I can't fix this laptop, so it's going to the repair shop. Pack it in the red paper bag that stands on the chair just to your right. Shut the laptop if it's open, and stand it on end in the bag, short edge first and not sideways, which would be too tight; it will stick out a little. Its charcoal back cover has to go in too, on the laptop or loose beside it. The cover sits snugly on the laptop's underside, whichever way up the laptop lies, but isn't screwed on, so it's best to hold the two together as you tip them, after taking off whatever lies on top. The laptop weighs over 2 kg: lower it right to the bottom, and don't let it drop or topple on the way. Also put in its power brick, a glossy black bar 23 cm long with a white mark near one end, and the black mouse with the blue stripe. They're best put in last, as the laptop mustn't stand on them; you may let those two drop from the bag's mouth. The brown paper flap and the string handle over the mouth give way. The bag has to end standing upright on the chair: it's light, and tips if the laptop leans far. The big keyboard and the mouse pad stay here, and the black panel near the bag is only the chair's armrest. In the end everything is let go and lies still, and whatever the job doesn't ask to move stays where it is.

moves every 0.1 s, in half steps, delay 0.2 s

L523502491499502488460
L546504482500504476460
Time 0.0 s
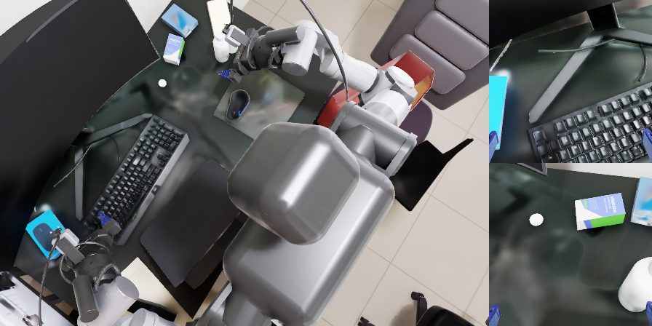C579 R483743376426561526534502594104e592711333 L390736251448556565578501562104e472725174

L556504473499504471470
L561506472500504468489
L563506471500504468500
L563506471500504468500
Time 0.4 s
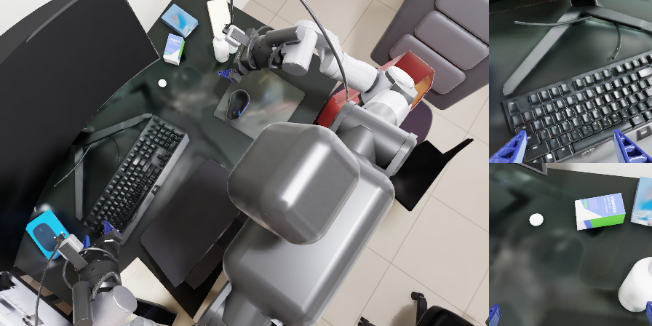C579 R483743376426561526534502594104e592711333 L402737247463565567579484559061e472723170

R491506480496498498460 L564506470500504468500
R482512457490496497460 L564506470500504468500
R474514438488492496460 L563506471500504468500e503470456
R472514436488492496460 L563506471499504467500e504462451
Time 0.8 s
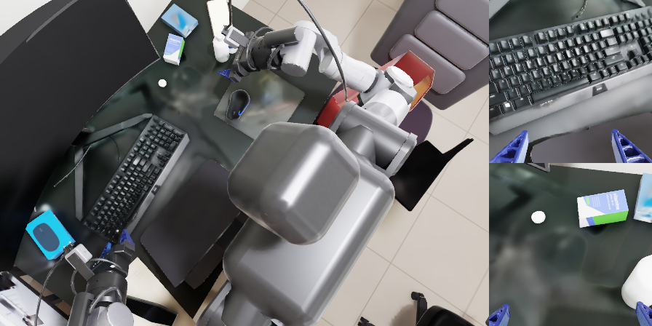C579 R482744372426563523533504594071e591712333 L416738241482571568575465556060e473720165

R471514435488492496460 L563510468499504467500
R471516435488492496460 L564510470499504467500
R471516435486492498473 L564508470500504466500e511466460
R471514435485492496491 L563508471500504466500e513456452
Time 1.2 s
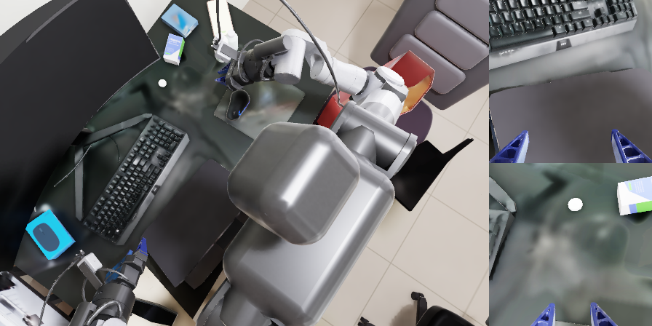C579 R477747359427567514529512595009e586714334 L430739236503573568566447553060e474714158

R471514435487492495500 L563512468497504465500
R471516435488494496500 L565510471499504467500
R473518434488494496500 L565510471499504467500e517468469
R472516432487492495500 L566510473500504466500e516460464
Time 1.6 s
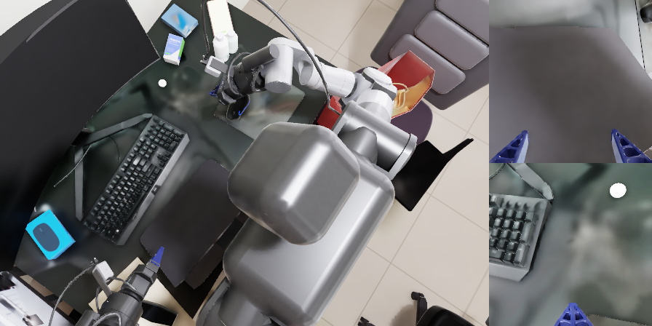C579 R471751346429570504525520595000e580717334 L443740230523570568554433551060e477709151

R471514435487492495500 L554530469500502476500
R472516436486492498500 L544546469500498486500
R472518436486492498500 L538556471501496492500e545490483
R473518434487494495500 L533558474501496494500e542488483
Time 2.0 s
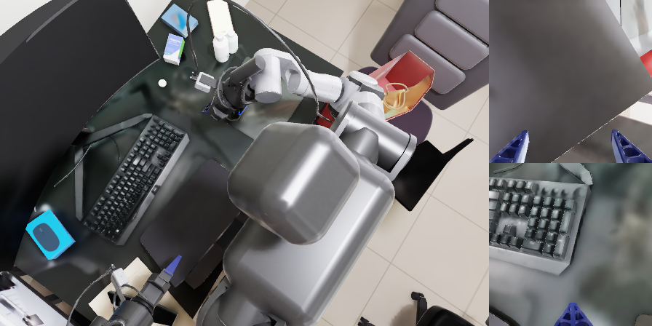C579 R466754333431572493520528594000e572720333 L455746225536564568542424550060e483705147

R473516434487494495500 L530562474501494492500
R471516435487492495500 L527564476504492492500
R474518438487492495500 L521566478504488492500
R474516435487492495500 L516568481505486489500
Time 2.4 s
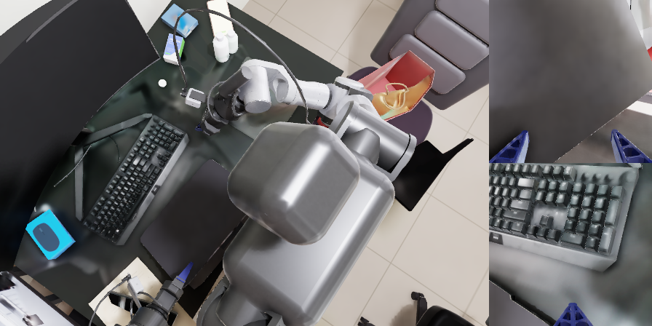C579 R460758320434574483517537591000e565723331 L461758220536561571537421549060e491706146

R474518435487494495500 L512570486505488489500
R473516434485494496500 L509570489504490492500
R471520437485492496500 L505560494504492495500
R470522440487492495500 L504550495502494496500
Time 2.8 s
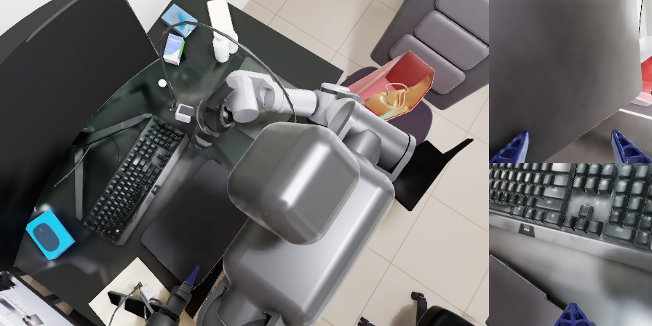C579 R455761307438573472514545588000e557725327 L463772217533556576529417548060e496710149

R465526444487494495500 L518518480502492496500e520492493
R464528445487494495500 L531488464504486495500
R463532450487492495500 L539486448504484495500
R462534449487492495500 L543492446505482497500
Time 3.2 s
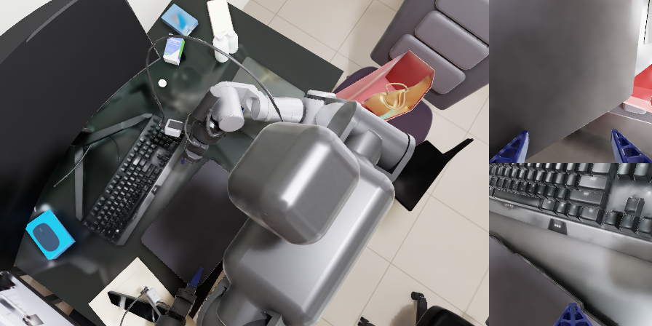C579 R448766295442572462512553584000e549726323 L467776213530553580523415548060e500710150

R461534452487494495500 L544502445505482494518
R463534450487494495500e453486499 L543508446504482492518
R479522473493496497500e472486512 L526508467502488496510
R485522482496496498500 L511524485502490496500
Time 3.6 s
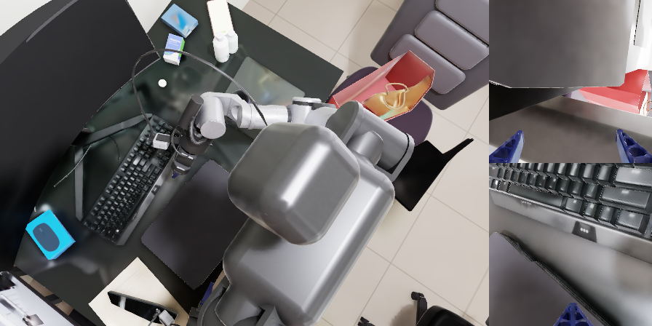C579 R440772284446569452509562578000e540726320 L475775202521549585515413546076e510707148

R478520476493496497500 L502536496503490498500
R478518469492496496500 L503538498504490495500
R485512482495498496500e475484510 L503526498502492496500
R488512486496498498500e480484514 L500522500
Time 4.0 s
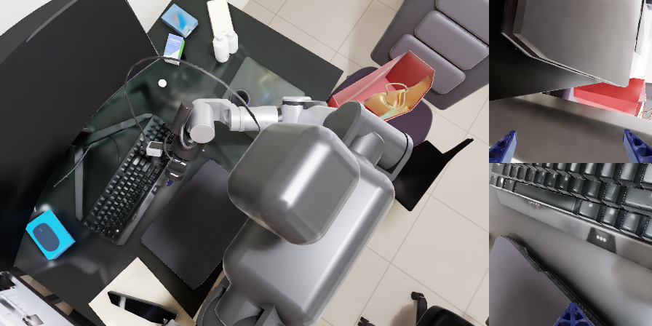C579 R436776280449568448508565576000e534724320 L477781200516547587510412546077e512708149

R491514491499496498500 L498520504e487504499
R491512487 L496520505502498499500e487504499
R490506485497498500500 L498516501
R492506489e487488509 L498514501
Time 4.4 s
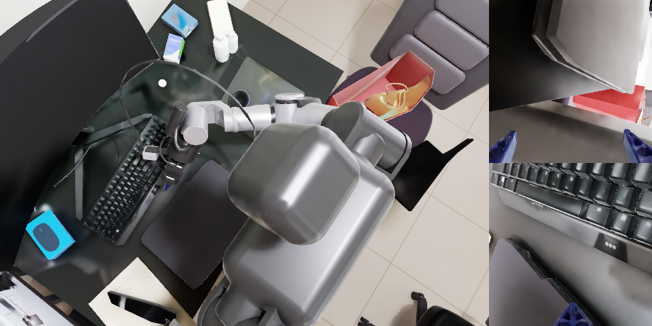C579 R434778277451567445508566574000e530722321 L477785200515546588508411545077e510710151

R491506491497500500500e486486512 L498512501
R495510496499498498500 L498514501500498500500
R497510495 L497514502
R495504493 L500510503
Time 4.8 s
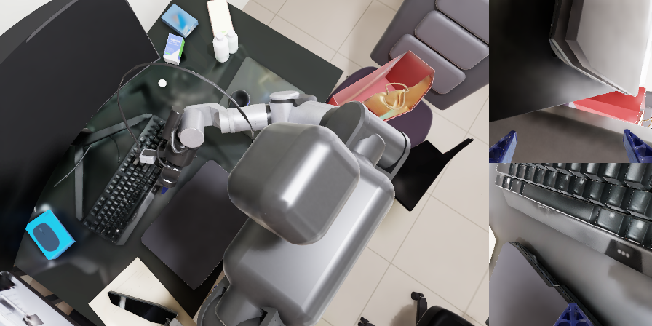C579 R432780275451566443507568573000e528720321 L476788200514545588507411545077e508711151

R497500495 L500504503
Re494492509 L500502500
Re496492508
R502504503
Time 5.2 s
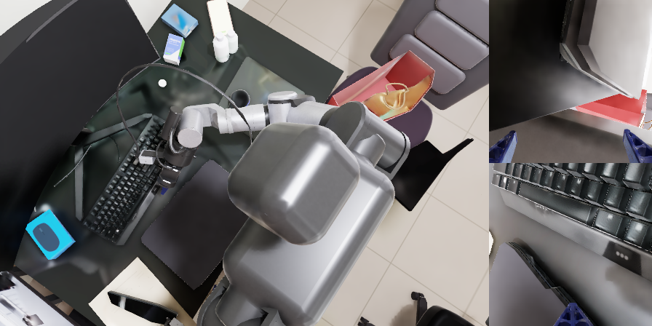C579 R431780274451566443507568573000e527720321 L476789200514545588507411545077e508712152

hold
hold
hold
hold
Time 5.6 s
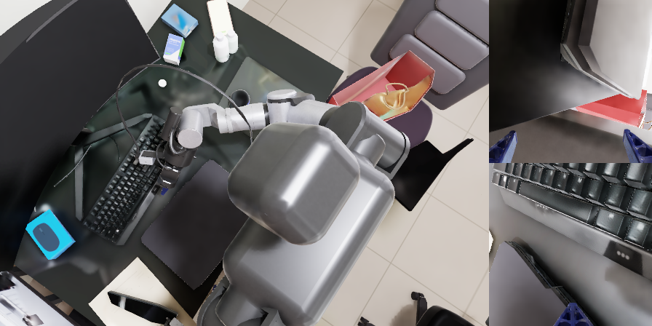C579 R432780274452566443507568573000e527719322 L476789200514545588507411545077e508712152

hold
hold
R502516499
R503532498
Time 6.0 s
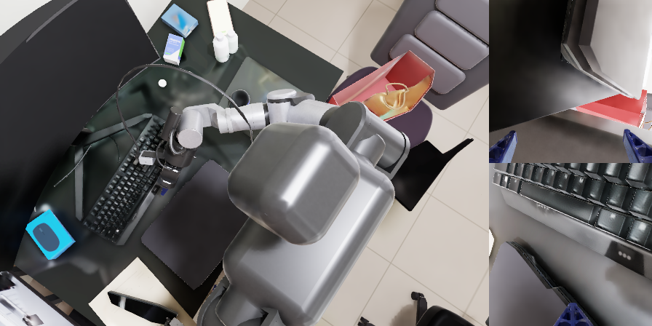C579 R432780274452566443507568573000e527719321 L476789200514545588507411545077e508712152

R510540493
R511540492
R517528486e504502502
R521516481e512502511
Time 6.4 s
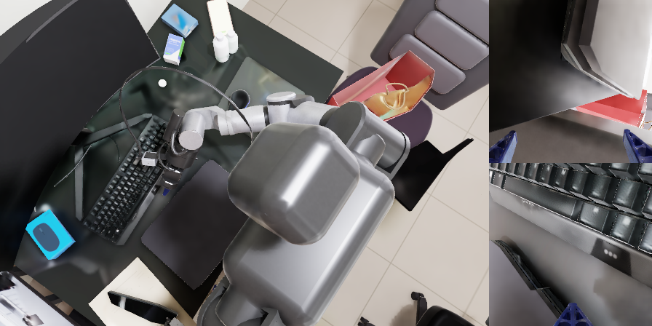C579 R433787274451566443507568573000e527720320 L476789200514545588507411545077e508712152

R522506479
R520500473
R519500472
R519500472
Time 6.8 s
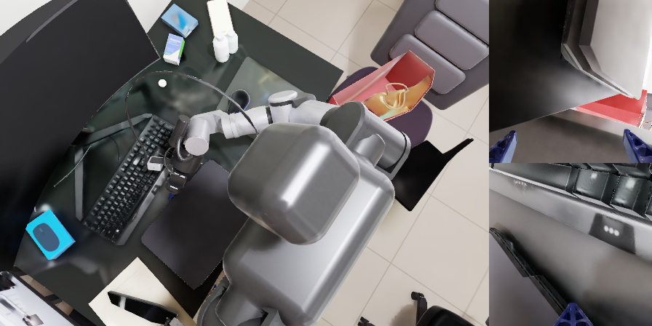C579 R436789270451567443508568573000e530721321 L476789200514545588507411545077e508712152

R526502464
R530504459e512502506
R531506461e510500508
R532508463
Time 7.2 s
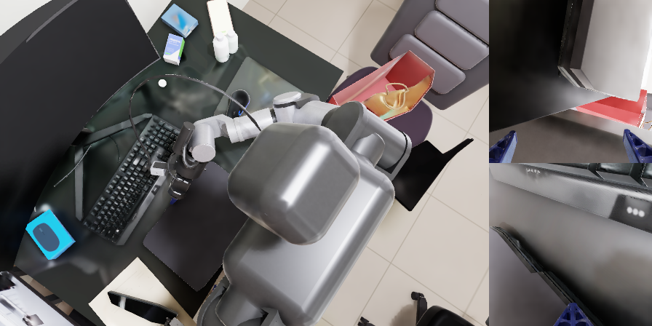C579 R439788266450566444508568573000e533723321 L476789200514545588507411545077e508712152

R532508463
R534508461
R534508464
R534508464
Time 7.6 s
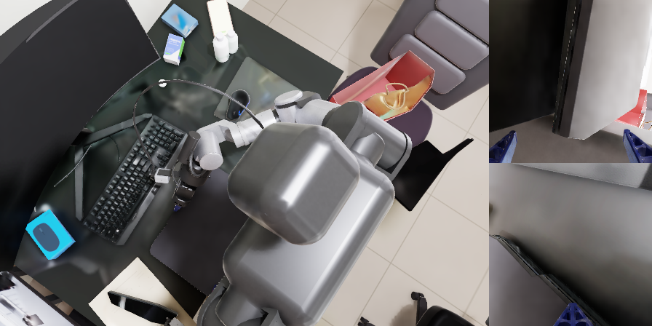C579 R442788260450566444507568573000e535723322 L476789200514545588507411545077e508712152

R523494491
R513480518e499484530
R513454535e508478546
R515434538
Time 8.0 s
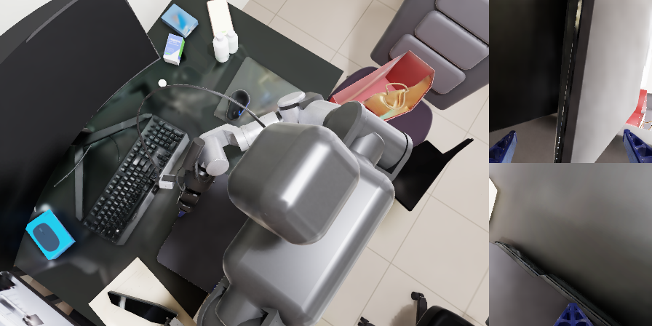C579 R446786259452566443508568573000e537723323 L476789200514545588507411545077e508712152

R509452520
R501482504
hold
hold
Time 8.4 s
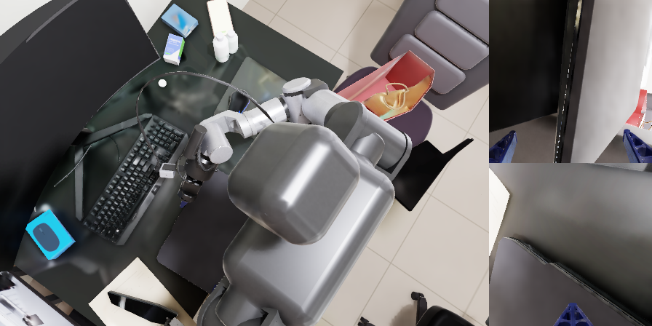C579 R448778264452566443507568573000e539720330 L476789200514545588507411545077e508712152

hold
R505496511493506493500 L505500507500496500491
R511492522487512485500 L508500514500494500491
R511490534485516482500 L511496516500494500494
R513488535483518480500 L510496518500494500500
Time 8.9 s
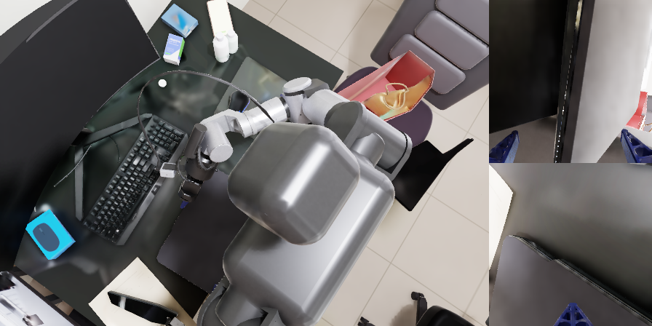C579 R449777265453566442514571569000e540720331 L477789202512545588506411545069e510712152

R514490537482520478500 L507498510500496500460
R514488537482518478500 L502498503500500500460
R514488537482518478500 L500498500500500500460
R512488538485520479500 L500498500500500500464
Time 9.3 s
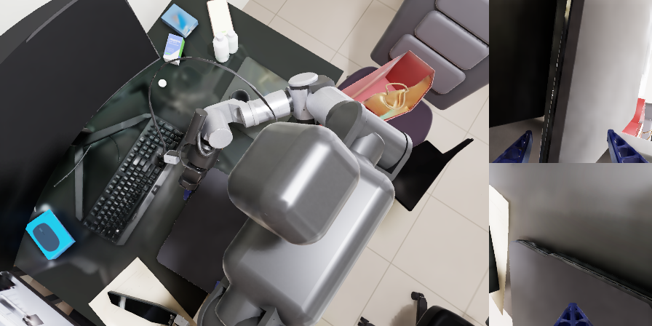C579 R452774271456565438533576556000e543719334 L478789204510546588505411546036e513711153

R514490537485520479540 L501494502502500499468
R515488536483518480540 L501494502502500499468
R514488537482518478540 L500482503501500494468
R514488537482518478540 L498470501498500490490
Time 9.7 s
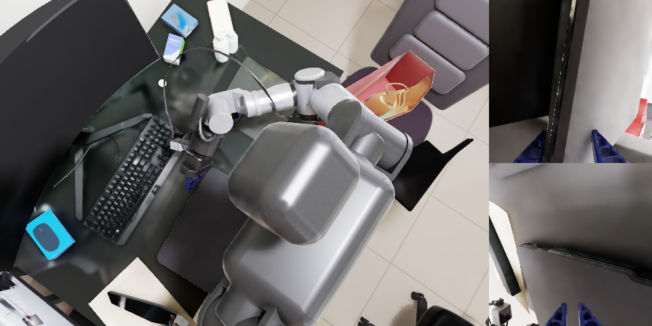C579 R456771278458565436552575541030e546717336 L478789204509546588505411546033e513711152

R514488537483518480536 L494458502499500484490
R515490538483520480521 L492452503503500480490
R514490537482520478507 L489442505510498476490
R515490536482518478500 L489438508513496474490
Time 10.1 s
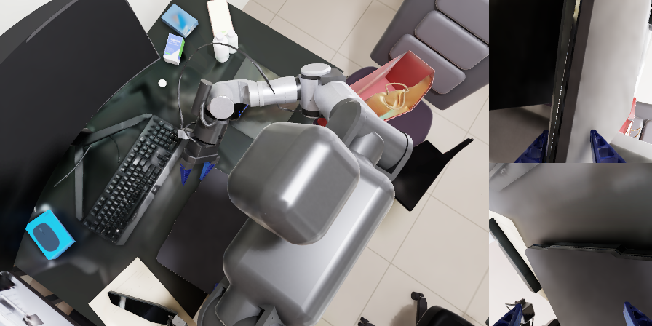C579 R459768285459563434568570524078e549716339 L477782204514545588494412546030e512708150

R514488537483518480500 L482436510518494473490
R514488537483520480500 L479434512520490473472
R514488537482520478500 L473432514517488471473
R515490536482518478500 L470430516515488470474e479482483
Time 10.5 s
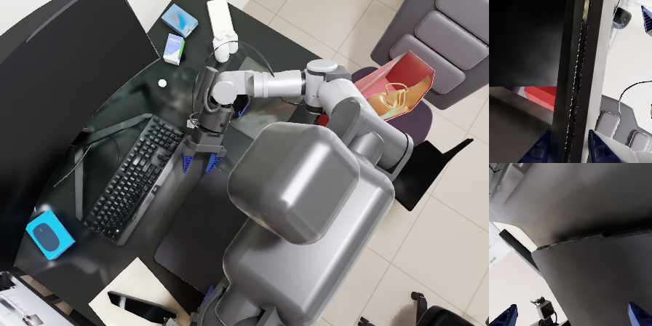C579 R462766292460560431580560505079e552715341 L475769205518532593473411536026e508706148

R507494524492510489500 L480456509510494483475e481482484
R508494521492510489500 L481464511500498483476
R511490526486514483500e510502500 L471448518494496475476
R508494526491512487500e509502499 L474452516497498482476
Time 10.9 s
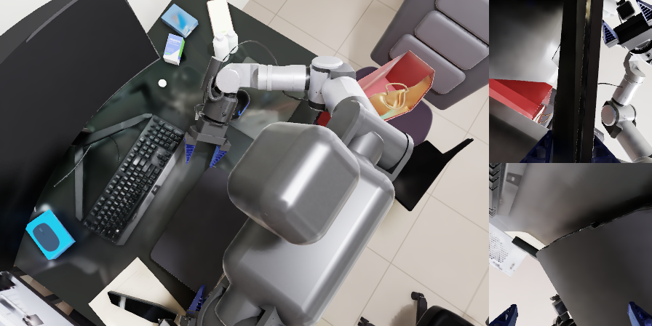C579 R464763296460558429586550492079e554714342 L470760208517525595455416530025e505703145

R506492523489512488500 L469452519495498482490
R511488526486514483500 L460446523487498475490
R510494525491512487500 L468456517492500486490
R509494523489512488500 L465460520492500486490
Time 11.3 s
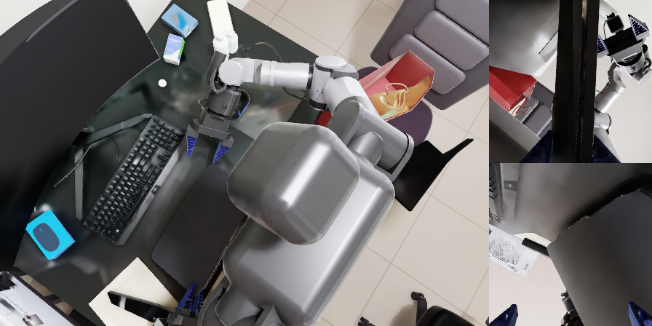C579 R466762301460556427590538480079e556713343 L464751211520529594440428535025e501698141

R511490526486516483500 L454456528487500475490
R508494526491512487500 L463464524491500484490
R509492523489512488500 L463468524491500484490
R511488526485516482500 L450464530487498475490
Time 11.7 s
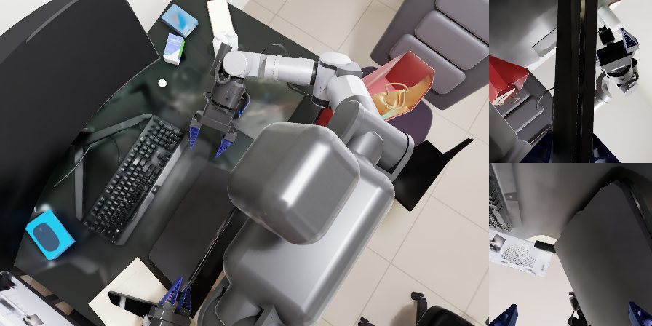C579 R468760306459554427591528470079e558712344 L457744215525533591431440541025e492692139

R509494523491512487500 L461470525492500486490
R504490512489512488500 L460476526493500483490
R502482506485516482500 L447474532487498475490
R496478498485516482500 L436474538484500474490
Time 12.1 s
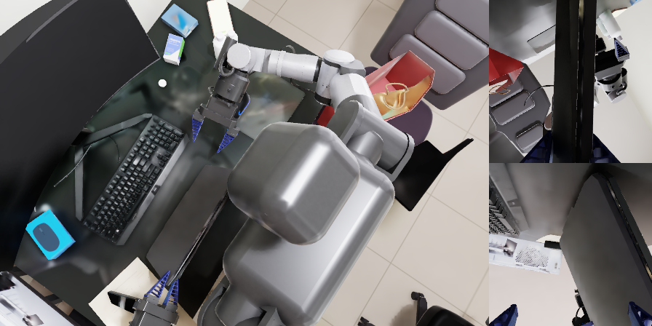C579 R470758309458552425590514459079e560711345 L450739219530537588423456545025e481689139

R492476489487514485500 L436480538484500474490
R494486492491508491500 L439486535486498476490
R499496498 L446492531488498479490
L459496522492498486490
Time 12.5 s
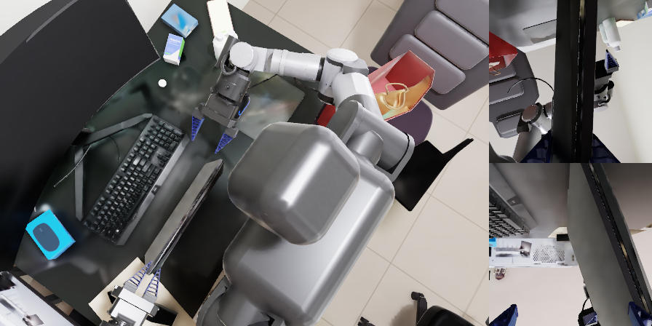C579 R469754308457550425587500450079e561710345 L438734227539540583416478549025e466686144

L467498519493498490490
L470500516493498490490
L472502515494500492490
L476502512494500492490
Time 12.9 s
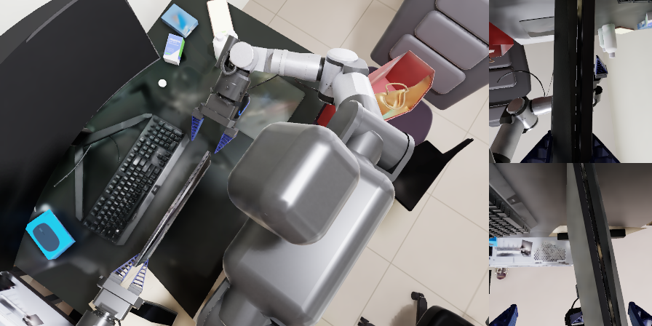C579 R469754308457550425587500450079e561710345 L432733230543540581414490550024e457687149

L480502509495498493490
L484504509497498495490
L484504509496498498490
L484504509496498498490
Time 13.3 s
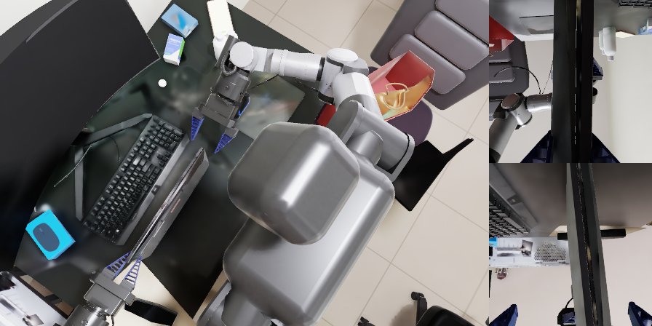C579 R469754308457550425587500450079e561710345 L428733232545540580414496551024e453688153

L484506509497498495490
L486506508
L491504504
L497506502
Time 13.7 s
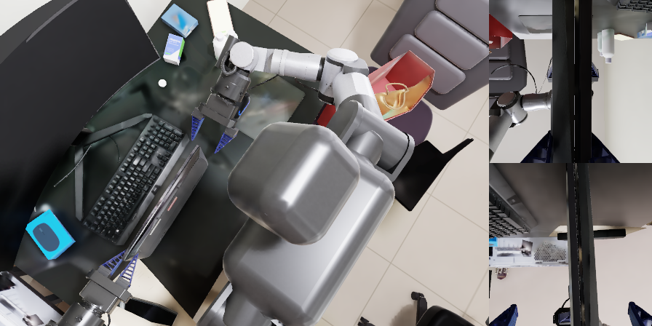C579 R469754308457550425587500450079e561710345 L426733234546540579414500550024e451688155

L497506502
L497506502
L497506502
L497506502
L497504502
L497504502
L497506502
L497506502
L497506502
L497504502
L497504502
R492512481 L497502502
R484524463 L497500502
R481532445
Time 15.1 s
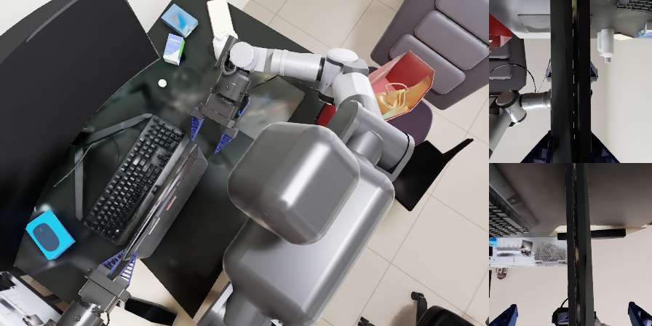C579 R468755307456550425586500449079e561711344 L426733234546540579414500550024e450689155

R477534443
R476534441
R474534445
R477528457
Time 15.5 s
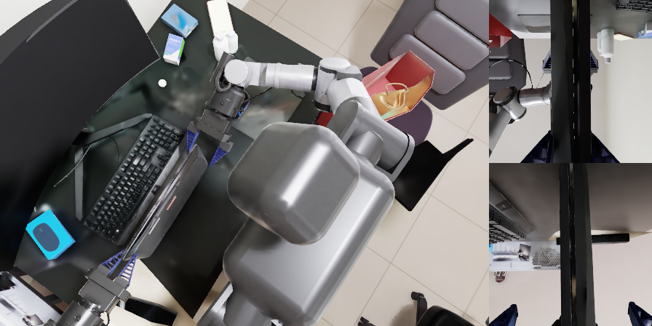C579 R463762296456549425586499450079e557715340 L426733234546540579414500550024e450688155

R481524467
R489514484503500500460
R495504493503498500460
R500498500501498502460
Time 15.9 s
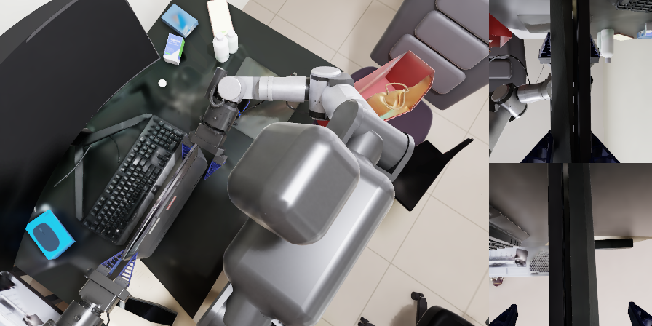C579 R460766289456550425586499450066e554718337 L426733234546540579414500550024e450688155

R501500502500500500460
R501502502500500500466
R501502502500500500479
R501502502500500500479
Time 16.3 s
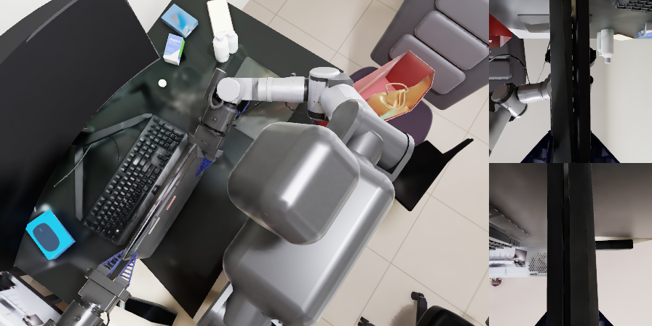C579 R459766289457550425587500450022e554718337 L426733234546540579414500550024e450688155

R500502500502500499479
R503490505 L498496501502500499490
R507480510505500497490 L501492502503500498490
R509464516508498497490 L506486505507498495490
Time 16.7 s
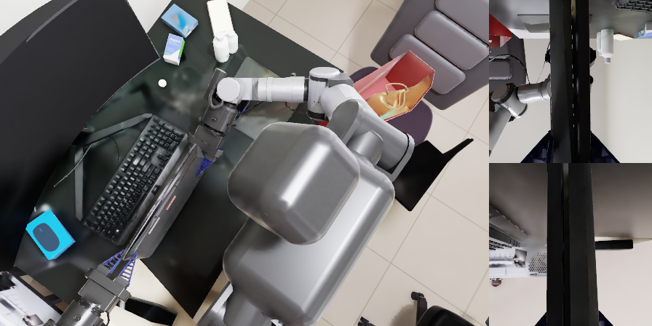C579 R460766289457550425586500450022e554718338 L426733234546540579414500550024e450689155

R508452519510498498490 L505478507511498495490
R510442528514496495490 L508476511515498494490
R510434532517496496490 L509478513519496492490
R513430535518496495490 L511482516521496492490
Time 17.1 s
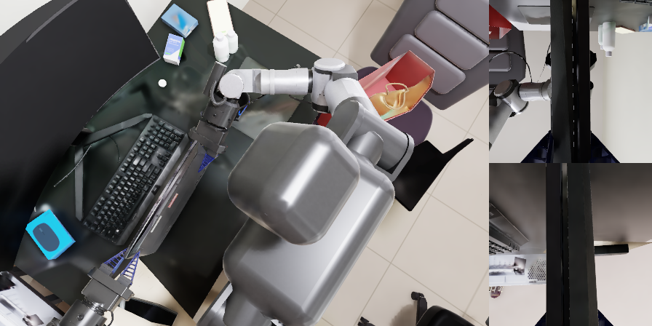C579 R463759293461558429587498451022e556712343 L428732235547534582413501549024e452691155

R514430537520494493490 L515486518520494491490e512518499
R509442530517494496490 L510488515515494494490e509510499
R507444531518494495490 L513494518514494495490
R511438536521494492490 L516498523515494494490
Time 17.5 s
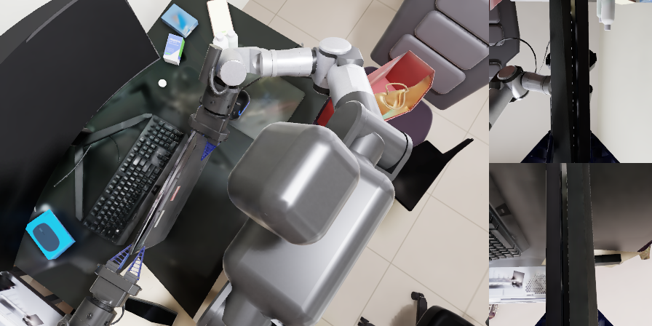C579 R466748300467569436588499453022e555702351 L432731239546521586412501547024e455696155

R509434538523494494490 L517496525517494493490
R508434539523492494490e474452518 L520502528514494495490
R509432540524490493490e465450517 L523508533510492498490
R504438537520492493490 L521506529508492497490
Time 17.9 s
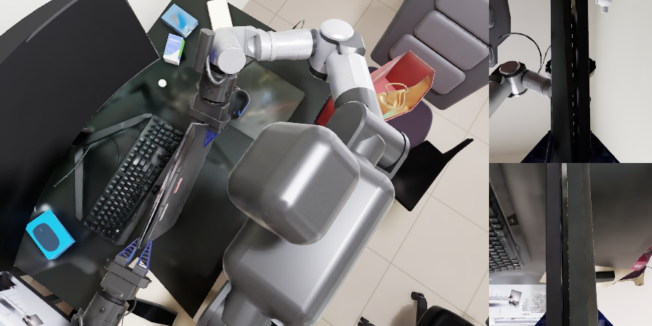C579 R469738308476581446590498457022e552692356 L437733244543511589410501544024e459700155

R501438533520492493490 L522508531506492498490
R505434535524492493490 L526512538503492500490
R502444528519494496490 L523508530503494500490
R501444526519494496490 L526508533500494500490
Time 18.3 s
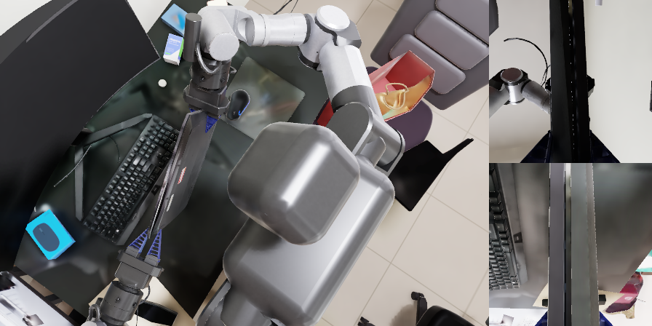C579 R472728317485590460592499462022e545682358 L442736251538508592408500538024e464704155

R503436532524492493490 L530512543498492501490
R499448523517492496490e481430504 L522504531
R498450518515494497490e486428500 L523506533494494502490
R503442529523492494490 L531512547488492504490
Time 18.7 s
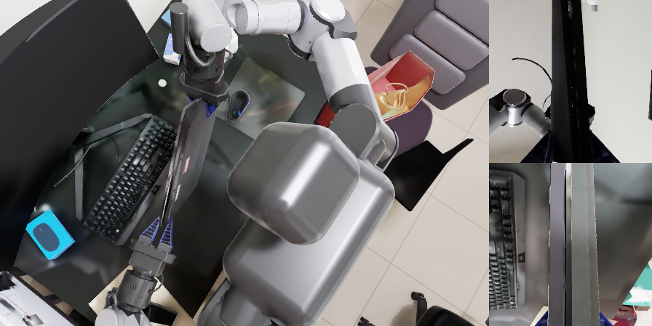C579 R473718323491596473594499466022e539672358 L447738258534509594406500534024e468706153

R503434529525490494490 L537510552486492505490
R501440526527490496490 L534514552485492506490
R504446524525492494490e485430486 L537516552482494505490
R506450523524492496490e491428484 L536514555482494505490
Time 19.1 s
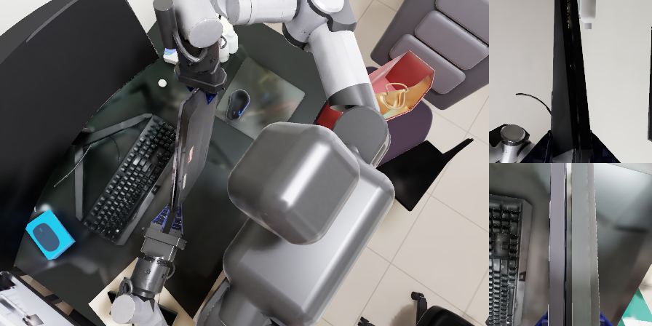C579 R474709330498599490596499471022e535660357 L454742268527520594404500528025e468705152

R509454523524492496490 L535514556480494507490e461482510
R509458520524492496490 L535516554480496507490
R507466517522492497490 L534518555482496505490
R510470518522492497490 L532522556482496505490
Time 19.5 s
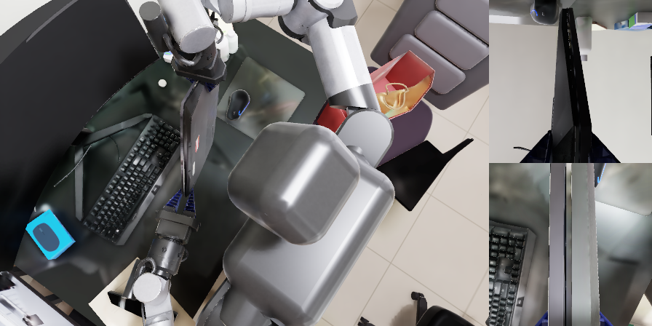C579 R476701335503600507597499476022e532649354 L461747279522536591403501523025e459700156

R513476515522494497490 L532524553483498507490
R512482514522494497490 L531530554483498507490e366404657
R511488512520494498490 L527538556480496509490e400432663
R509492509519494499490 L524544562476494512490e429460657
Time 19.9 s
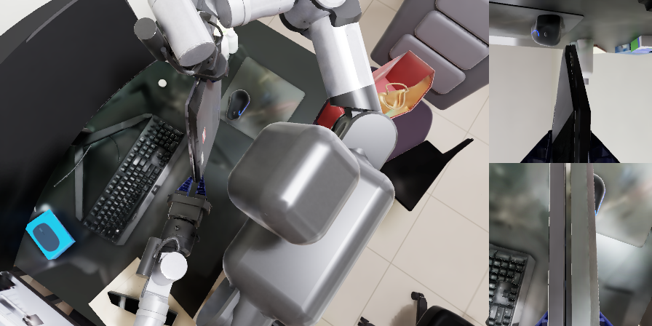C579 R479697339506597523598498480022e531641351 L468751289520544588402504520024e440690172

R512494506519494499490 L527538556481498511490e464488630
R513492505519494499490e507464485 L528528551490500507490
R511492505519496499490e507464485 L522520548495500503490
R512490506516496499490 L518516546495500503490
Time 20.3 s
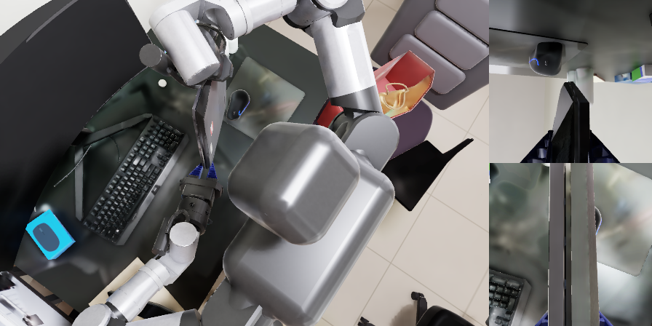C579 R481698341507593536599499483022e532637350 L473760300514556581401501516024e430685196

R508492504514496500490 L514512541
R507492503513496501490 L513510540500498503490e510526532
R506492501510496500490e504476488 L510506532e511526522
R506490501510498500490e505474487 L509500530
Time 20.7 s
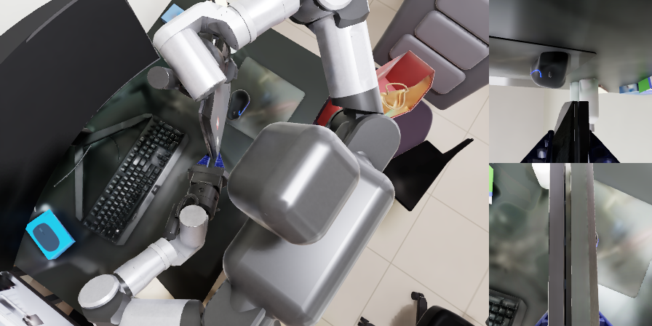C579 R484697343508589546599499484022e532633348 L477764308512560579401500515024e430689207

R503490500 L502496520503500500536
R499492498 L496494512503500500536
R496492498 L496496505501500502530
R494490502 L500502500500500500510
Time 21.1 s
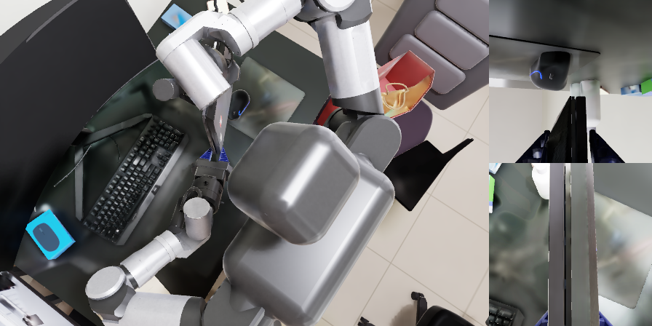C579 R485697342509587549599498485022e532631346 L478764311512559580401500514049e431691210

R496490501
R496492501 L503502498
R498496501
R501498502500496500490 L497498478
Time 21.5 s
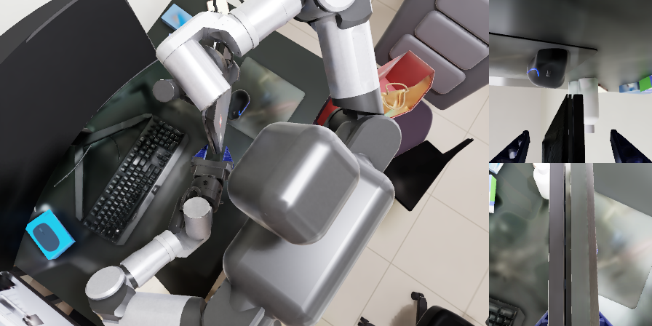C579 R485697342508587549599499485022e532631346 L478764311512559580401500514059e431691209

R504498502500492500490 L495494457
R509500506500488500490 L493492441
R510500508498484501490 L494488436
R514502510498478501490 L485488437
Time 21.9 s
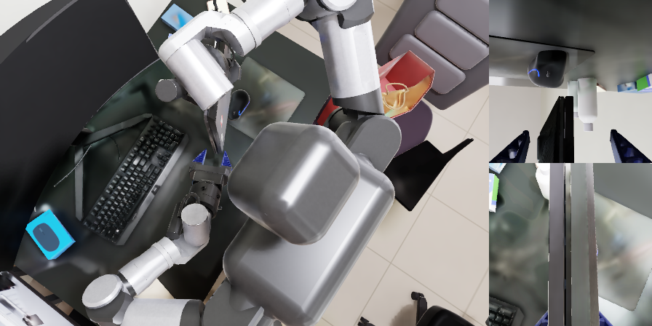C579 R485696343505586550600499490022e535630347 L477762305511558580401499514059e431690203

R517502510500476500490 L479486442e504482422
R519502513500472500490 L466486445e507476419
R519502513500466500490 L463482448
R522502514500464500490 L463482450
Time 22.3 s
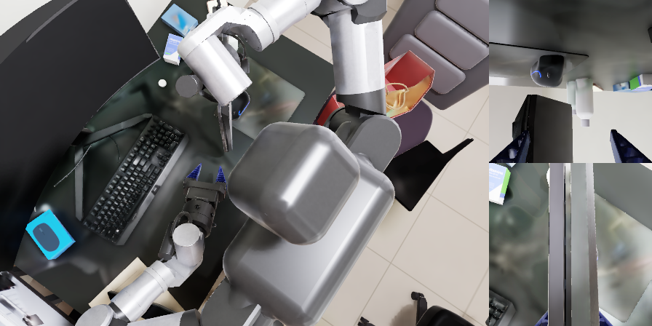C579 R489696345497587550600499508022e543631350 L472760292512559580401500515059e431685189

R525504514500462500490 L463482450
R526504516500462500490 L463482450
R524502517498460501490 L462482449
R521500512498466501490 L464484452
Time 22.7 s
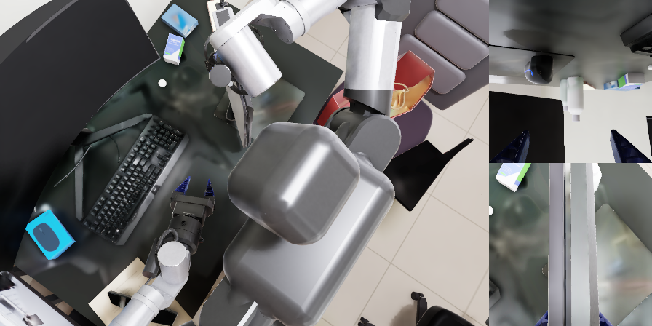C579 R494696349484587547594499535022e557632353 L463756282512559580401500514059e434678175

R516500508500474503490 L468488461
R509502506500478503490 L474490470
R506502505498484501490e531514503 L479492473
R505500504498488501490e521512502 L481494477
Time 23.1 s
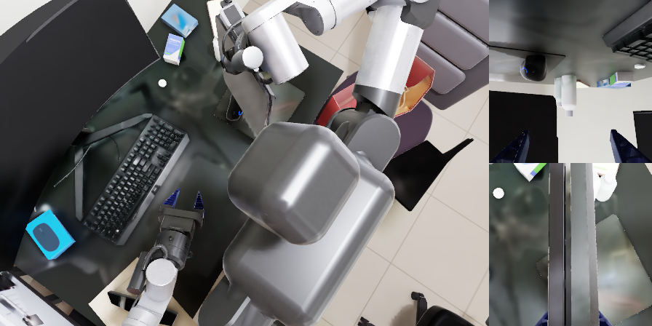C579 R498696351474587542584499554022e570635354 L457753274512558580401500515059e438673164

R501500502500490503490 L485496482
R500500500500492503490 L487498485
R500500500500494500490 L489498488
R500500500498494501490 L489498488
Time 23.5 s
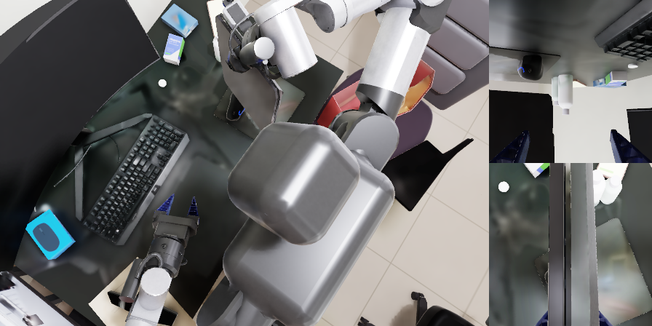C579 R499696352471587540581499559022e575637354 L455752270512558580401500515059e442672159

R497500500500494503490 L491498491
R500498503500490503490 L495500493
R502498503500486503490 L498500497
R504500502500492503490
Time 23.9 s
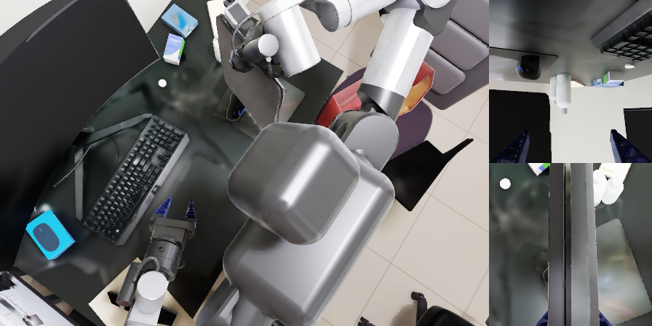C579 R500696353469587539577499563022e577637353 L453751269512558580401500514059e444672157

hold
R493500497
R493498497
R494498499
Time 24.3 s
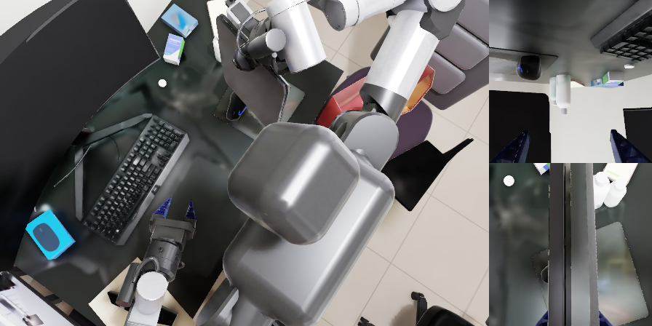C579 R501696353468587538576499566022e580637352 L453751268512559580401500514059e444672157

R494498499
hold
hold
hold
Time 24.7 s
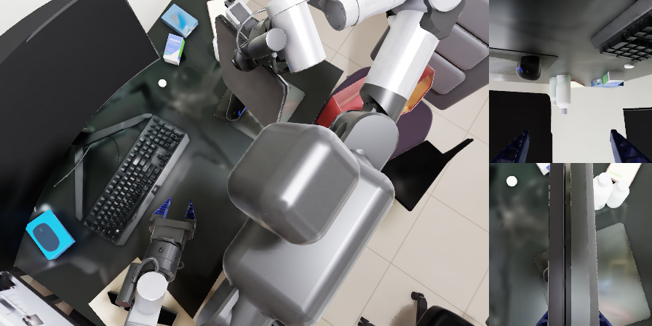C579 R501696353467587537575500566022e580638353 L453751268512559580401500514059e444672157

Re491512509
Re485530518
Re477550526
Re472560530
R504504502e466570529
R508506504e461578528
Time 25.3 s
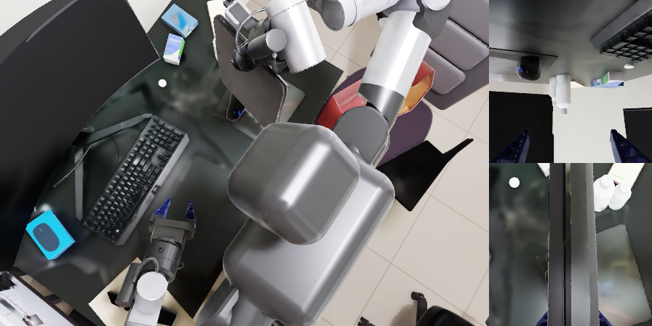C579 R499696352466586537574500567022e577644356 L453751268512559580401500514059e444672157

R511508505e455586527
R512512506e462580522
R511508505
R508504504
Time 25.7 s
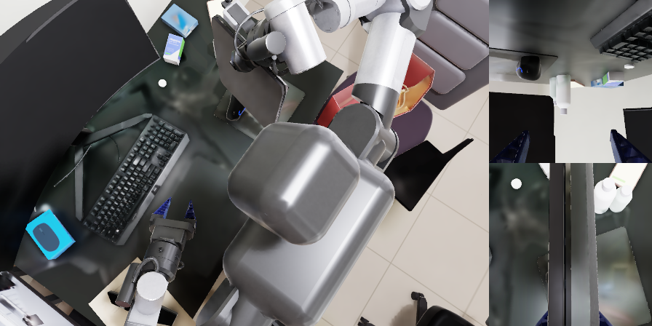C579 R500696353467586538574499567022e572651359 L453751268512559580401500514059e444672157

R505504504
R505504504
hold
hold
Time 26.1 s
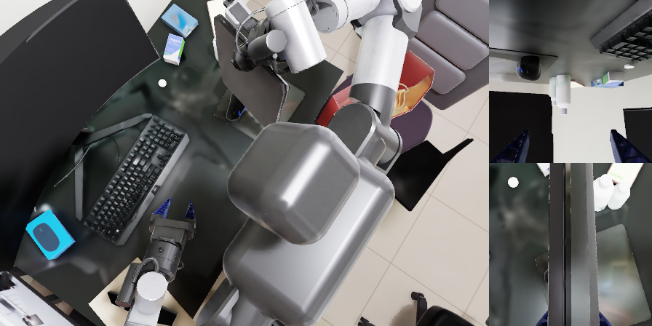C579 R500696353467587538575500566022e570656360 L453751268512559580401500514059e444672157

hold
hold
hold
hold
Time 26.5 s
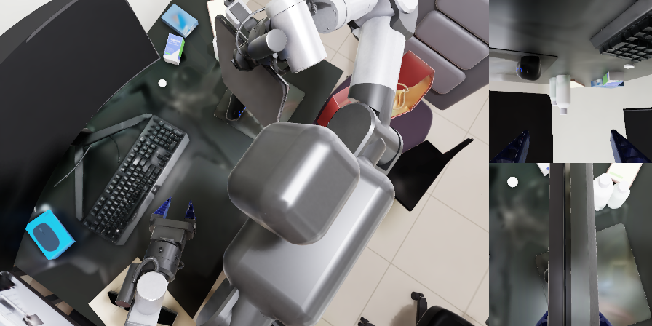C579 R500696353467587537575500566022e570657361 L453751268512559580401500514059e444672157

hold
R505500504 L498500497498502501521
R510500508500502500490 L495502493498504501521
R516500513502504499490e540464487 L494502492500506503511
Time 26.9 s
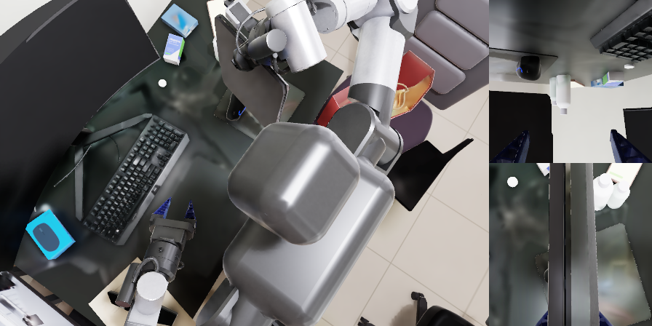C579 R500696353467587537575500566022e571656360 L453751268512559580401500515068e444672157

R519500513500504497490e549452480 L493502490500506503500
R525502519500508497490 L491502487498508504500
R531504523499510498490 L491502484498510504500
R533500526500510500490e575412443 L488504479498512504500
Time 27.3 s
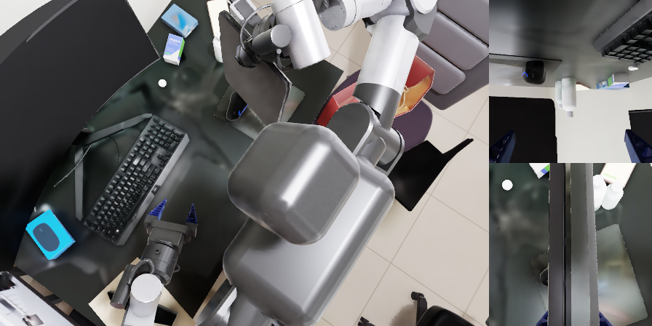C579 R504696356469587539578500563022e580647356 L452752266515560578402498520079e446672155

R535498529500510500490e582358398 L484504477496514505500
R544500538500512497490 L481504477496514505500
R553502544499518498490 L482504474496516508500
R552498546500520500490 L481506469496518508500
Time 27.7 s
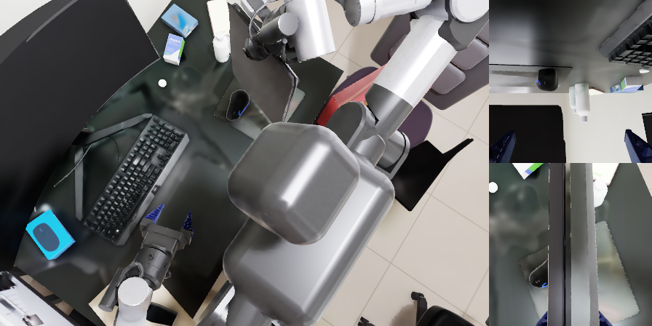C579 R510697361471587540581500559022e592631343 L449752261521563575405495531079e447672154

R549496546501518502490 L478506469496520508500
R553498548501518502490 L475506464494520509500
R557498550500520500490 L473504465495522511500
R556498549498520501490 L471506462494524512500
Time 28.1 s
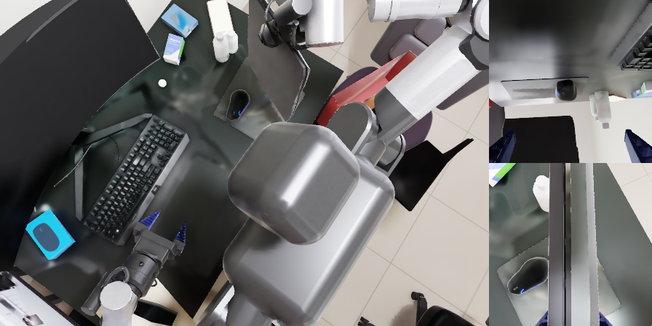C579 R521697370476587544587499549022e599624332 L446754254528567569411491545079e446671154

R554496550500520503490 L470506460494526512500
R556496549500520503490 L471506459495526511500
R558496547500520500490 L471506459495526511500
R559496546500522500490 L471506459492526510500
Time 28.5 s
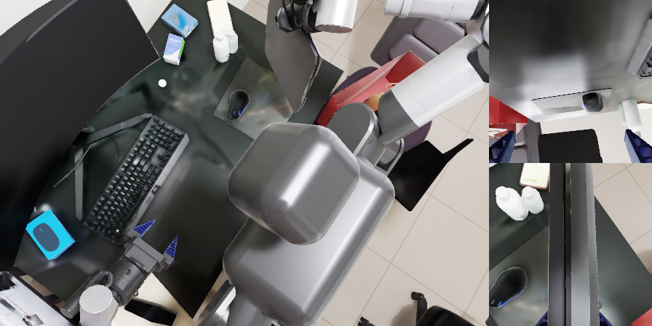C579 R532697379482587546593499538022e602622326 L441755245535572560423487562079e445670156

R561496545501522502490 L471508459492526510500
R566496542501524502490 L471508459495526511500e494518509
R567496536501526502490 L471508459495526511500e494518509
R570494527501528502490 L471506459494524512500
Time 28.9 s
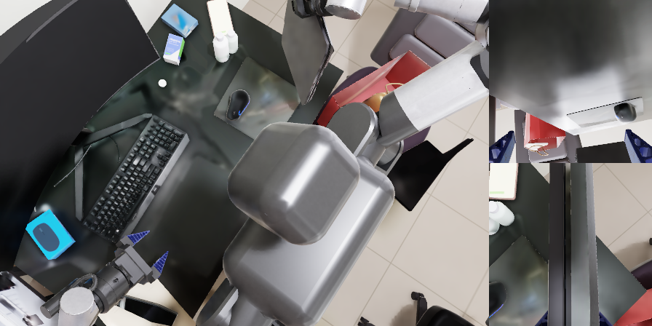C579 R544697387489587548597499524022e604621321 L435757235541578548438485577079e443672158

R573494520500530500490 L472506461494526512500
R577496509500534500490 L474508460494526509500
R577498502500534500490 L472508461494526509500
R577498498499534498490 L471506459494526512500
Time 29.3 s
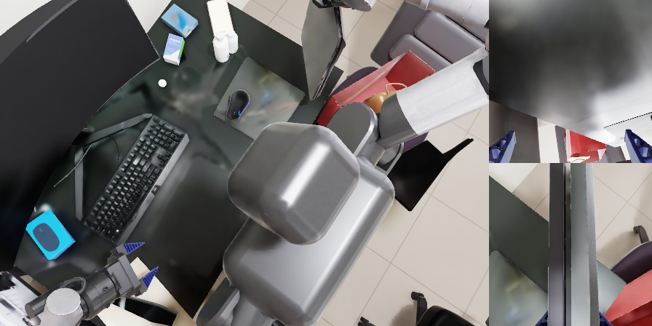C579 R558697390499587549600499504022e605619317 L430758226543583537456484588079e441674161

R577498495499534498490 L474506460494526512500
R579498494499534498490e507496475 L473508458492526510500
R580496495500534497490e507498478 L474508460494526509500
R579496494500534497490 L475506461495526511500
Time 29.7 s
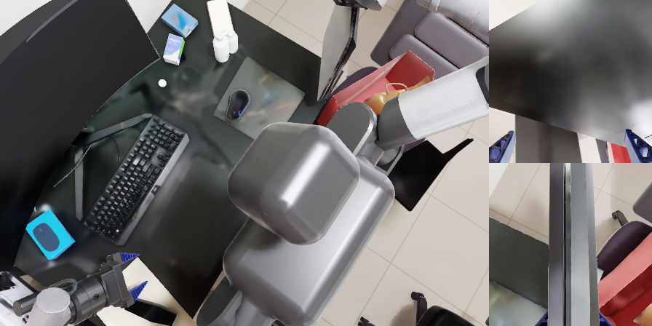C579 R572697389511587547598497481022e606617311 L424759217542588524476486596079e439674163

R579494494502534499490 L475508461495524511500
R580496493499536498490 L476506463494524509500
R582498491499536498490 L478506464494522509500
R580498493499534498490 L481506469496520508500
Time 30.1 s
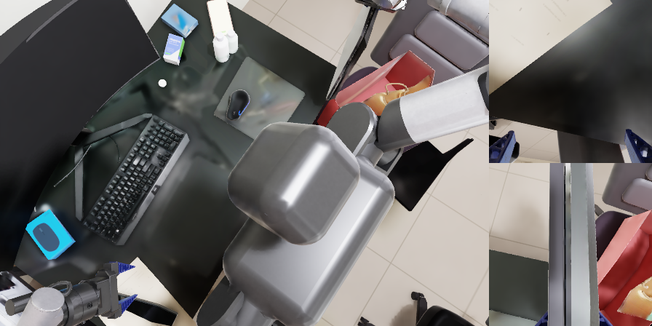C579 R587697387523587543591496460022e606616308 L419761208538592513495489599079e438674165

R579496491500534497490 L483506468495518506500
R576496490500534497490 L483504473495516506500
R574496490500532497490 L484504477496516508500
R567494492500528497490 L487504478496516505500
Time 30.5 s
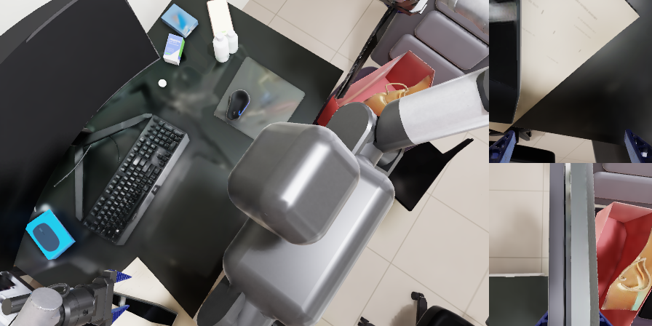C579 R600697386532587536581495441022e605615307 L415762202535594504509492599079e438674166

R562494491499526498490 L486504480496514505500
R555496491499524498490e506506498 L490504485496510505500
R552496490499522498490e507506500 L491504487498510504500
R541498493500516500490 L492502489500508503500
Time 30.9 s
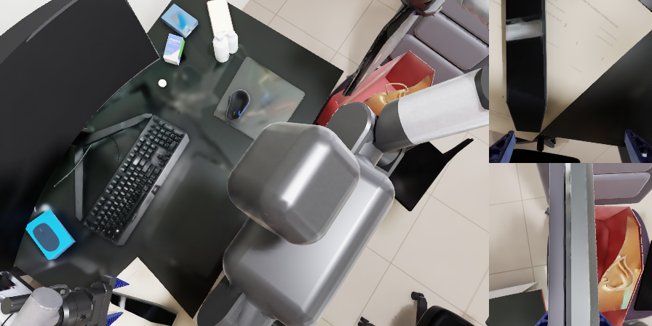C579 R611696384539587530569494428022e605615307 L412762197531595498519495598079e438674166

R535498495502516499490 L492502489498506504500
R533498494502514499490 L492502489498508504500
R533496494499512498490 L494504492500508503500
R531496493499512498490 L493504490500506503500
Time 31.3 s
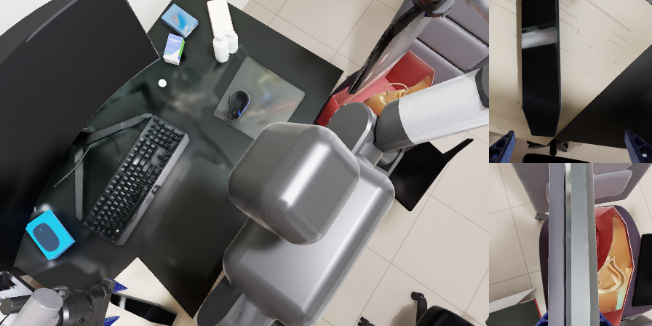C579 R616697383542587527563494422022e606616307 L410763195529596496525497597079e438673165

R529498492499512498490 L494504487498508504500
R527500493499510498490 L495504489498508504500
R527498493499510498490 L495502493498506501500
R524498493499510498490 L495502493
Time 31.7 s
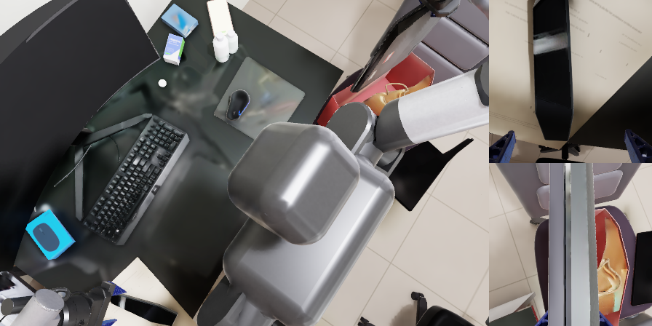C579 R620697383543587524558494419022e606616307 L409763192526596494530498595079e438673165

R521498492499508498490 L497502495498504501500
R521498492499508498490 L497504495500506503500
R524498493499510498490 L497502495500506503500
R520498493499508498490 L498502494
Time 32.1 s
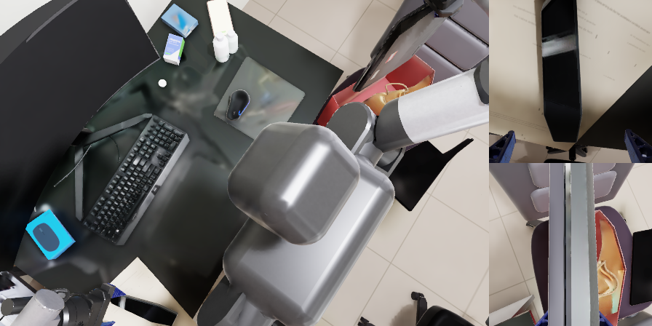C579 R622697383544587523556493417022e606616308 L408763191525596492533499594079e438673165

R514498492
R510498493
R511498495
R511498495
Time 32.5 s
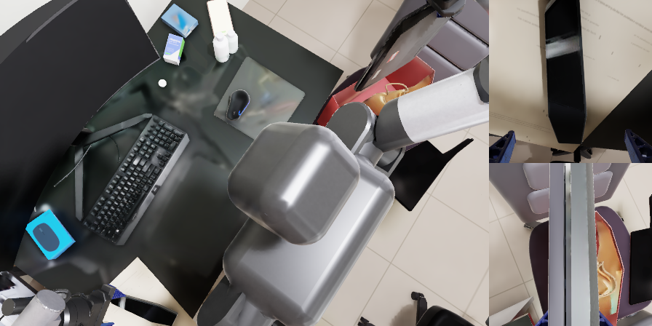C579 R623697383545587522554493416022e605616308 L408764190525597491534500594079e438672165

R511498495
R509498496
R505498497
R503498498
R503498498
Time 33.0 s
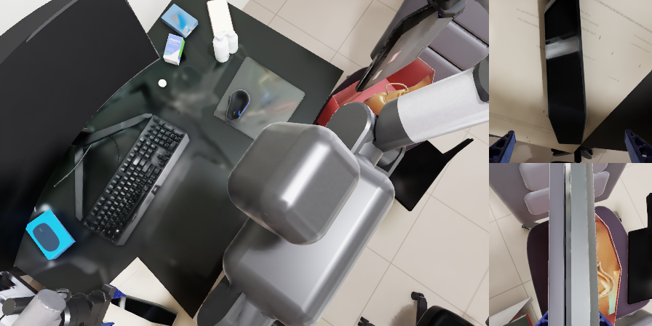C579 R624697382546587521553492415022e605616308 L408764190524597491534500594079e438672165

hold
hold
hold
hold
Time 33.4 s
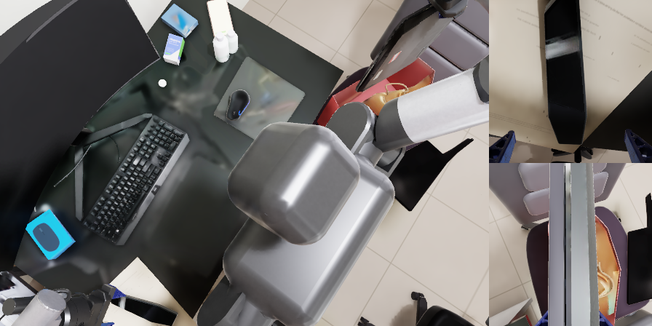C579 R625696382546587521553492415022e605616308 L408764190524597491534500594079e438672165

R500506500
R502512499
R500522497
R499528496
R498538497
R498544497
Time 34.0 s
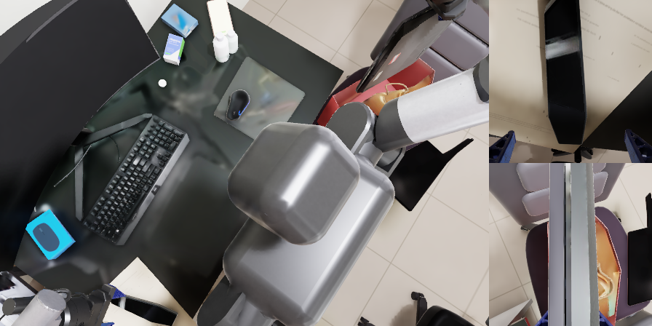C579 R626699381546586521552493415022e606616309 L408764190524597491534500594079e438672165

R497550495
R497556495
R496564498
R496568498
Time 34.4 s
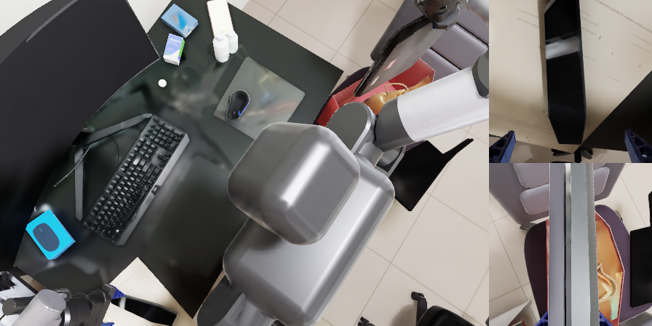C579 R626709381546586521552493415022e606617311 L408764190524597491534500594079e438672165

R496572498
R497574495
R497576495
R497576492
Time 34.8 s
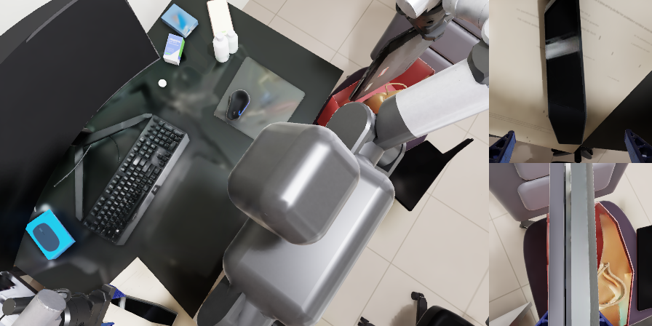C579 R625722382546586522552494415022e606620317 L408764190524597491534500594079e438672165

R497576492
R499576491
R500576493
R501574494
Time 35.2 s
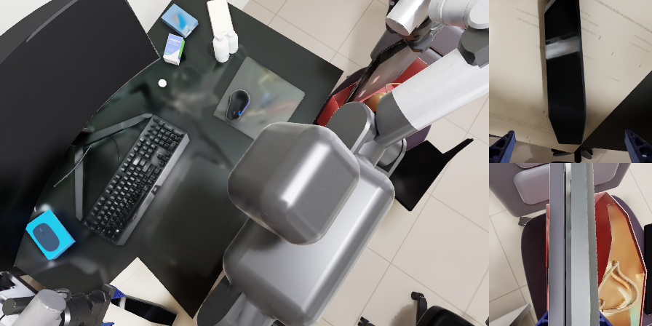C579 R625737381545586522553494415022e605625325 L408764190524597491534500594079e438672165

R503572493
R501572492e469528556
R503574490e465532559
R504572492
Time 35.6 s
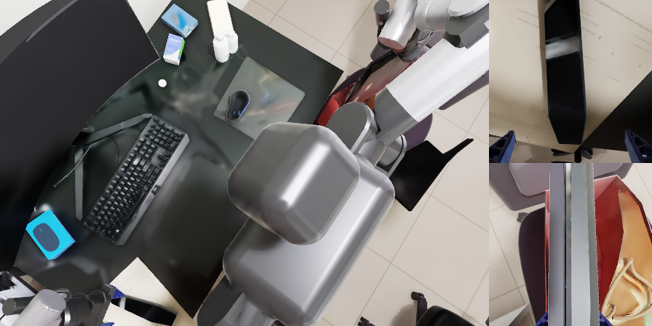C579 R625752382545587522553494415022e602632335 L408764190524597491534500594079e438672165

R507570493
R509570491
R509566489
R509562489
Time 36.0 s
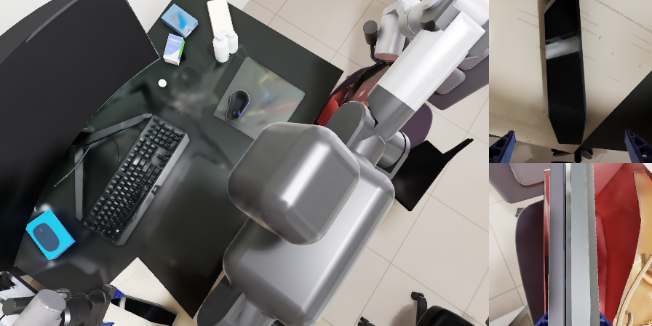C579 R624767382545587522553494416022e597641345 L408764190524597491534500594079e438672165

R509552489
R510546490
R510540490
R510536490
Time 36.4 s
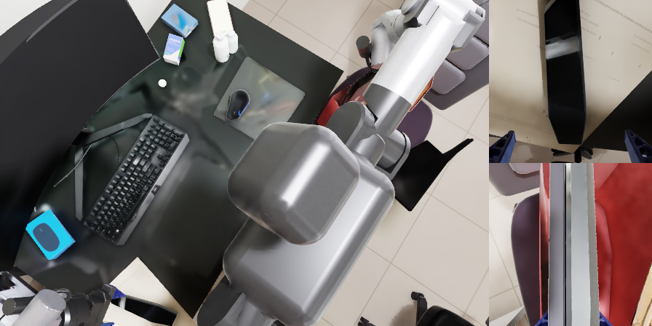C579 R624778382544587522553494416022e594650350 L408764190524597491534500594079e438672165

R512528489
R512522489e506522501
R512516489e509518499
R510514490
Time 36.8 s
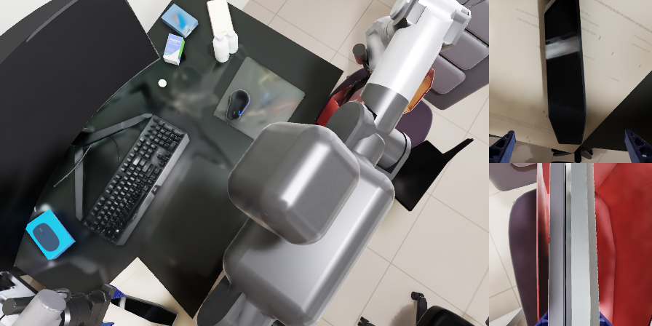C579 R624784382544587522554494416022e593655353 L408764190524597491534500594079e438672165

R509514491
R509514491
R509514491
R509514491
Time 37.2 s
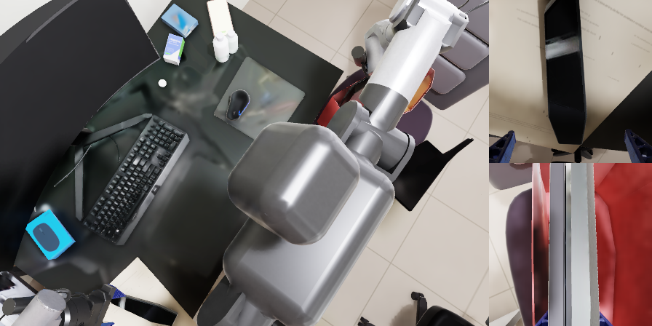C579 R624787382545587522553494416022e593658353 L408764190524597491534500594079e438672165

R509510491
R509508491
R508512490
R506510488
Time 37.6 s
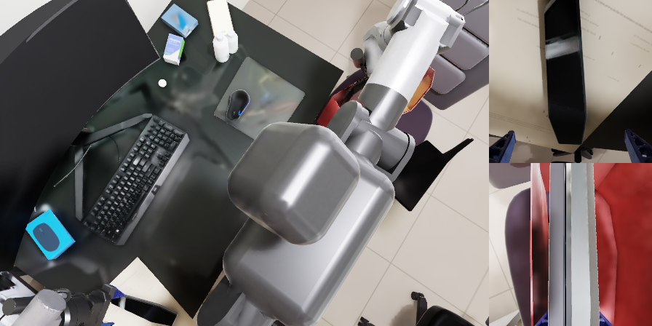C579 R624789382545587522553494416022e593660353 L408764190524597491534500594079e438672165

R505508487
R505506487
R505506487
R505506487
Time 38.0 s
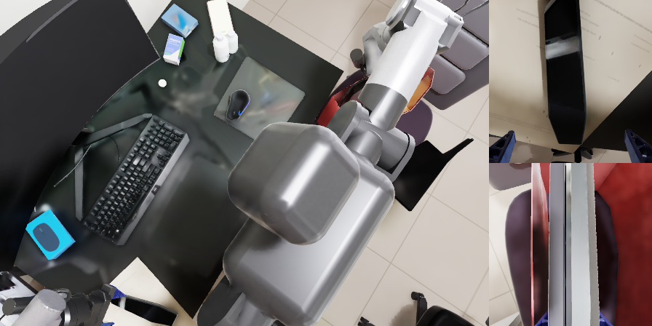C579 R624789382545587522553494416022e593661353 L408764190524597491534500594079e438673165

R505506487
R505506487
R505506487
R505504487
R505504487
R505504487
R505504487
R505504487
R505504487
R504504492497502500517 L503520498
R502502496497502500517 L507538495
R501502494499502498514 L513554491499498498500
R490506490 L514558488
R488508486 L516560491
R488510486 L516560491
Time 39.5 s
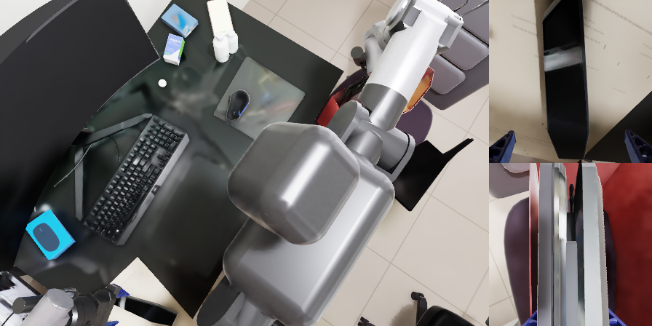C579 R627788384547585522552493415038e593661353 L410773189524597491534500594079e438677165

R480482485 L515554494
R472452485 L513546494
R474446491 L509536496
R467450491496498505500 L508528494
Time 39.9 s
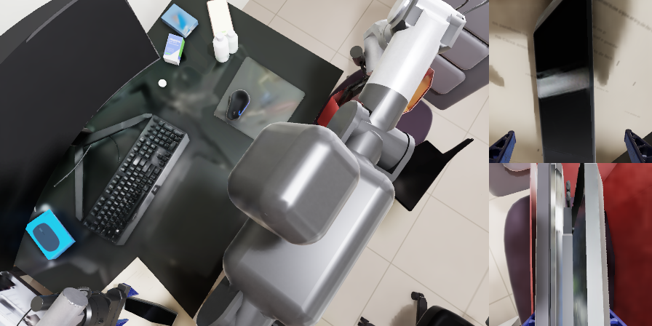C579 R625783383547585522552493415038e593656352 L412784188524597491534500594079e439682166

R460448492495498506500 L507524495
R459442497 L506524498
R465466495 L504516499
R457472494495498506500 L503508498500498500460
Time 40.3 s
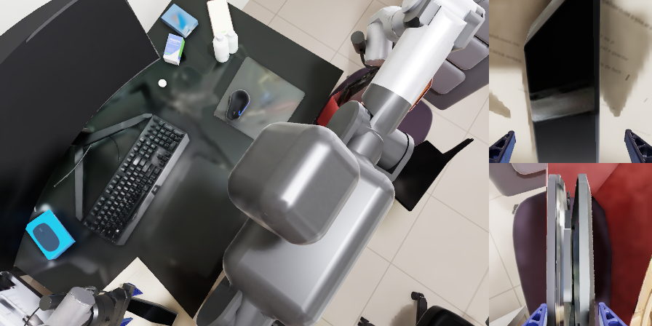C579 R619770383546586521553493415038e595645349 L414790188524597491533500594079e440685167

R445464492491496509500 L500502497500498500460
R447462501497496510500 L499500498500498500460
R441472490494496509540 L500500500500498500460
R433476481491496509540 L500500500500500500460
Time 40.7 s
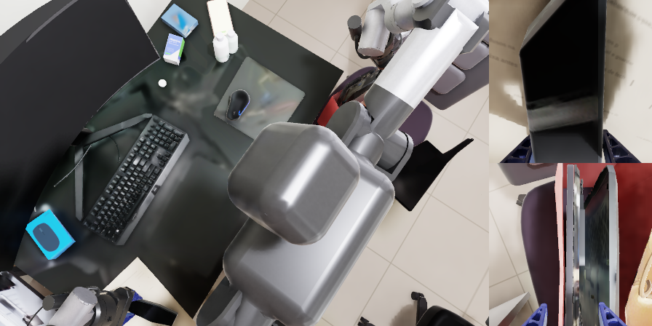C579 R611763384542589520554493416038e595639346 L414790187525597491533500594044e440686167

R446486486496496508528 L498500501500500500460
R449492480496496508509 L498500501500500500460
R438494468491496509500
R425496462491496511500 L500478500
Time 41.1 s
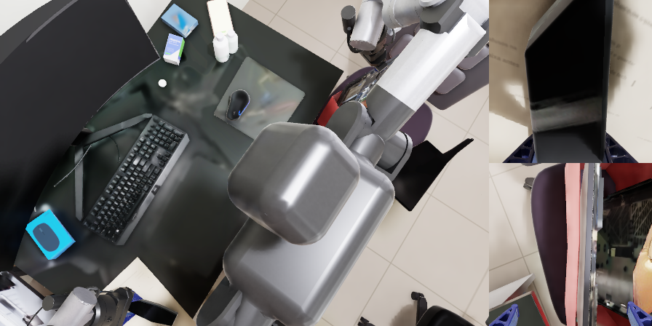C579 R601758381538591517557492418079e596635343 L414791187525597491533500595044e440686166

R428498460492496510500 L500456500
R434500461492496510500 L501438504
R436502462492496510500 L505432511
R456502472495496506500 L505448511
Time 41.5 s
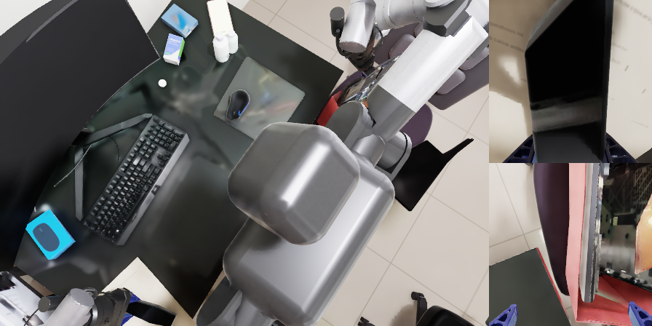C579 R588757375531594514559492420079e596634343 L414783188525597491532500595044e440682165

R451502468495496506500 L511462526e503488490
R438502460493496507500 L524466544e502496496
R427502456491494511500 L527468556
R427500456491494511500 L525472553
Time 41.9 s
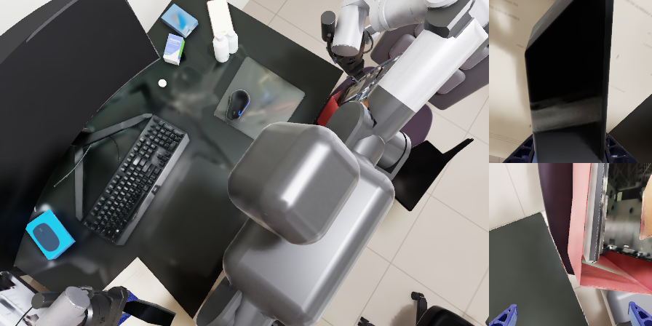C579 R578756370527595512561492421079e595635343 L417774193524597491532500595044e440677163

R430500456491496509500 L524482554500492500490
R429502455491496509500 L528494561500484500490
R429500455491494509500 L532498563502482499490
R429500455492494510500 L529498563502482499490
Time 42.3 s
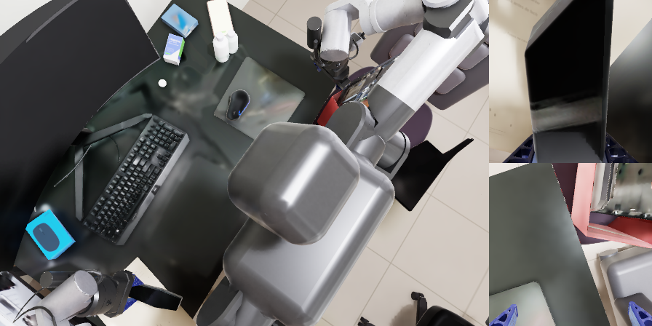C579 R565756363521597508563493423079e594637345 L422771205525597493525501597044e439678165

R430500456492494510500 L529498563500480500490
R433498457491494509500 L530498564500482500490
R432498455490494510500 L532498563500482500490
R432498455490494510500 L529498563500482500490
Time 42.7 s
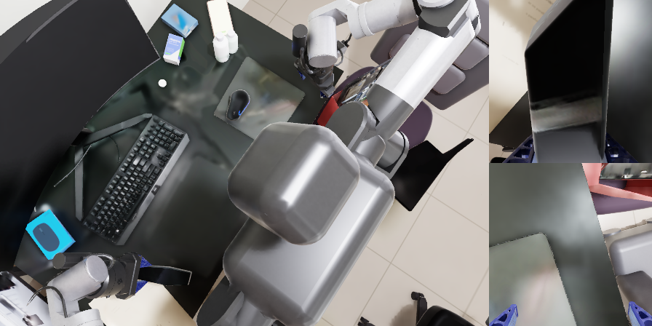C579 R552755356516599505566493425079e592641349 L428771218526597497510500600044e438681168

R432498455491494509500 L529498563500482500490
R432498455492494510500 L532498563502482499490
R433498454492494510500 L532498563502482499490e499532523
R435498456491494509500 L530498564501482502490e500534524
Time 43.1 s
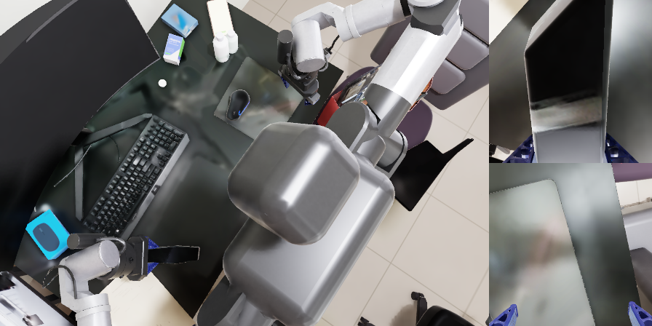C579 R538755348509600500568494427079e588646353 L434771231526596501495501600044e436686173

R432498455491494509500 L530498564501480502490
R433496457491496509500 L531498561502480499490
R433496457492494510500 L530498564502482499490
R434496458494494509500 L530498564500482500490
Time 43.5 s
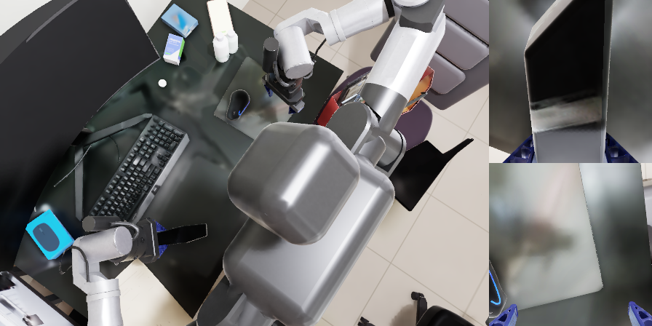C579 R525754341504600496571495430079e583653356 L440771243525597505479500598044e436691178

R436496457493494507500e465548517 L532496566500482500490
R436496457491494509500e463548514 L532498563500482500490
R436498457491496509500 L532498563503482500490
R437498459493496507500 L532498563503482500490
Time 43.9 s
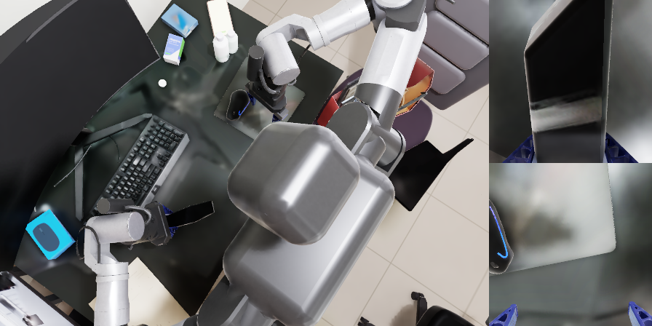C579 R512753334498600492573496432079e575660360 L446771257524597508464501593044e435696186

R434496458492494510500 L530496564502480499490
R436496457492494510500 L532496566500480500490
R436496457491496509500 L528498564500482500490e513532550
R436494457493494507500 L530498564500482500490e516532550
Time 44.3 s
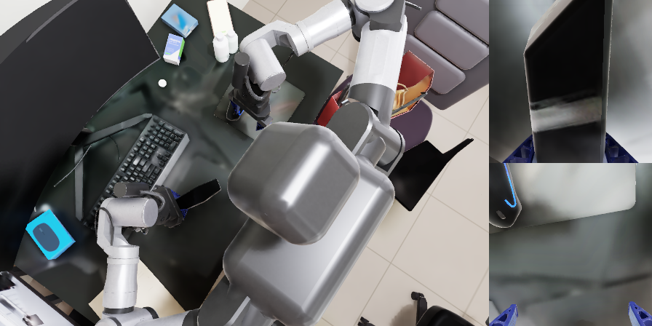C579 R499753327492599488575498434079e567667361 L452771270522597513450500587044e436701195

R436494457493494507500 L530498564502478499490
R436496457491496509500 L529498563503480500490
R438496458493496507500 L529498563500482500490
R442496460493494507500 L529498563500482500490
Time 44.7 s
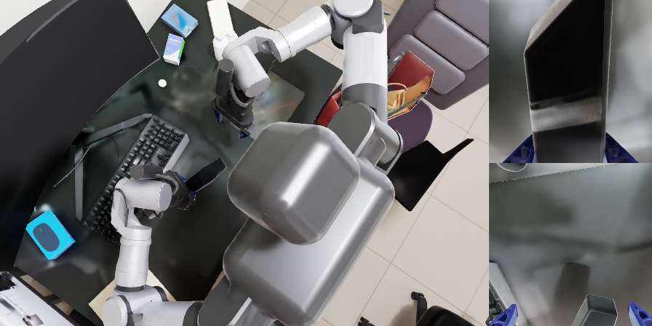C579 R486752319487598483577499436079e557673361 L458771282520597516437500578044e439706205

R466498473495496503500 L518498539500490500490
R490500485 L515498531500490500490
R500502490 L515500536500488500490
R502502489 L519498538502490499490
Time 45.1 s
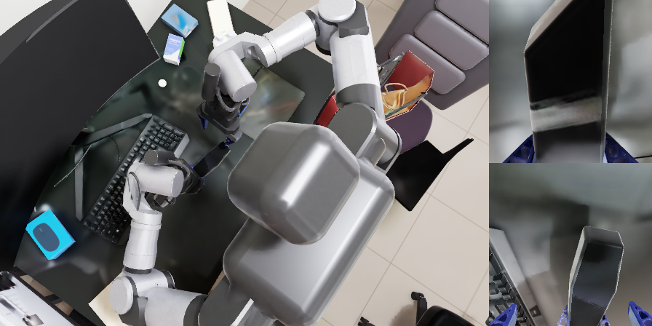C579 R478751316484597480578500437079e551676361 L462771292518597517429501571044e441708213

R502502489 L510498525501492502490
R502502489 L508498521501494502490
R501500492 L511498522502496499490
R501500494 L508498519502496499490
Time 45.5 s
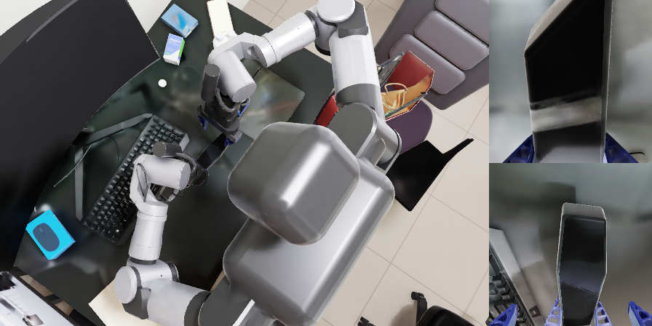C579 R478751315484597480578500437079e551676361 L465771297517597519425500566044e443709218

R499500496 L506498515500494500490
L508498514
L508498514501498502490
L505498514501496502490
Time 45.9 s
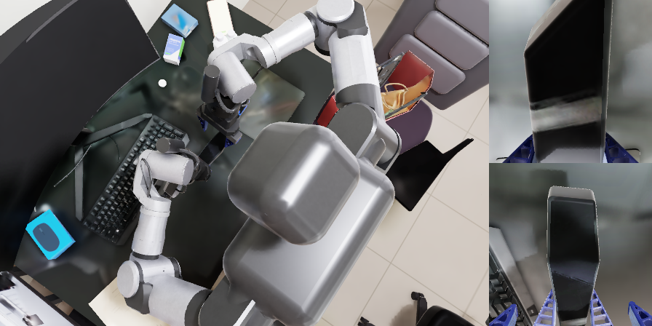C579 R478751314484597480578500438079e550676361 L467771300517597519423501564044e444709220

L505498511
L503498508
L501498504
L501498504
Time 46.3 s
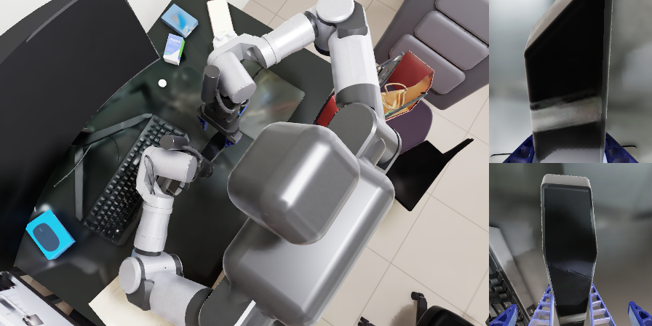C579 R478751314484597480578500438079e550676360 L468771302516597520422500562044e445709222

L501498504
L502498503
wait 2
R498518497
R495536493
R496552491
R493552490
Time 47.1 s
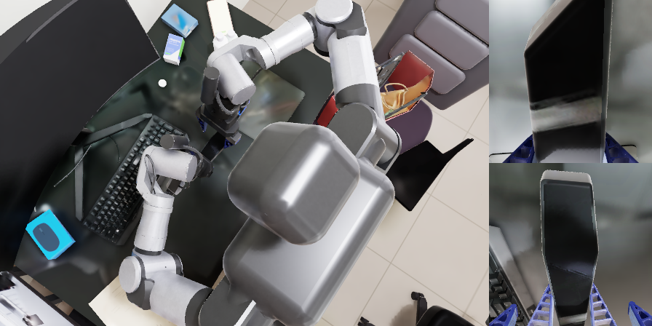C579 R478755313484597480579500438079e549678360 L468771302516597520422500562044e445709222

R498536494
R498528497
R495528496
R498528494
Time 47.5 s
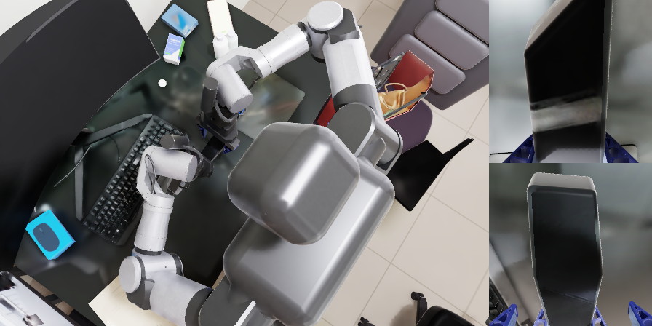C579 R476762312484597480578500438079e548683359 L468771302516597520422500562044e445709222

R499524498
R500516500
R500512500
R499512498
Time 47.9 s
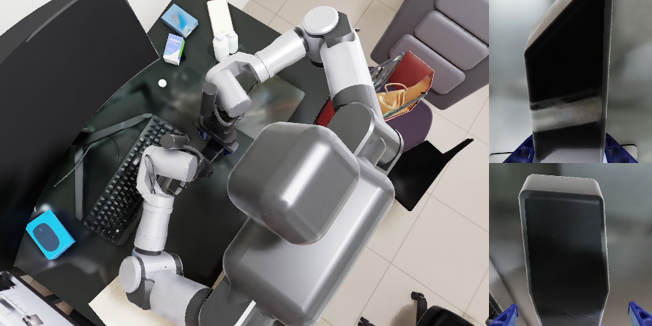C579 R476767311484597479578499438079e547685358 L468771302516597520422500562044e445709222

R499514498
R499514498
R500514500
R500512500
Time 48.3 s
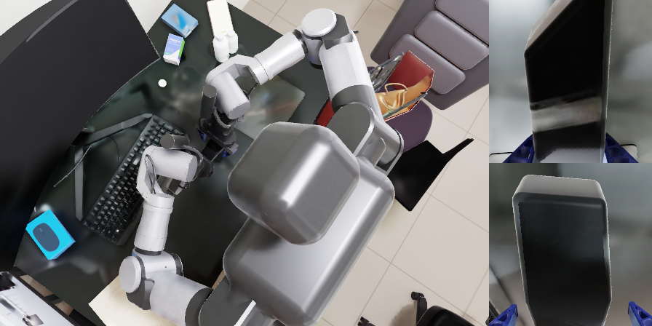C579 R475769310484597479578500438079e546687357 L468771302516597520422500562044e445709222

R501506502500500500460
R500502503501500502460
R500502503501500502460
R502502499500500500460
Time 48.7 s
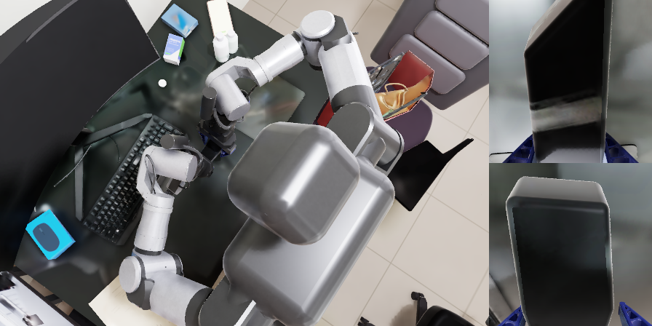C579 R475770310484597480578500438051e546687357 L468771302516597520422500562044e445709222

R503502500500500500460
R503500500500500500460
hold
hold
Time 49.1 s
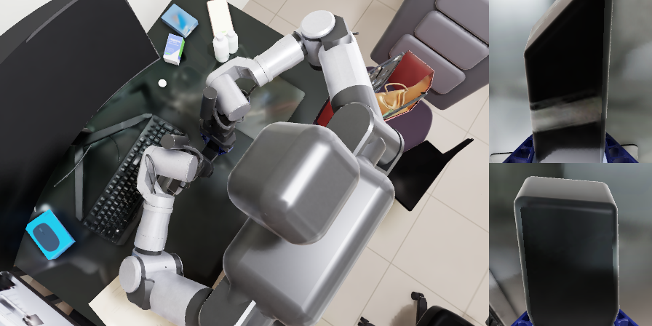C579 R475770310483597480578500438051e546688357 L468771302516597520422500563044e445709222

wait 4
L497500500500498500537
L497500500500498500537
L499500498500500500531
R493496500 L502502496499502498511
R493496500 L502502496
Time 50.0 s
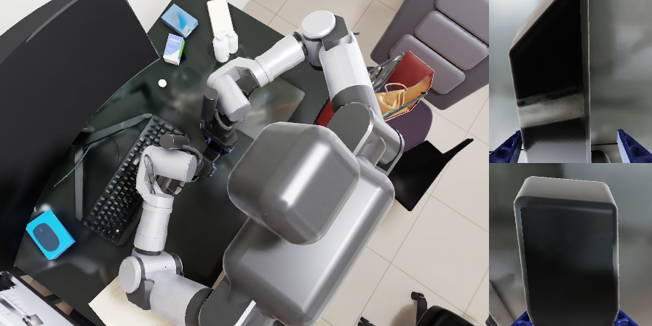C579 R476771310485597480578500438051e546688357 L467770303516597521421499562078e445709222

R494498502
R496498501
R525496512503502498490 L495478493
R553494524504502495490 L492454489
R559498522503502493490 L490448492
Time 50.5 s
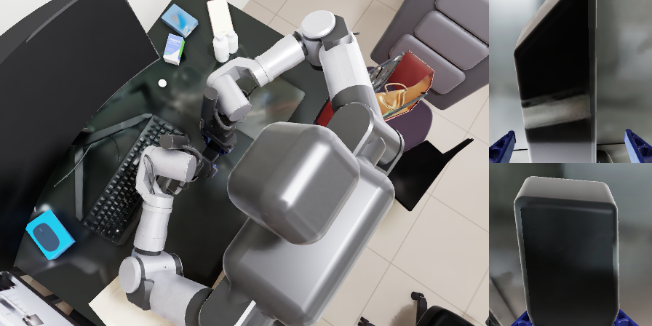C579 R477770311484597481578500437051e548687358 L467769302517597520422501562079e444709222

R558496520504502495490 L487460485
R564494521505504494490 L480466475
R566496524505504494490 L478468472
R567496522505502494490 L479480471
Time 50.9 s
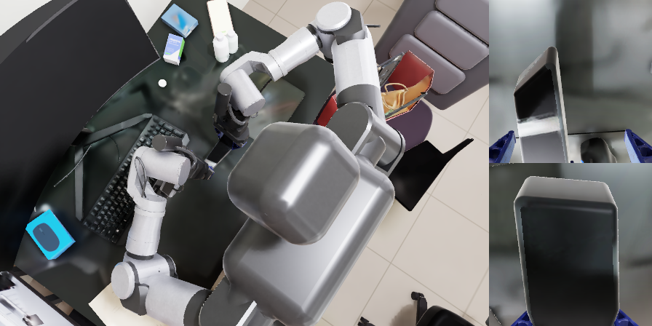C579 R489769316488598484576499435051e557682360 L464760298516597520422500562079e441705219

R568494523505504494490 L475490468e479478466
R567494522505504494490 L477496467e478476464
R567496522505504494490 L477496470
R569496522504504492490 L478494469
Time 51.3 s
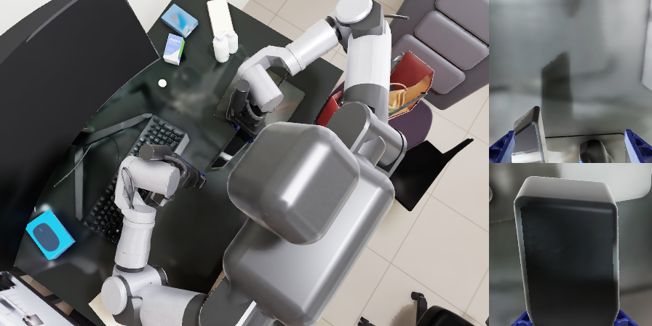C579 R503768321491599489575499433051e566675361 L459757292516597520421500562079e437702212

R568496523504504492490 L477494470
R569496522504502492490 L478494472
R572496523504502492490 L478496469
R569496522505504494490 L477496470
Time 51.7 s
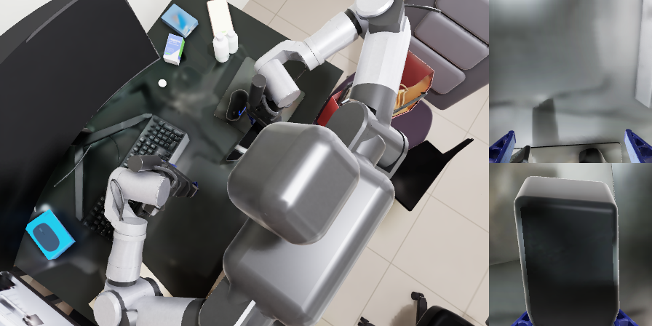C579 R516766327495600492573498431051e576667360 L454757285516597520422500562079e435700205

R569496522505504494490 L478494472
R574496522504504492490 L478494472
R572498523504504492490 L479496471
R571498521504504492490 L490498485
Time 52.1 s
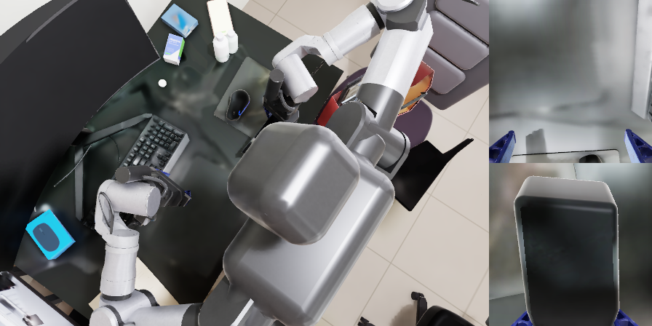C579 R529765332499600497571498429051e584658357 L449756279516597520422500562079e434698199

R574496522506504491490 Le494488495
R571496521506502491490 Le494488499
R571496521504502492490
R574496522504504492490
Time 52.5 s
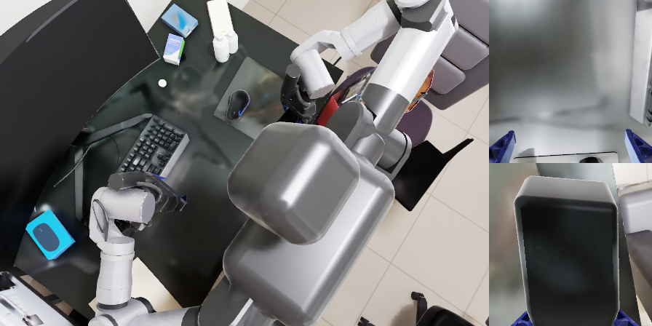C579 R542764337503600501569498428051e590648352 L447756277516597520422500562079e434697196

R572496523504506492490
R571496521504504492490
R576496525506504491490
R575496523505506489490
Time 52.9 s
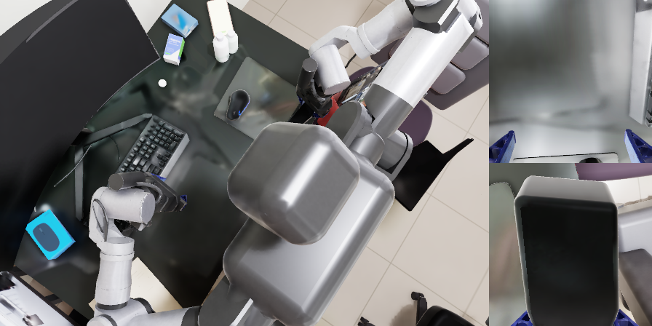C579 R555763342507600504567498426051e593639347 L447756277516597520422500562079e433696196

R573494524504506492490
R573494524504504492490
R576494525506506491490
R573496524506506491490
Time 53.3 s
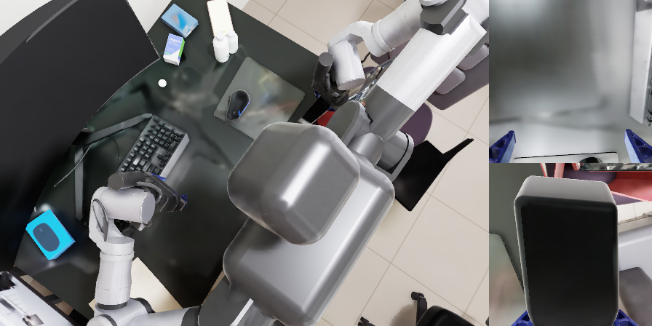C579 R569761347512599508565498424051e594632342 L447755277516597520422500562079e433696196

R577494526506504491490
R574494526506504491490e490476490
R576494525506506491490e489480491
R576492525504506492490
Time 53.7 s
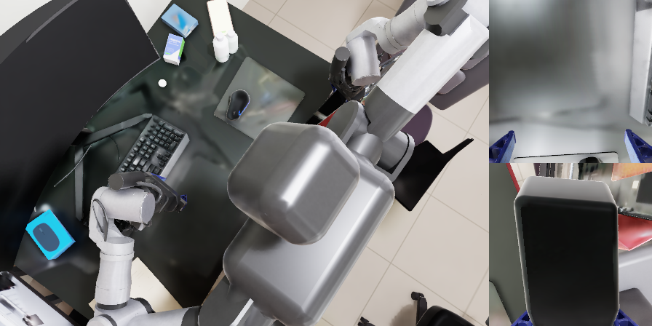C579 R582760353517598511563498422051e594627339 L448756277516596520422500562079e433696196

R576492525506506491490
R577494526506506491490
R578494524506506491490
R579492525505506489490
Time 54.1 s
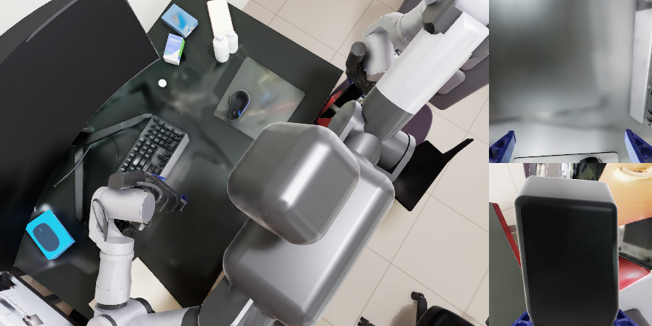C579 R595760358520597514561499420051e593625338 L448756277516596520422500562079e433696196

R578498524506506491490
R580502527506504491490
R575506520504504492490
R572508523504504492490
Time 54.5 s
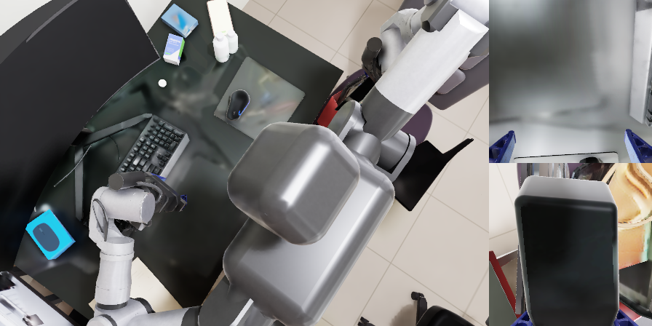C579 R609759363526595518558499419051e593625338 L448756277516597520422500562079e433696196

R577512522506506491490
R573512524506506491490
R564528518504504492490
R556546517504504492490
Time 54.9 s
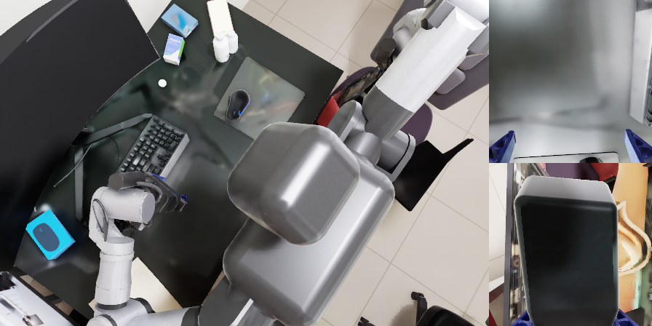C579 R622762368530593520556500417051e596631340 L448756277516597520422500562079e433696196

R549546510503504493490
R532550507
R518562502
R510564498
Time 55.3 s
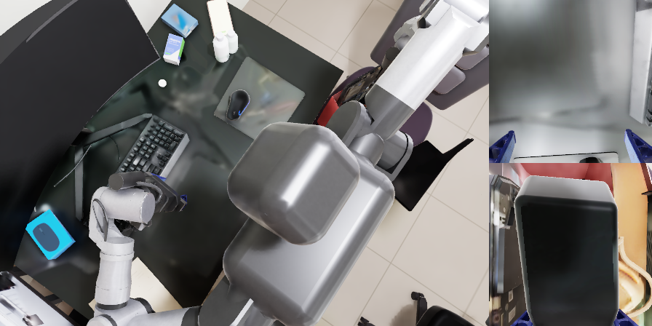C579 R629772371533592522554501416051e598641345 L448756277516597520422500562079e433696196

R517560496
R519560499
R515536497499500496516
R514506502500500497516
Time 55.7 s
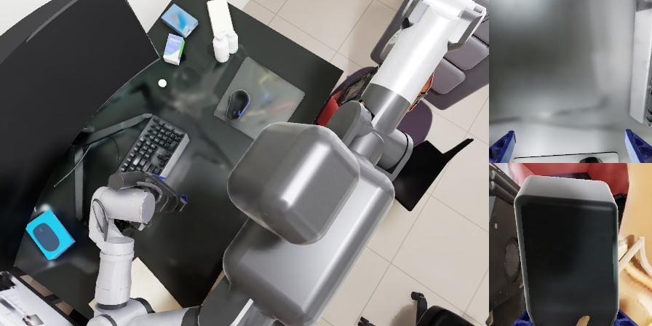C579 R629786371533592522554500416051e596651350 L448756277516597520422500562079e433696196

R514496502500500497514
R510496500
R509498499
R509498499
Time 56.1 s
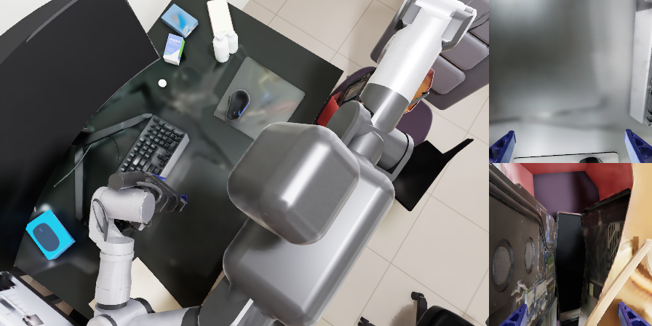C579 R630787371534592522554500416065e595655351 L448756277516597520422500562079e433696196

R509498499
R504468499
R503438500
R500440500
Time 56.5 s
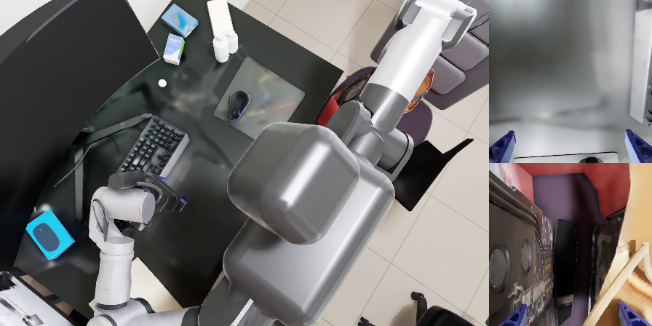C579 R631785371535591522554499416065e595652350 L448756277516597520422500562079e433696196

R490444497
R484436499
R487430499e479434483
R487456499e477458494
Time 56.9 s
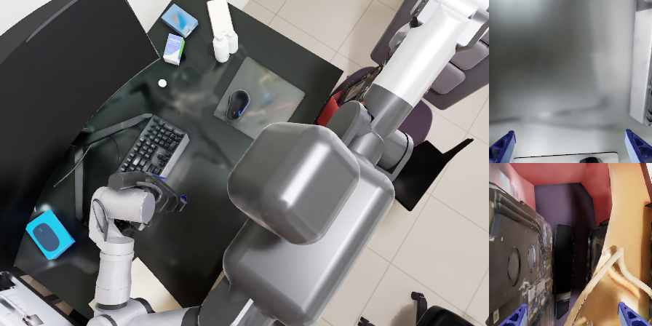C579 R631771371535591522554499416065e596641346 L448756277516597520422500562079e433696196

R468472496498494501500
R442474494498492501500
R432470497500492503500
R428482495498492504538
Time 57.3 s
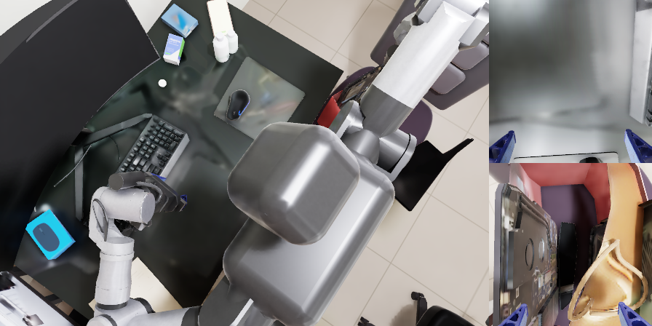C579 R625762371534591523556500417065e593632343 L448756277516597520422500562079e433696196

R428492495498492501538
R424498492498492501524
R424498490497492502505
R425500487497492502500
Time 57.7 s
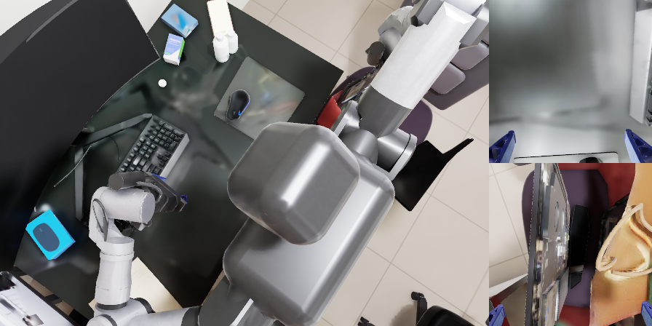C579 R611760370532592524560500420102e589627342 L448756277516597520422500562079e433696196

R428502487500492503500
R425504487500492503500
R421506485498492504500
R421504485498490504500
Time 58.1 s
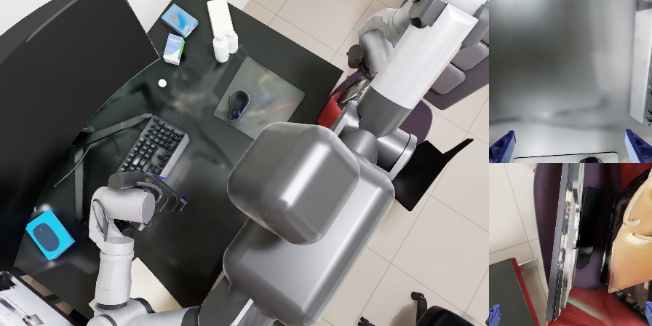C579 R597759368531592525564499423102e588627343 L448756277516597520422500562079e433696196

R424504485497492502500
R424504485497492502500
R422504486498490504500
R424504485498490504500
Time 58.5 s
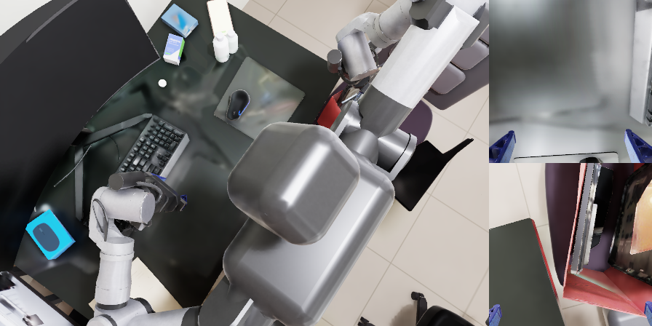C579 R582760366529593525568499426102e589631345 L448756277516597520422500562079e433696196

R421504485500492503500
R424504485500492503500
R422504486498492504500
R422502486498492504500
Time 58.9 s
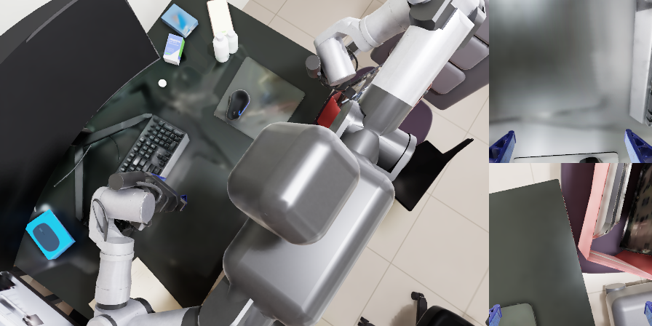C579 R568761363527593526572499430102e590640349 L448756277516597520422500562079e433696196

R423502488498492504500
R425502487500492503500
R423502488500492503500
R423502488498492504500
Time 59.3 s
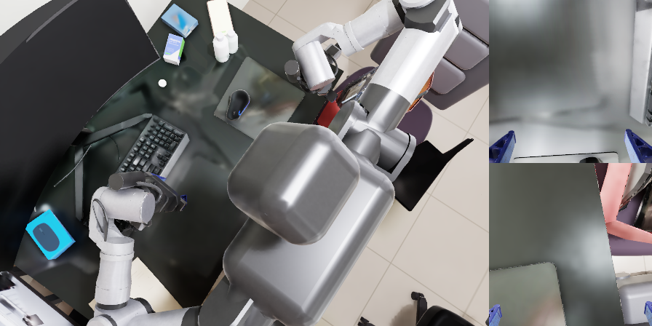C579 R554761360525593526575498434102e589653354 L448756277516597520422500562079e433696196

R424500490498492504500
R423500488500492503500
R425502487500492503500
R426502488500492503500
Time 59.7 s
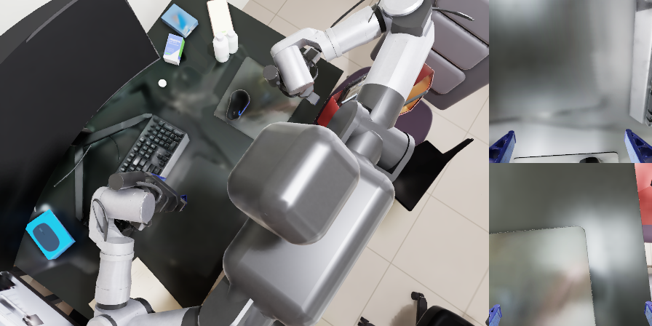C579 R539761358522594527579499438102e583667357 L448756277516597520422500562079e433696196

R426502488498492501500
R428502487498492501500
R430502488498492501500
R428502487498492501500
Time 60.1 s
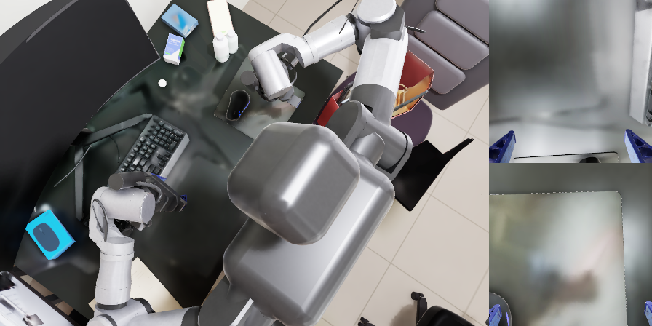C579 R524762355520594527582499443102e572679359 L448756277516597520422500562079e433696196

R428502487500492503500
R430502488500492503500e435502502
R432502487498492501500e432492501
R437502490498494501500
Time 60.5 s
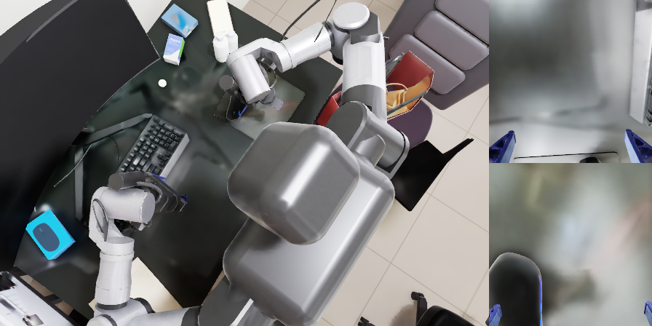C579 R510763352517595527585500447102e560684359 L448756277516597520422500562079e433696196

R458502493
R467500494500496500500
R465500493e463484499
R467502491e464478501
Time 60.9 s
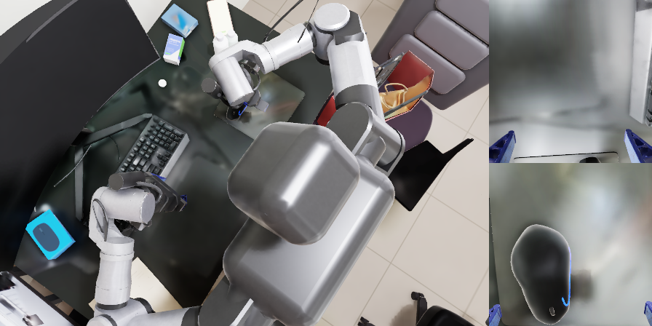C579 R500763351516595527587500450102e550683359 L448756277516597520422500562079e433696196

R476500497500496500500
R479500495
R482500495
R485502496
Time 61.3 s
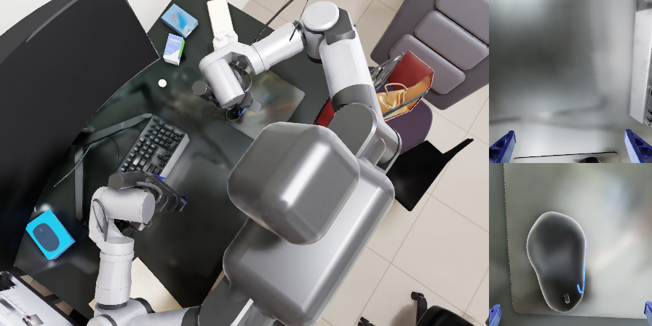C579 R495763350515595527588500452102e544681358 L448756277516597520422500562079e433696196

R488502496e483480500
R487500495500496500500e484476501
R488498501
R492500499
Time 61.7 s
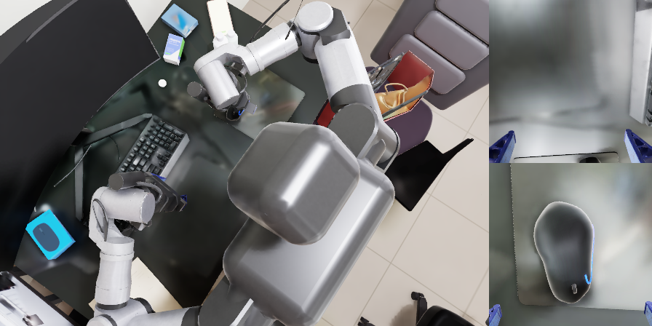C579 R492763349515595527588500453102e541680358 L448756277516597520422500562079e433696196

R495500496
hold
hold
hold
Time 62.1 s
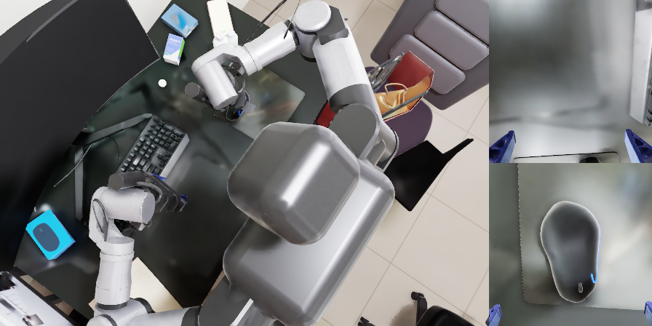C579 R491763349515595527588500453102e540680358 L448756277516597520422500562079e433696196

R502520503
R506540508
R512554514
R512558514
R513560515
R512560514
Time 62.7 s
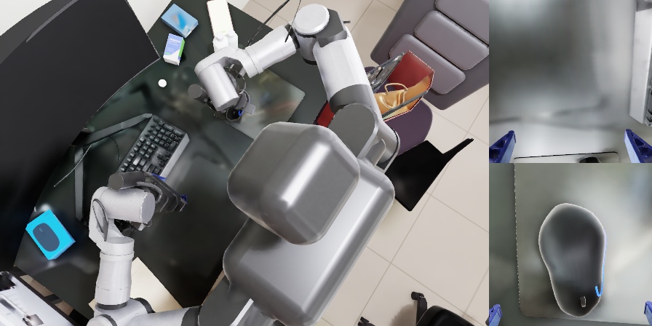C579 R492772352514595528589500453102e541683357 L448756277516597520422500562079e433696196

R511558516
R511558516
R512548514
R510540510
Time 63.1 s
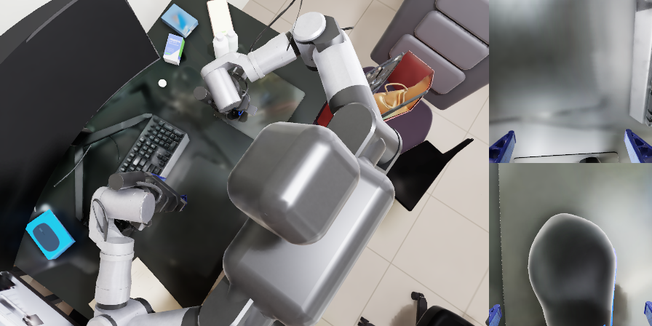C579 R494784355514595527589500454102e542688356 L448756277516597520422500562079e433696196

R503522505500498500460
R503508500500498500460
R500500500500500500460
R502500499500500500460
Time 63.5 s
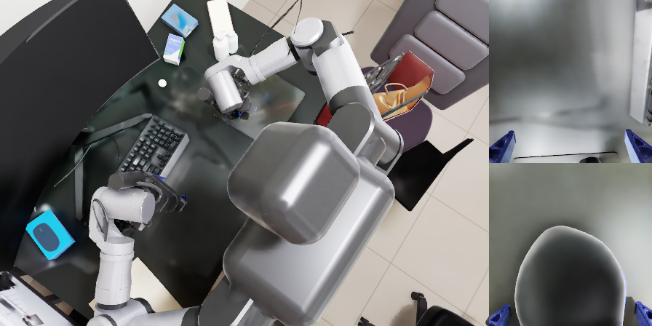C579 R495789357514595528589500454069e542691355 L448756277516597520422500562079e433696196

R502500499500500500460
R502500499500500500460
R501500502500500500460
R501478502
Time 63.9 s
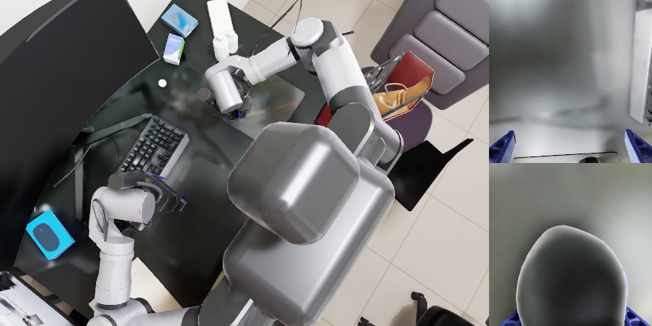C579 R495789356514595528589500454064e543690355 L448756277516597520422500562079e433696196

R501456502
R500430503
R504416502
R525424507
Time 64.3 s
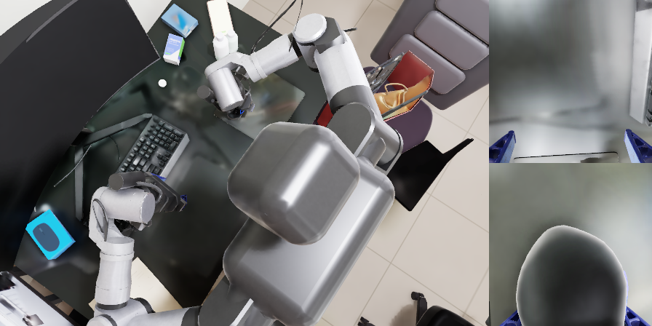C579 R496782356515595527589499454064e545686357 L448756277516597520422500562079e433696196

R543436509
R556446510
R555450508
R531470505
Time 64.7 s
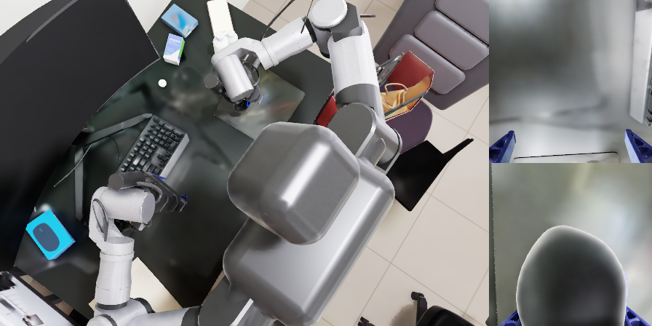C579 R505768358515595527589500454064e553678360 L448756277516597520422500562079e433696196

R506490501
R496500498
hold
hold
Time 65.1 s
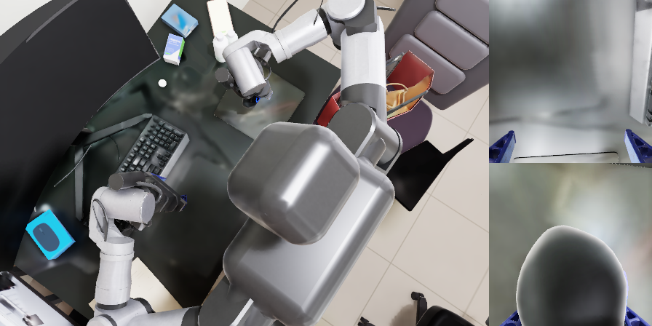C579 R509765359514595527589500454064e560673361 L448756277516597520422500562079e433696196

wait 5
R526498502500502500490
R554496504500506500490
R573496507500506497490
R571498504502506499490
R572498505503506498490
R576498503502506496490
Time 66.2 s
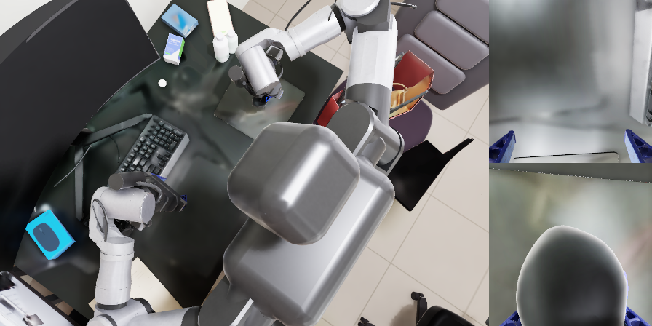C579 R520764360515595527587501450064e568668361 L448756277516597520422500562079e433696196

R576498503500506497490
R576498503500506497490
R577498505500506497490
R578498504500506497490
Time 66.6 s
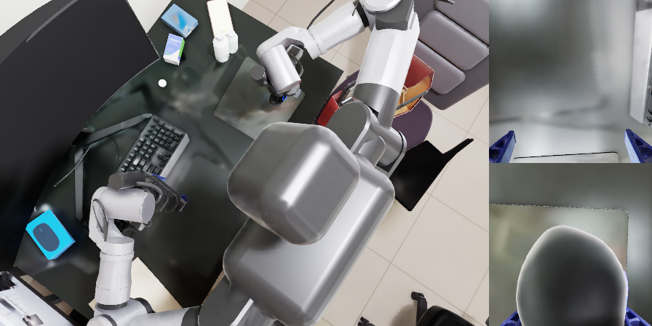C579 R535763361517594528585500447064e578661359 L448756277516597520422500562079e433696196

R578496504502506496490
R577496502502506496490
R576498503500506497490
R577498502500506497490
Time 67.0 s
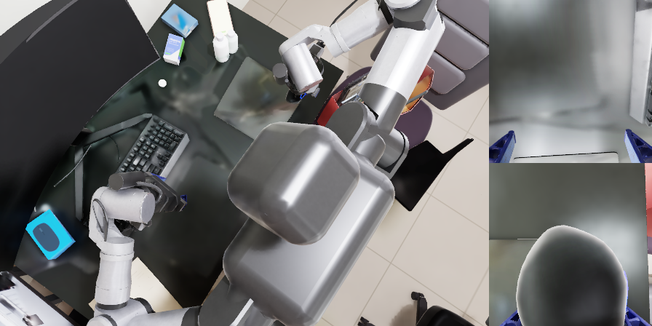C579 R549763362519594528583500444064e587652355 L448756277516597520422500562079e433696196

R577498502500506497490
R579498501500508497490
R580496503502508496490
R580496503502506496490
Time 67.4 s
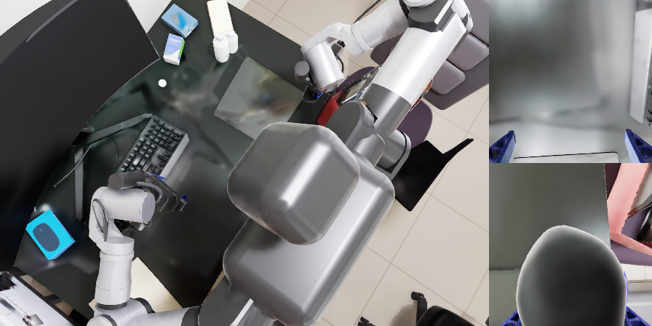C579 R564762363521594528580500440064e592643349 L448756277516597520422500562079e433696196

R577496502500506497490
R579496501500508497490
R579496505502508496490
R581496504502508496490
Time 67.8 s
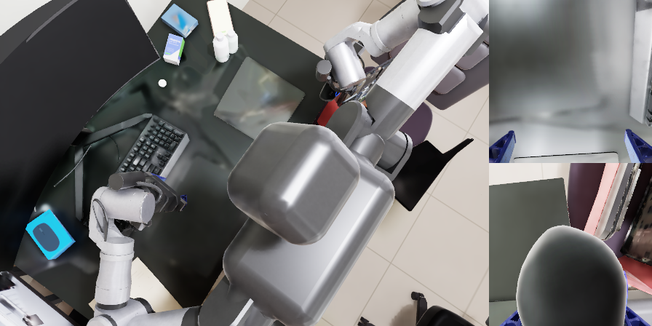C579 R578762363522593528578500437064e595635344 L448756277516597520422500562079e433696196

R579496505502508496490
R581496504502508496490
R579498505500508497490
R581498504500508497490
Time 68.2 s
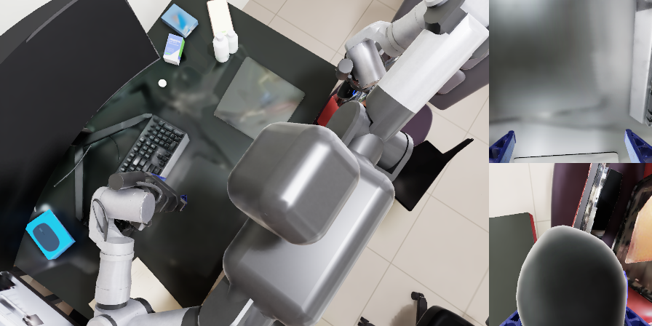C579 R592761364524593529575501434064e596631340 L448756277516597520422500562079e433696196

R581504507502508496490
R581510504502508496490
R574518504502506496490
R571524504500508497490e500522517
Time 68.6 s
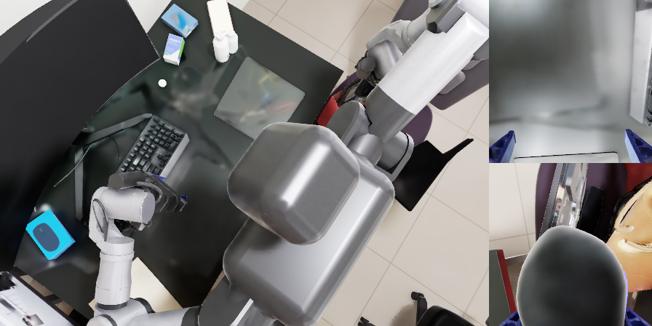C579 R608762366527592528572500430064e597630339 L448756277516597520422500562079e433696196

R556542503502506499490e496538529
R546554499
R527564496
R514564502
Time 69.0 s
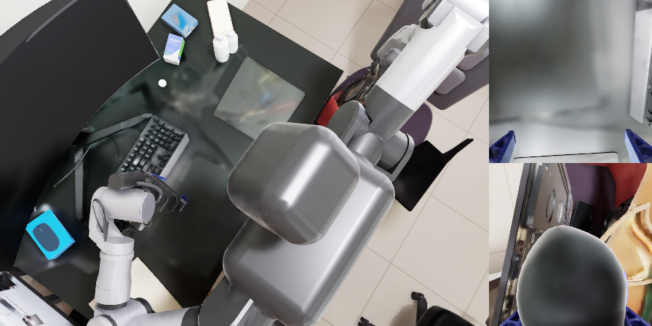C579 R618771366528592528569501428064e597637343 L448756277516597520422500562079e433696196

R506556501
R508548501
R510524503500502497515
R508506501500502497515
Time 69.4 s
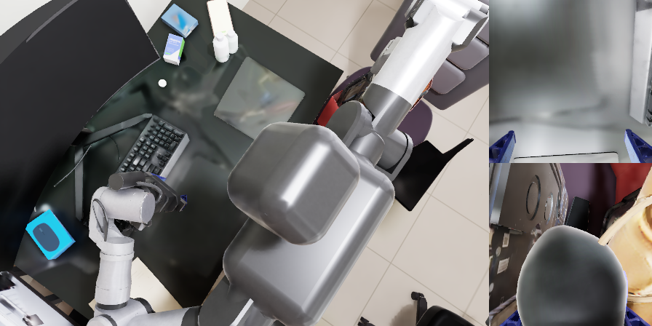C579 R619783366528592528569501428064e596648349 L448756277516597520422500562079e433696196

R507498503500500497512
R504498502
hold
hold
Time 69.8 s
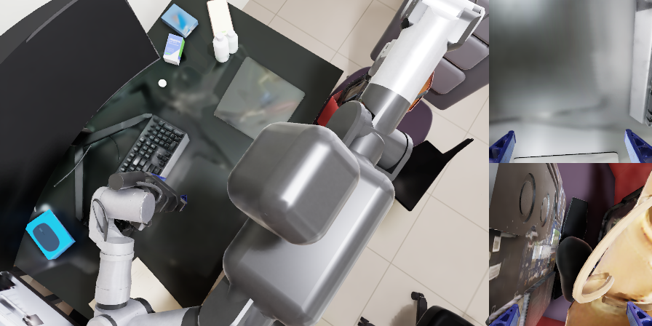C579 R619784366529592528569500427077e596651350 L448756277516597520422500562079e433696196

hold
R503470500
R502442499
R497424500
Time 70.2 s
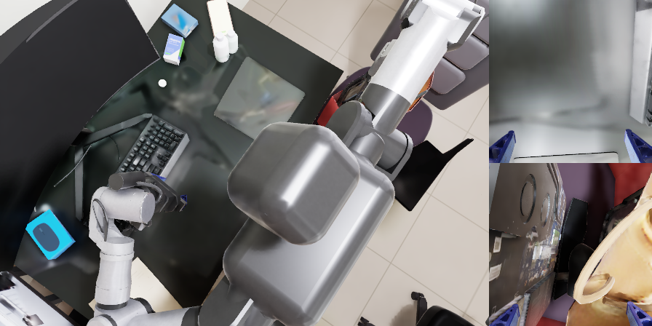C579 R620782366530591528569499428077e596647348 L448756277516597520422500562079e433696196

R492418499e487418470
R496412501e470416472
R496410498
R499420498
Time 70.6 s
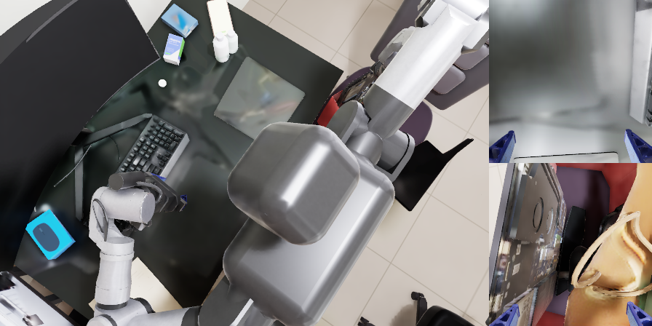C579 R620765366530591528569500427077e595633342 L448756277516597520422500562079e433696196

R498430497
R498462497
R499490498
R496502498
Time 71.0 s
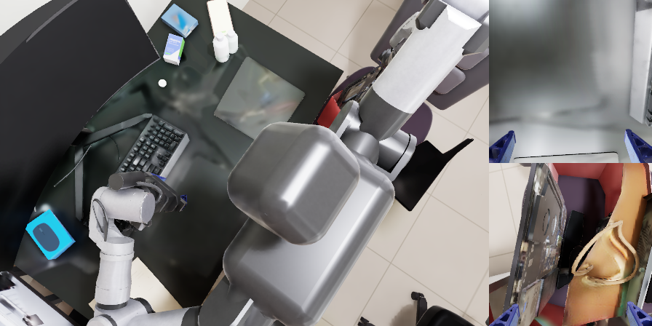C579 R620751366530591528569500427077e590621336 L448756277516597520422500562079e433696196

R496500498
hold
hold
hold
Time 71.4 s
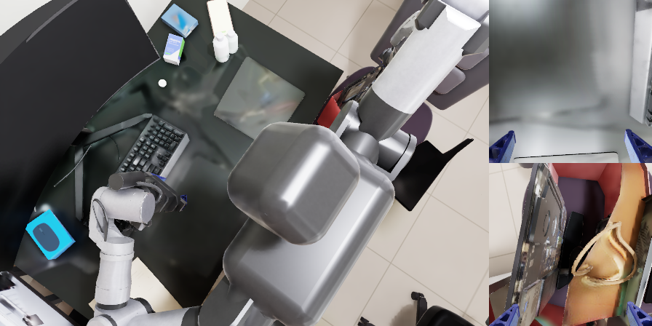C579 R620751366530591528569500427077e589620336 L448756277516597520422500562079e433696196

hold
hold
hold
hold
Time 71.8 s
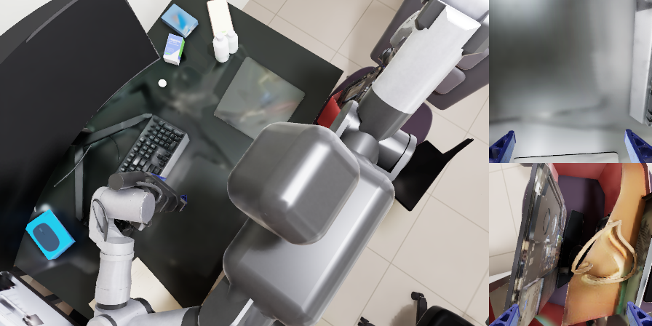C579 R620751366530591528569500427077e589620336 L448756277516597520422500562079e433696196

hold
hold
hold
hold
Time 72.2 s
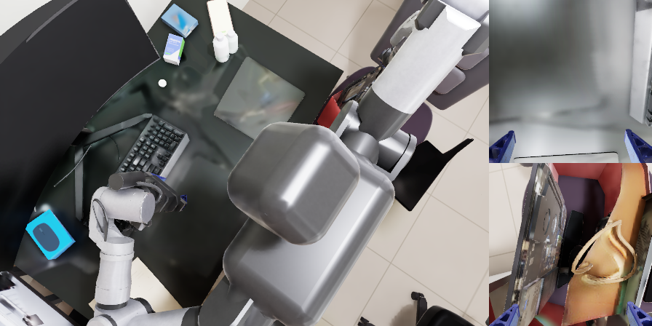C579 R620751366530591528569500427077e589620336 L448756277516597520422500562079e433696196

hold
hold
hold
hold
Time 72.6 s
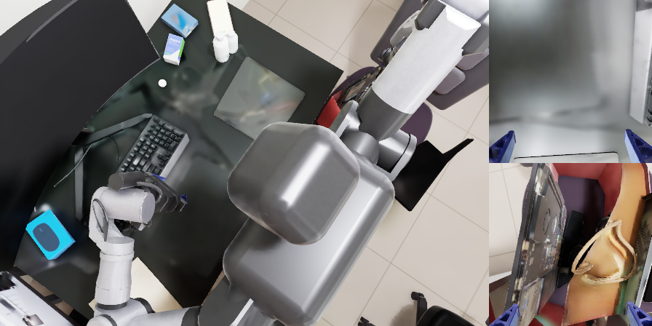C579 R620751366530591528569500427077e589620336 L448756277516597520422500562079e433696196

done
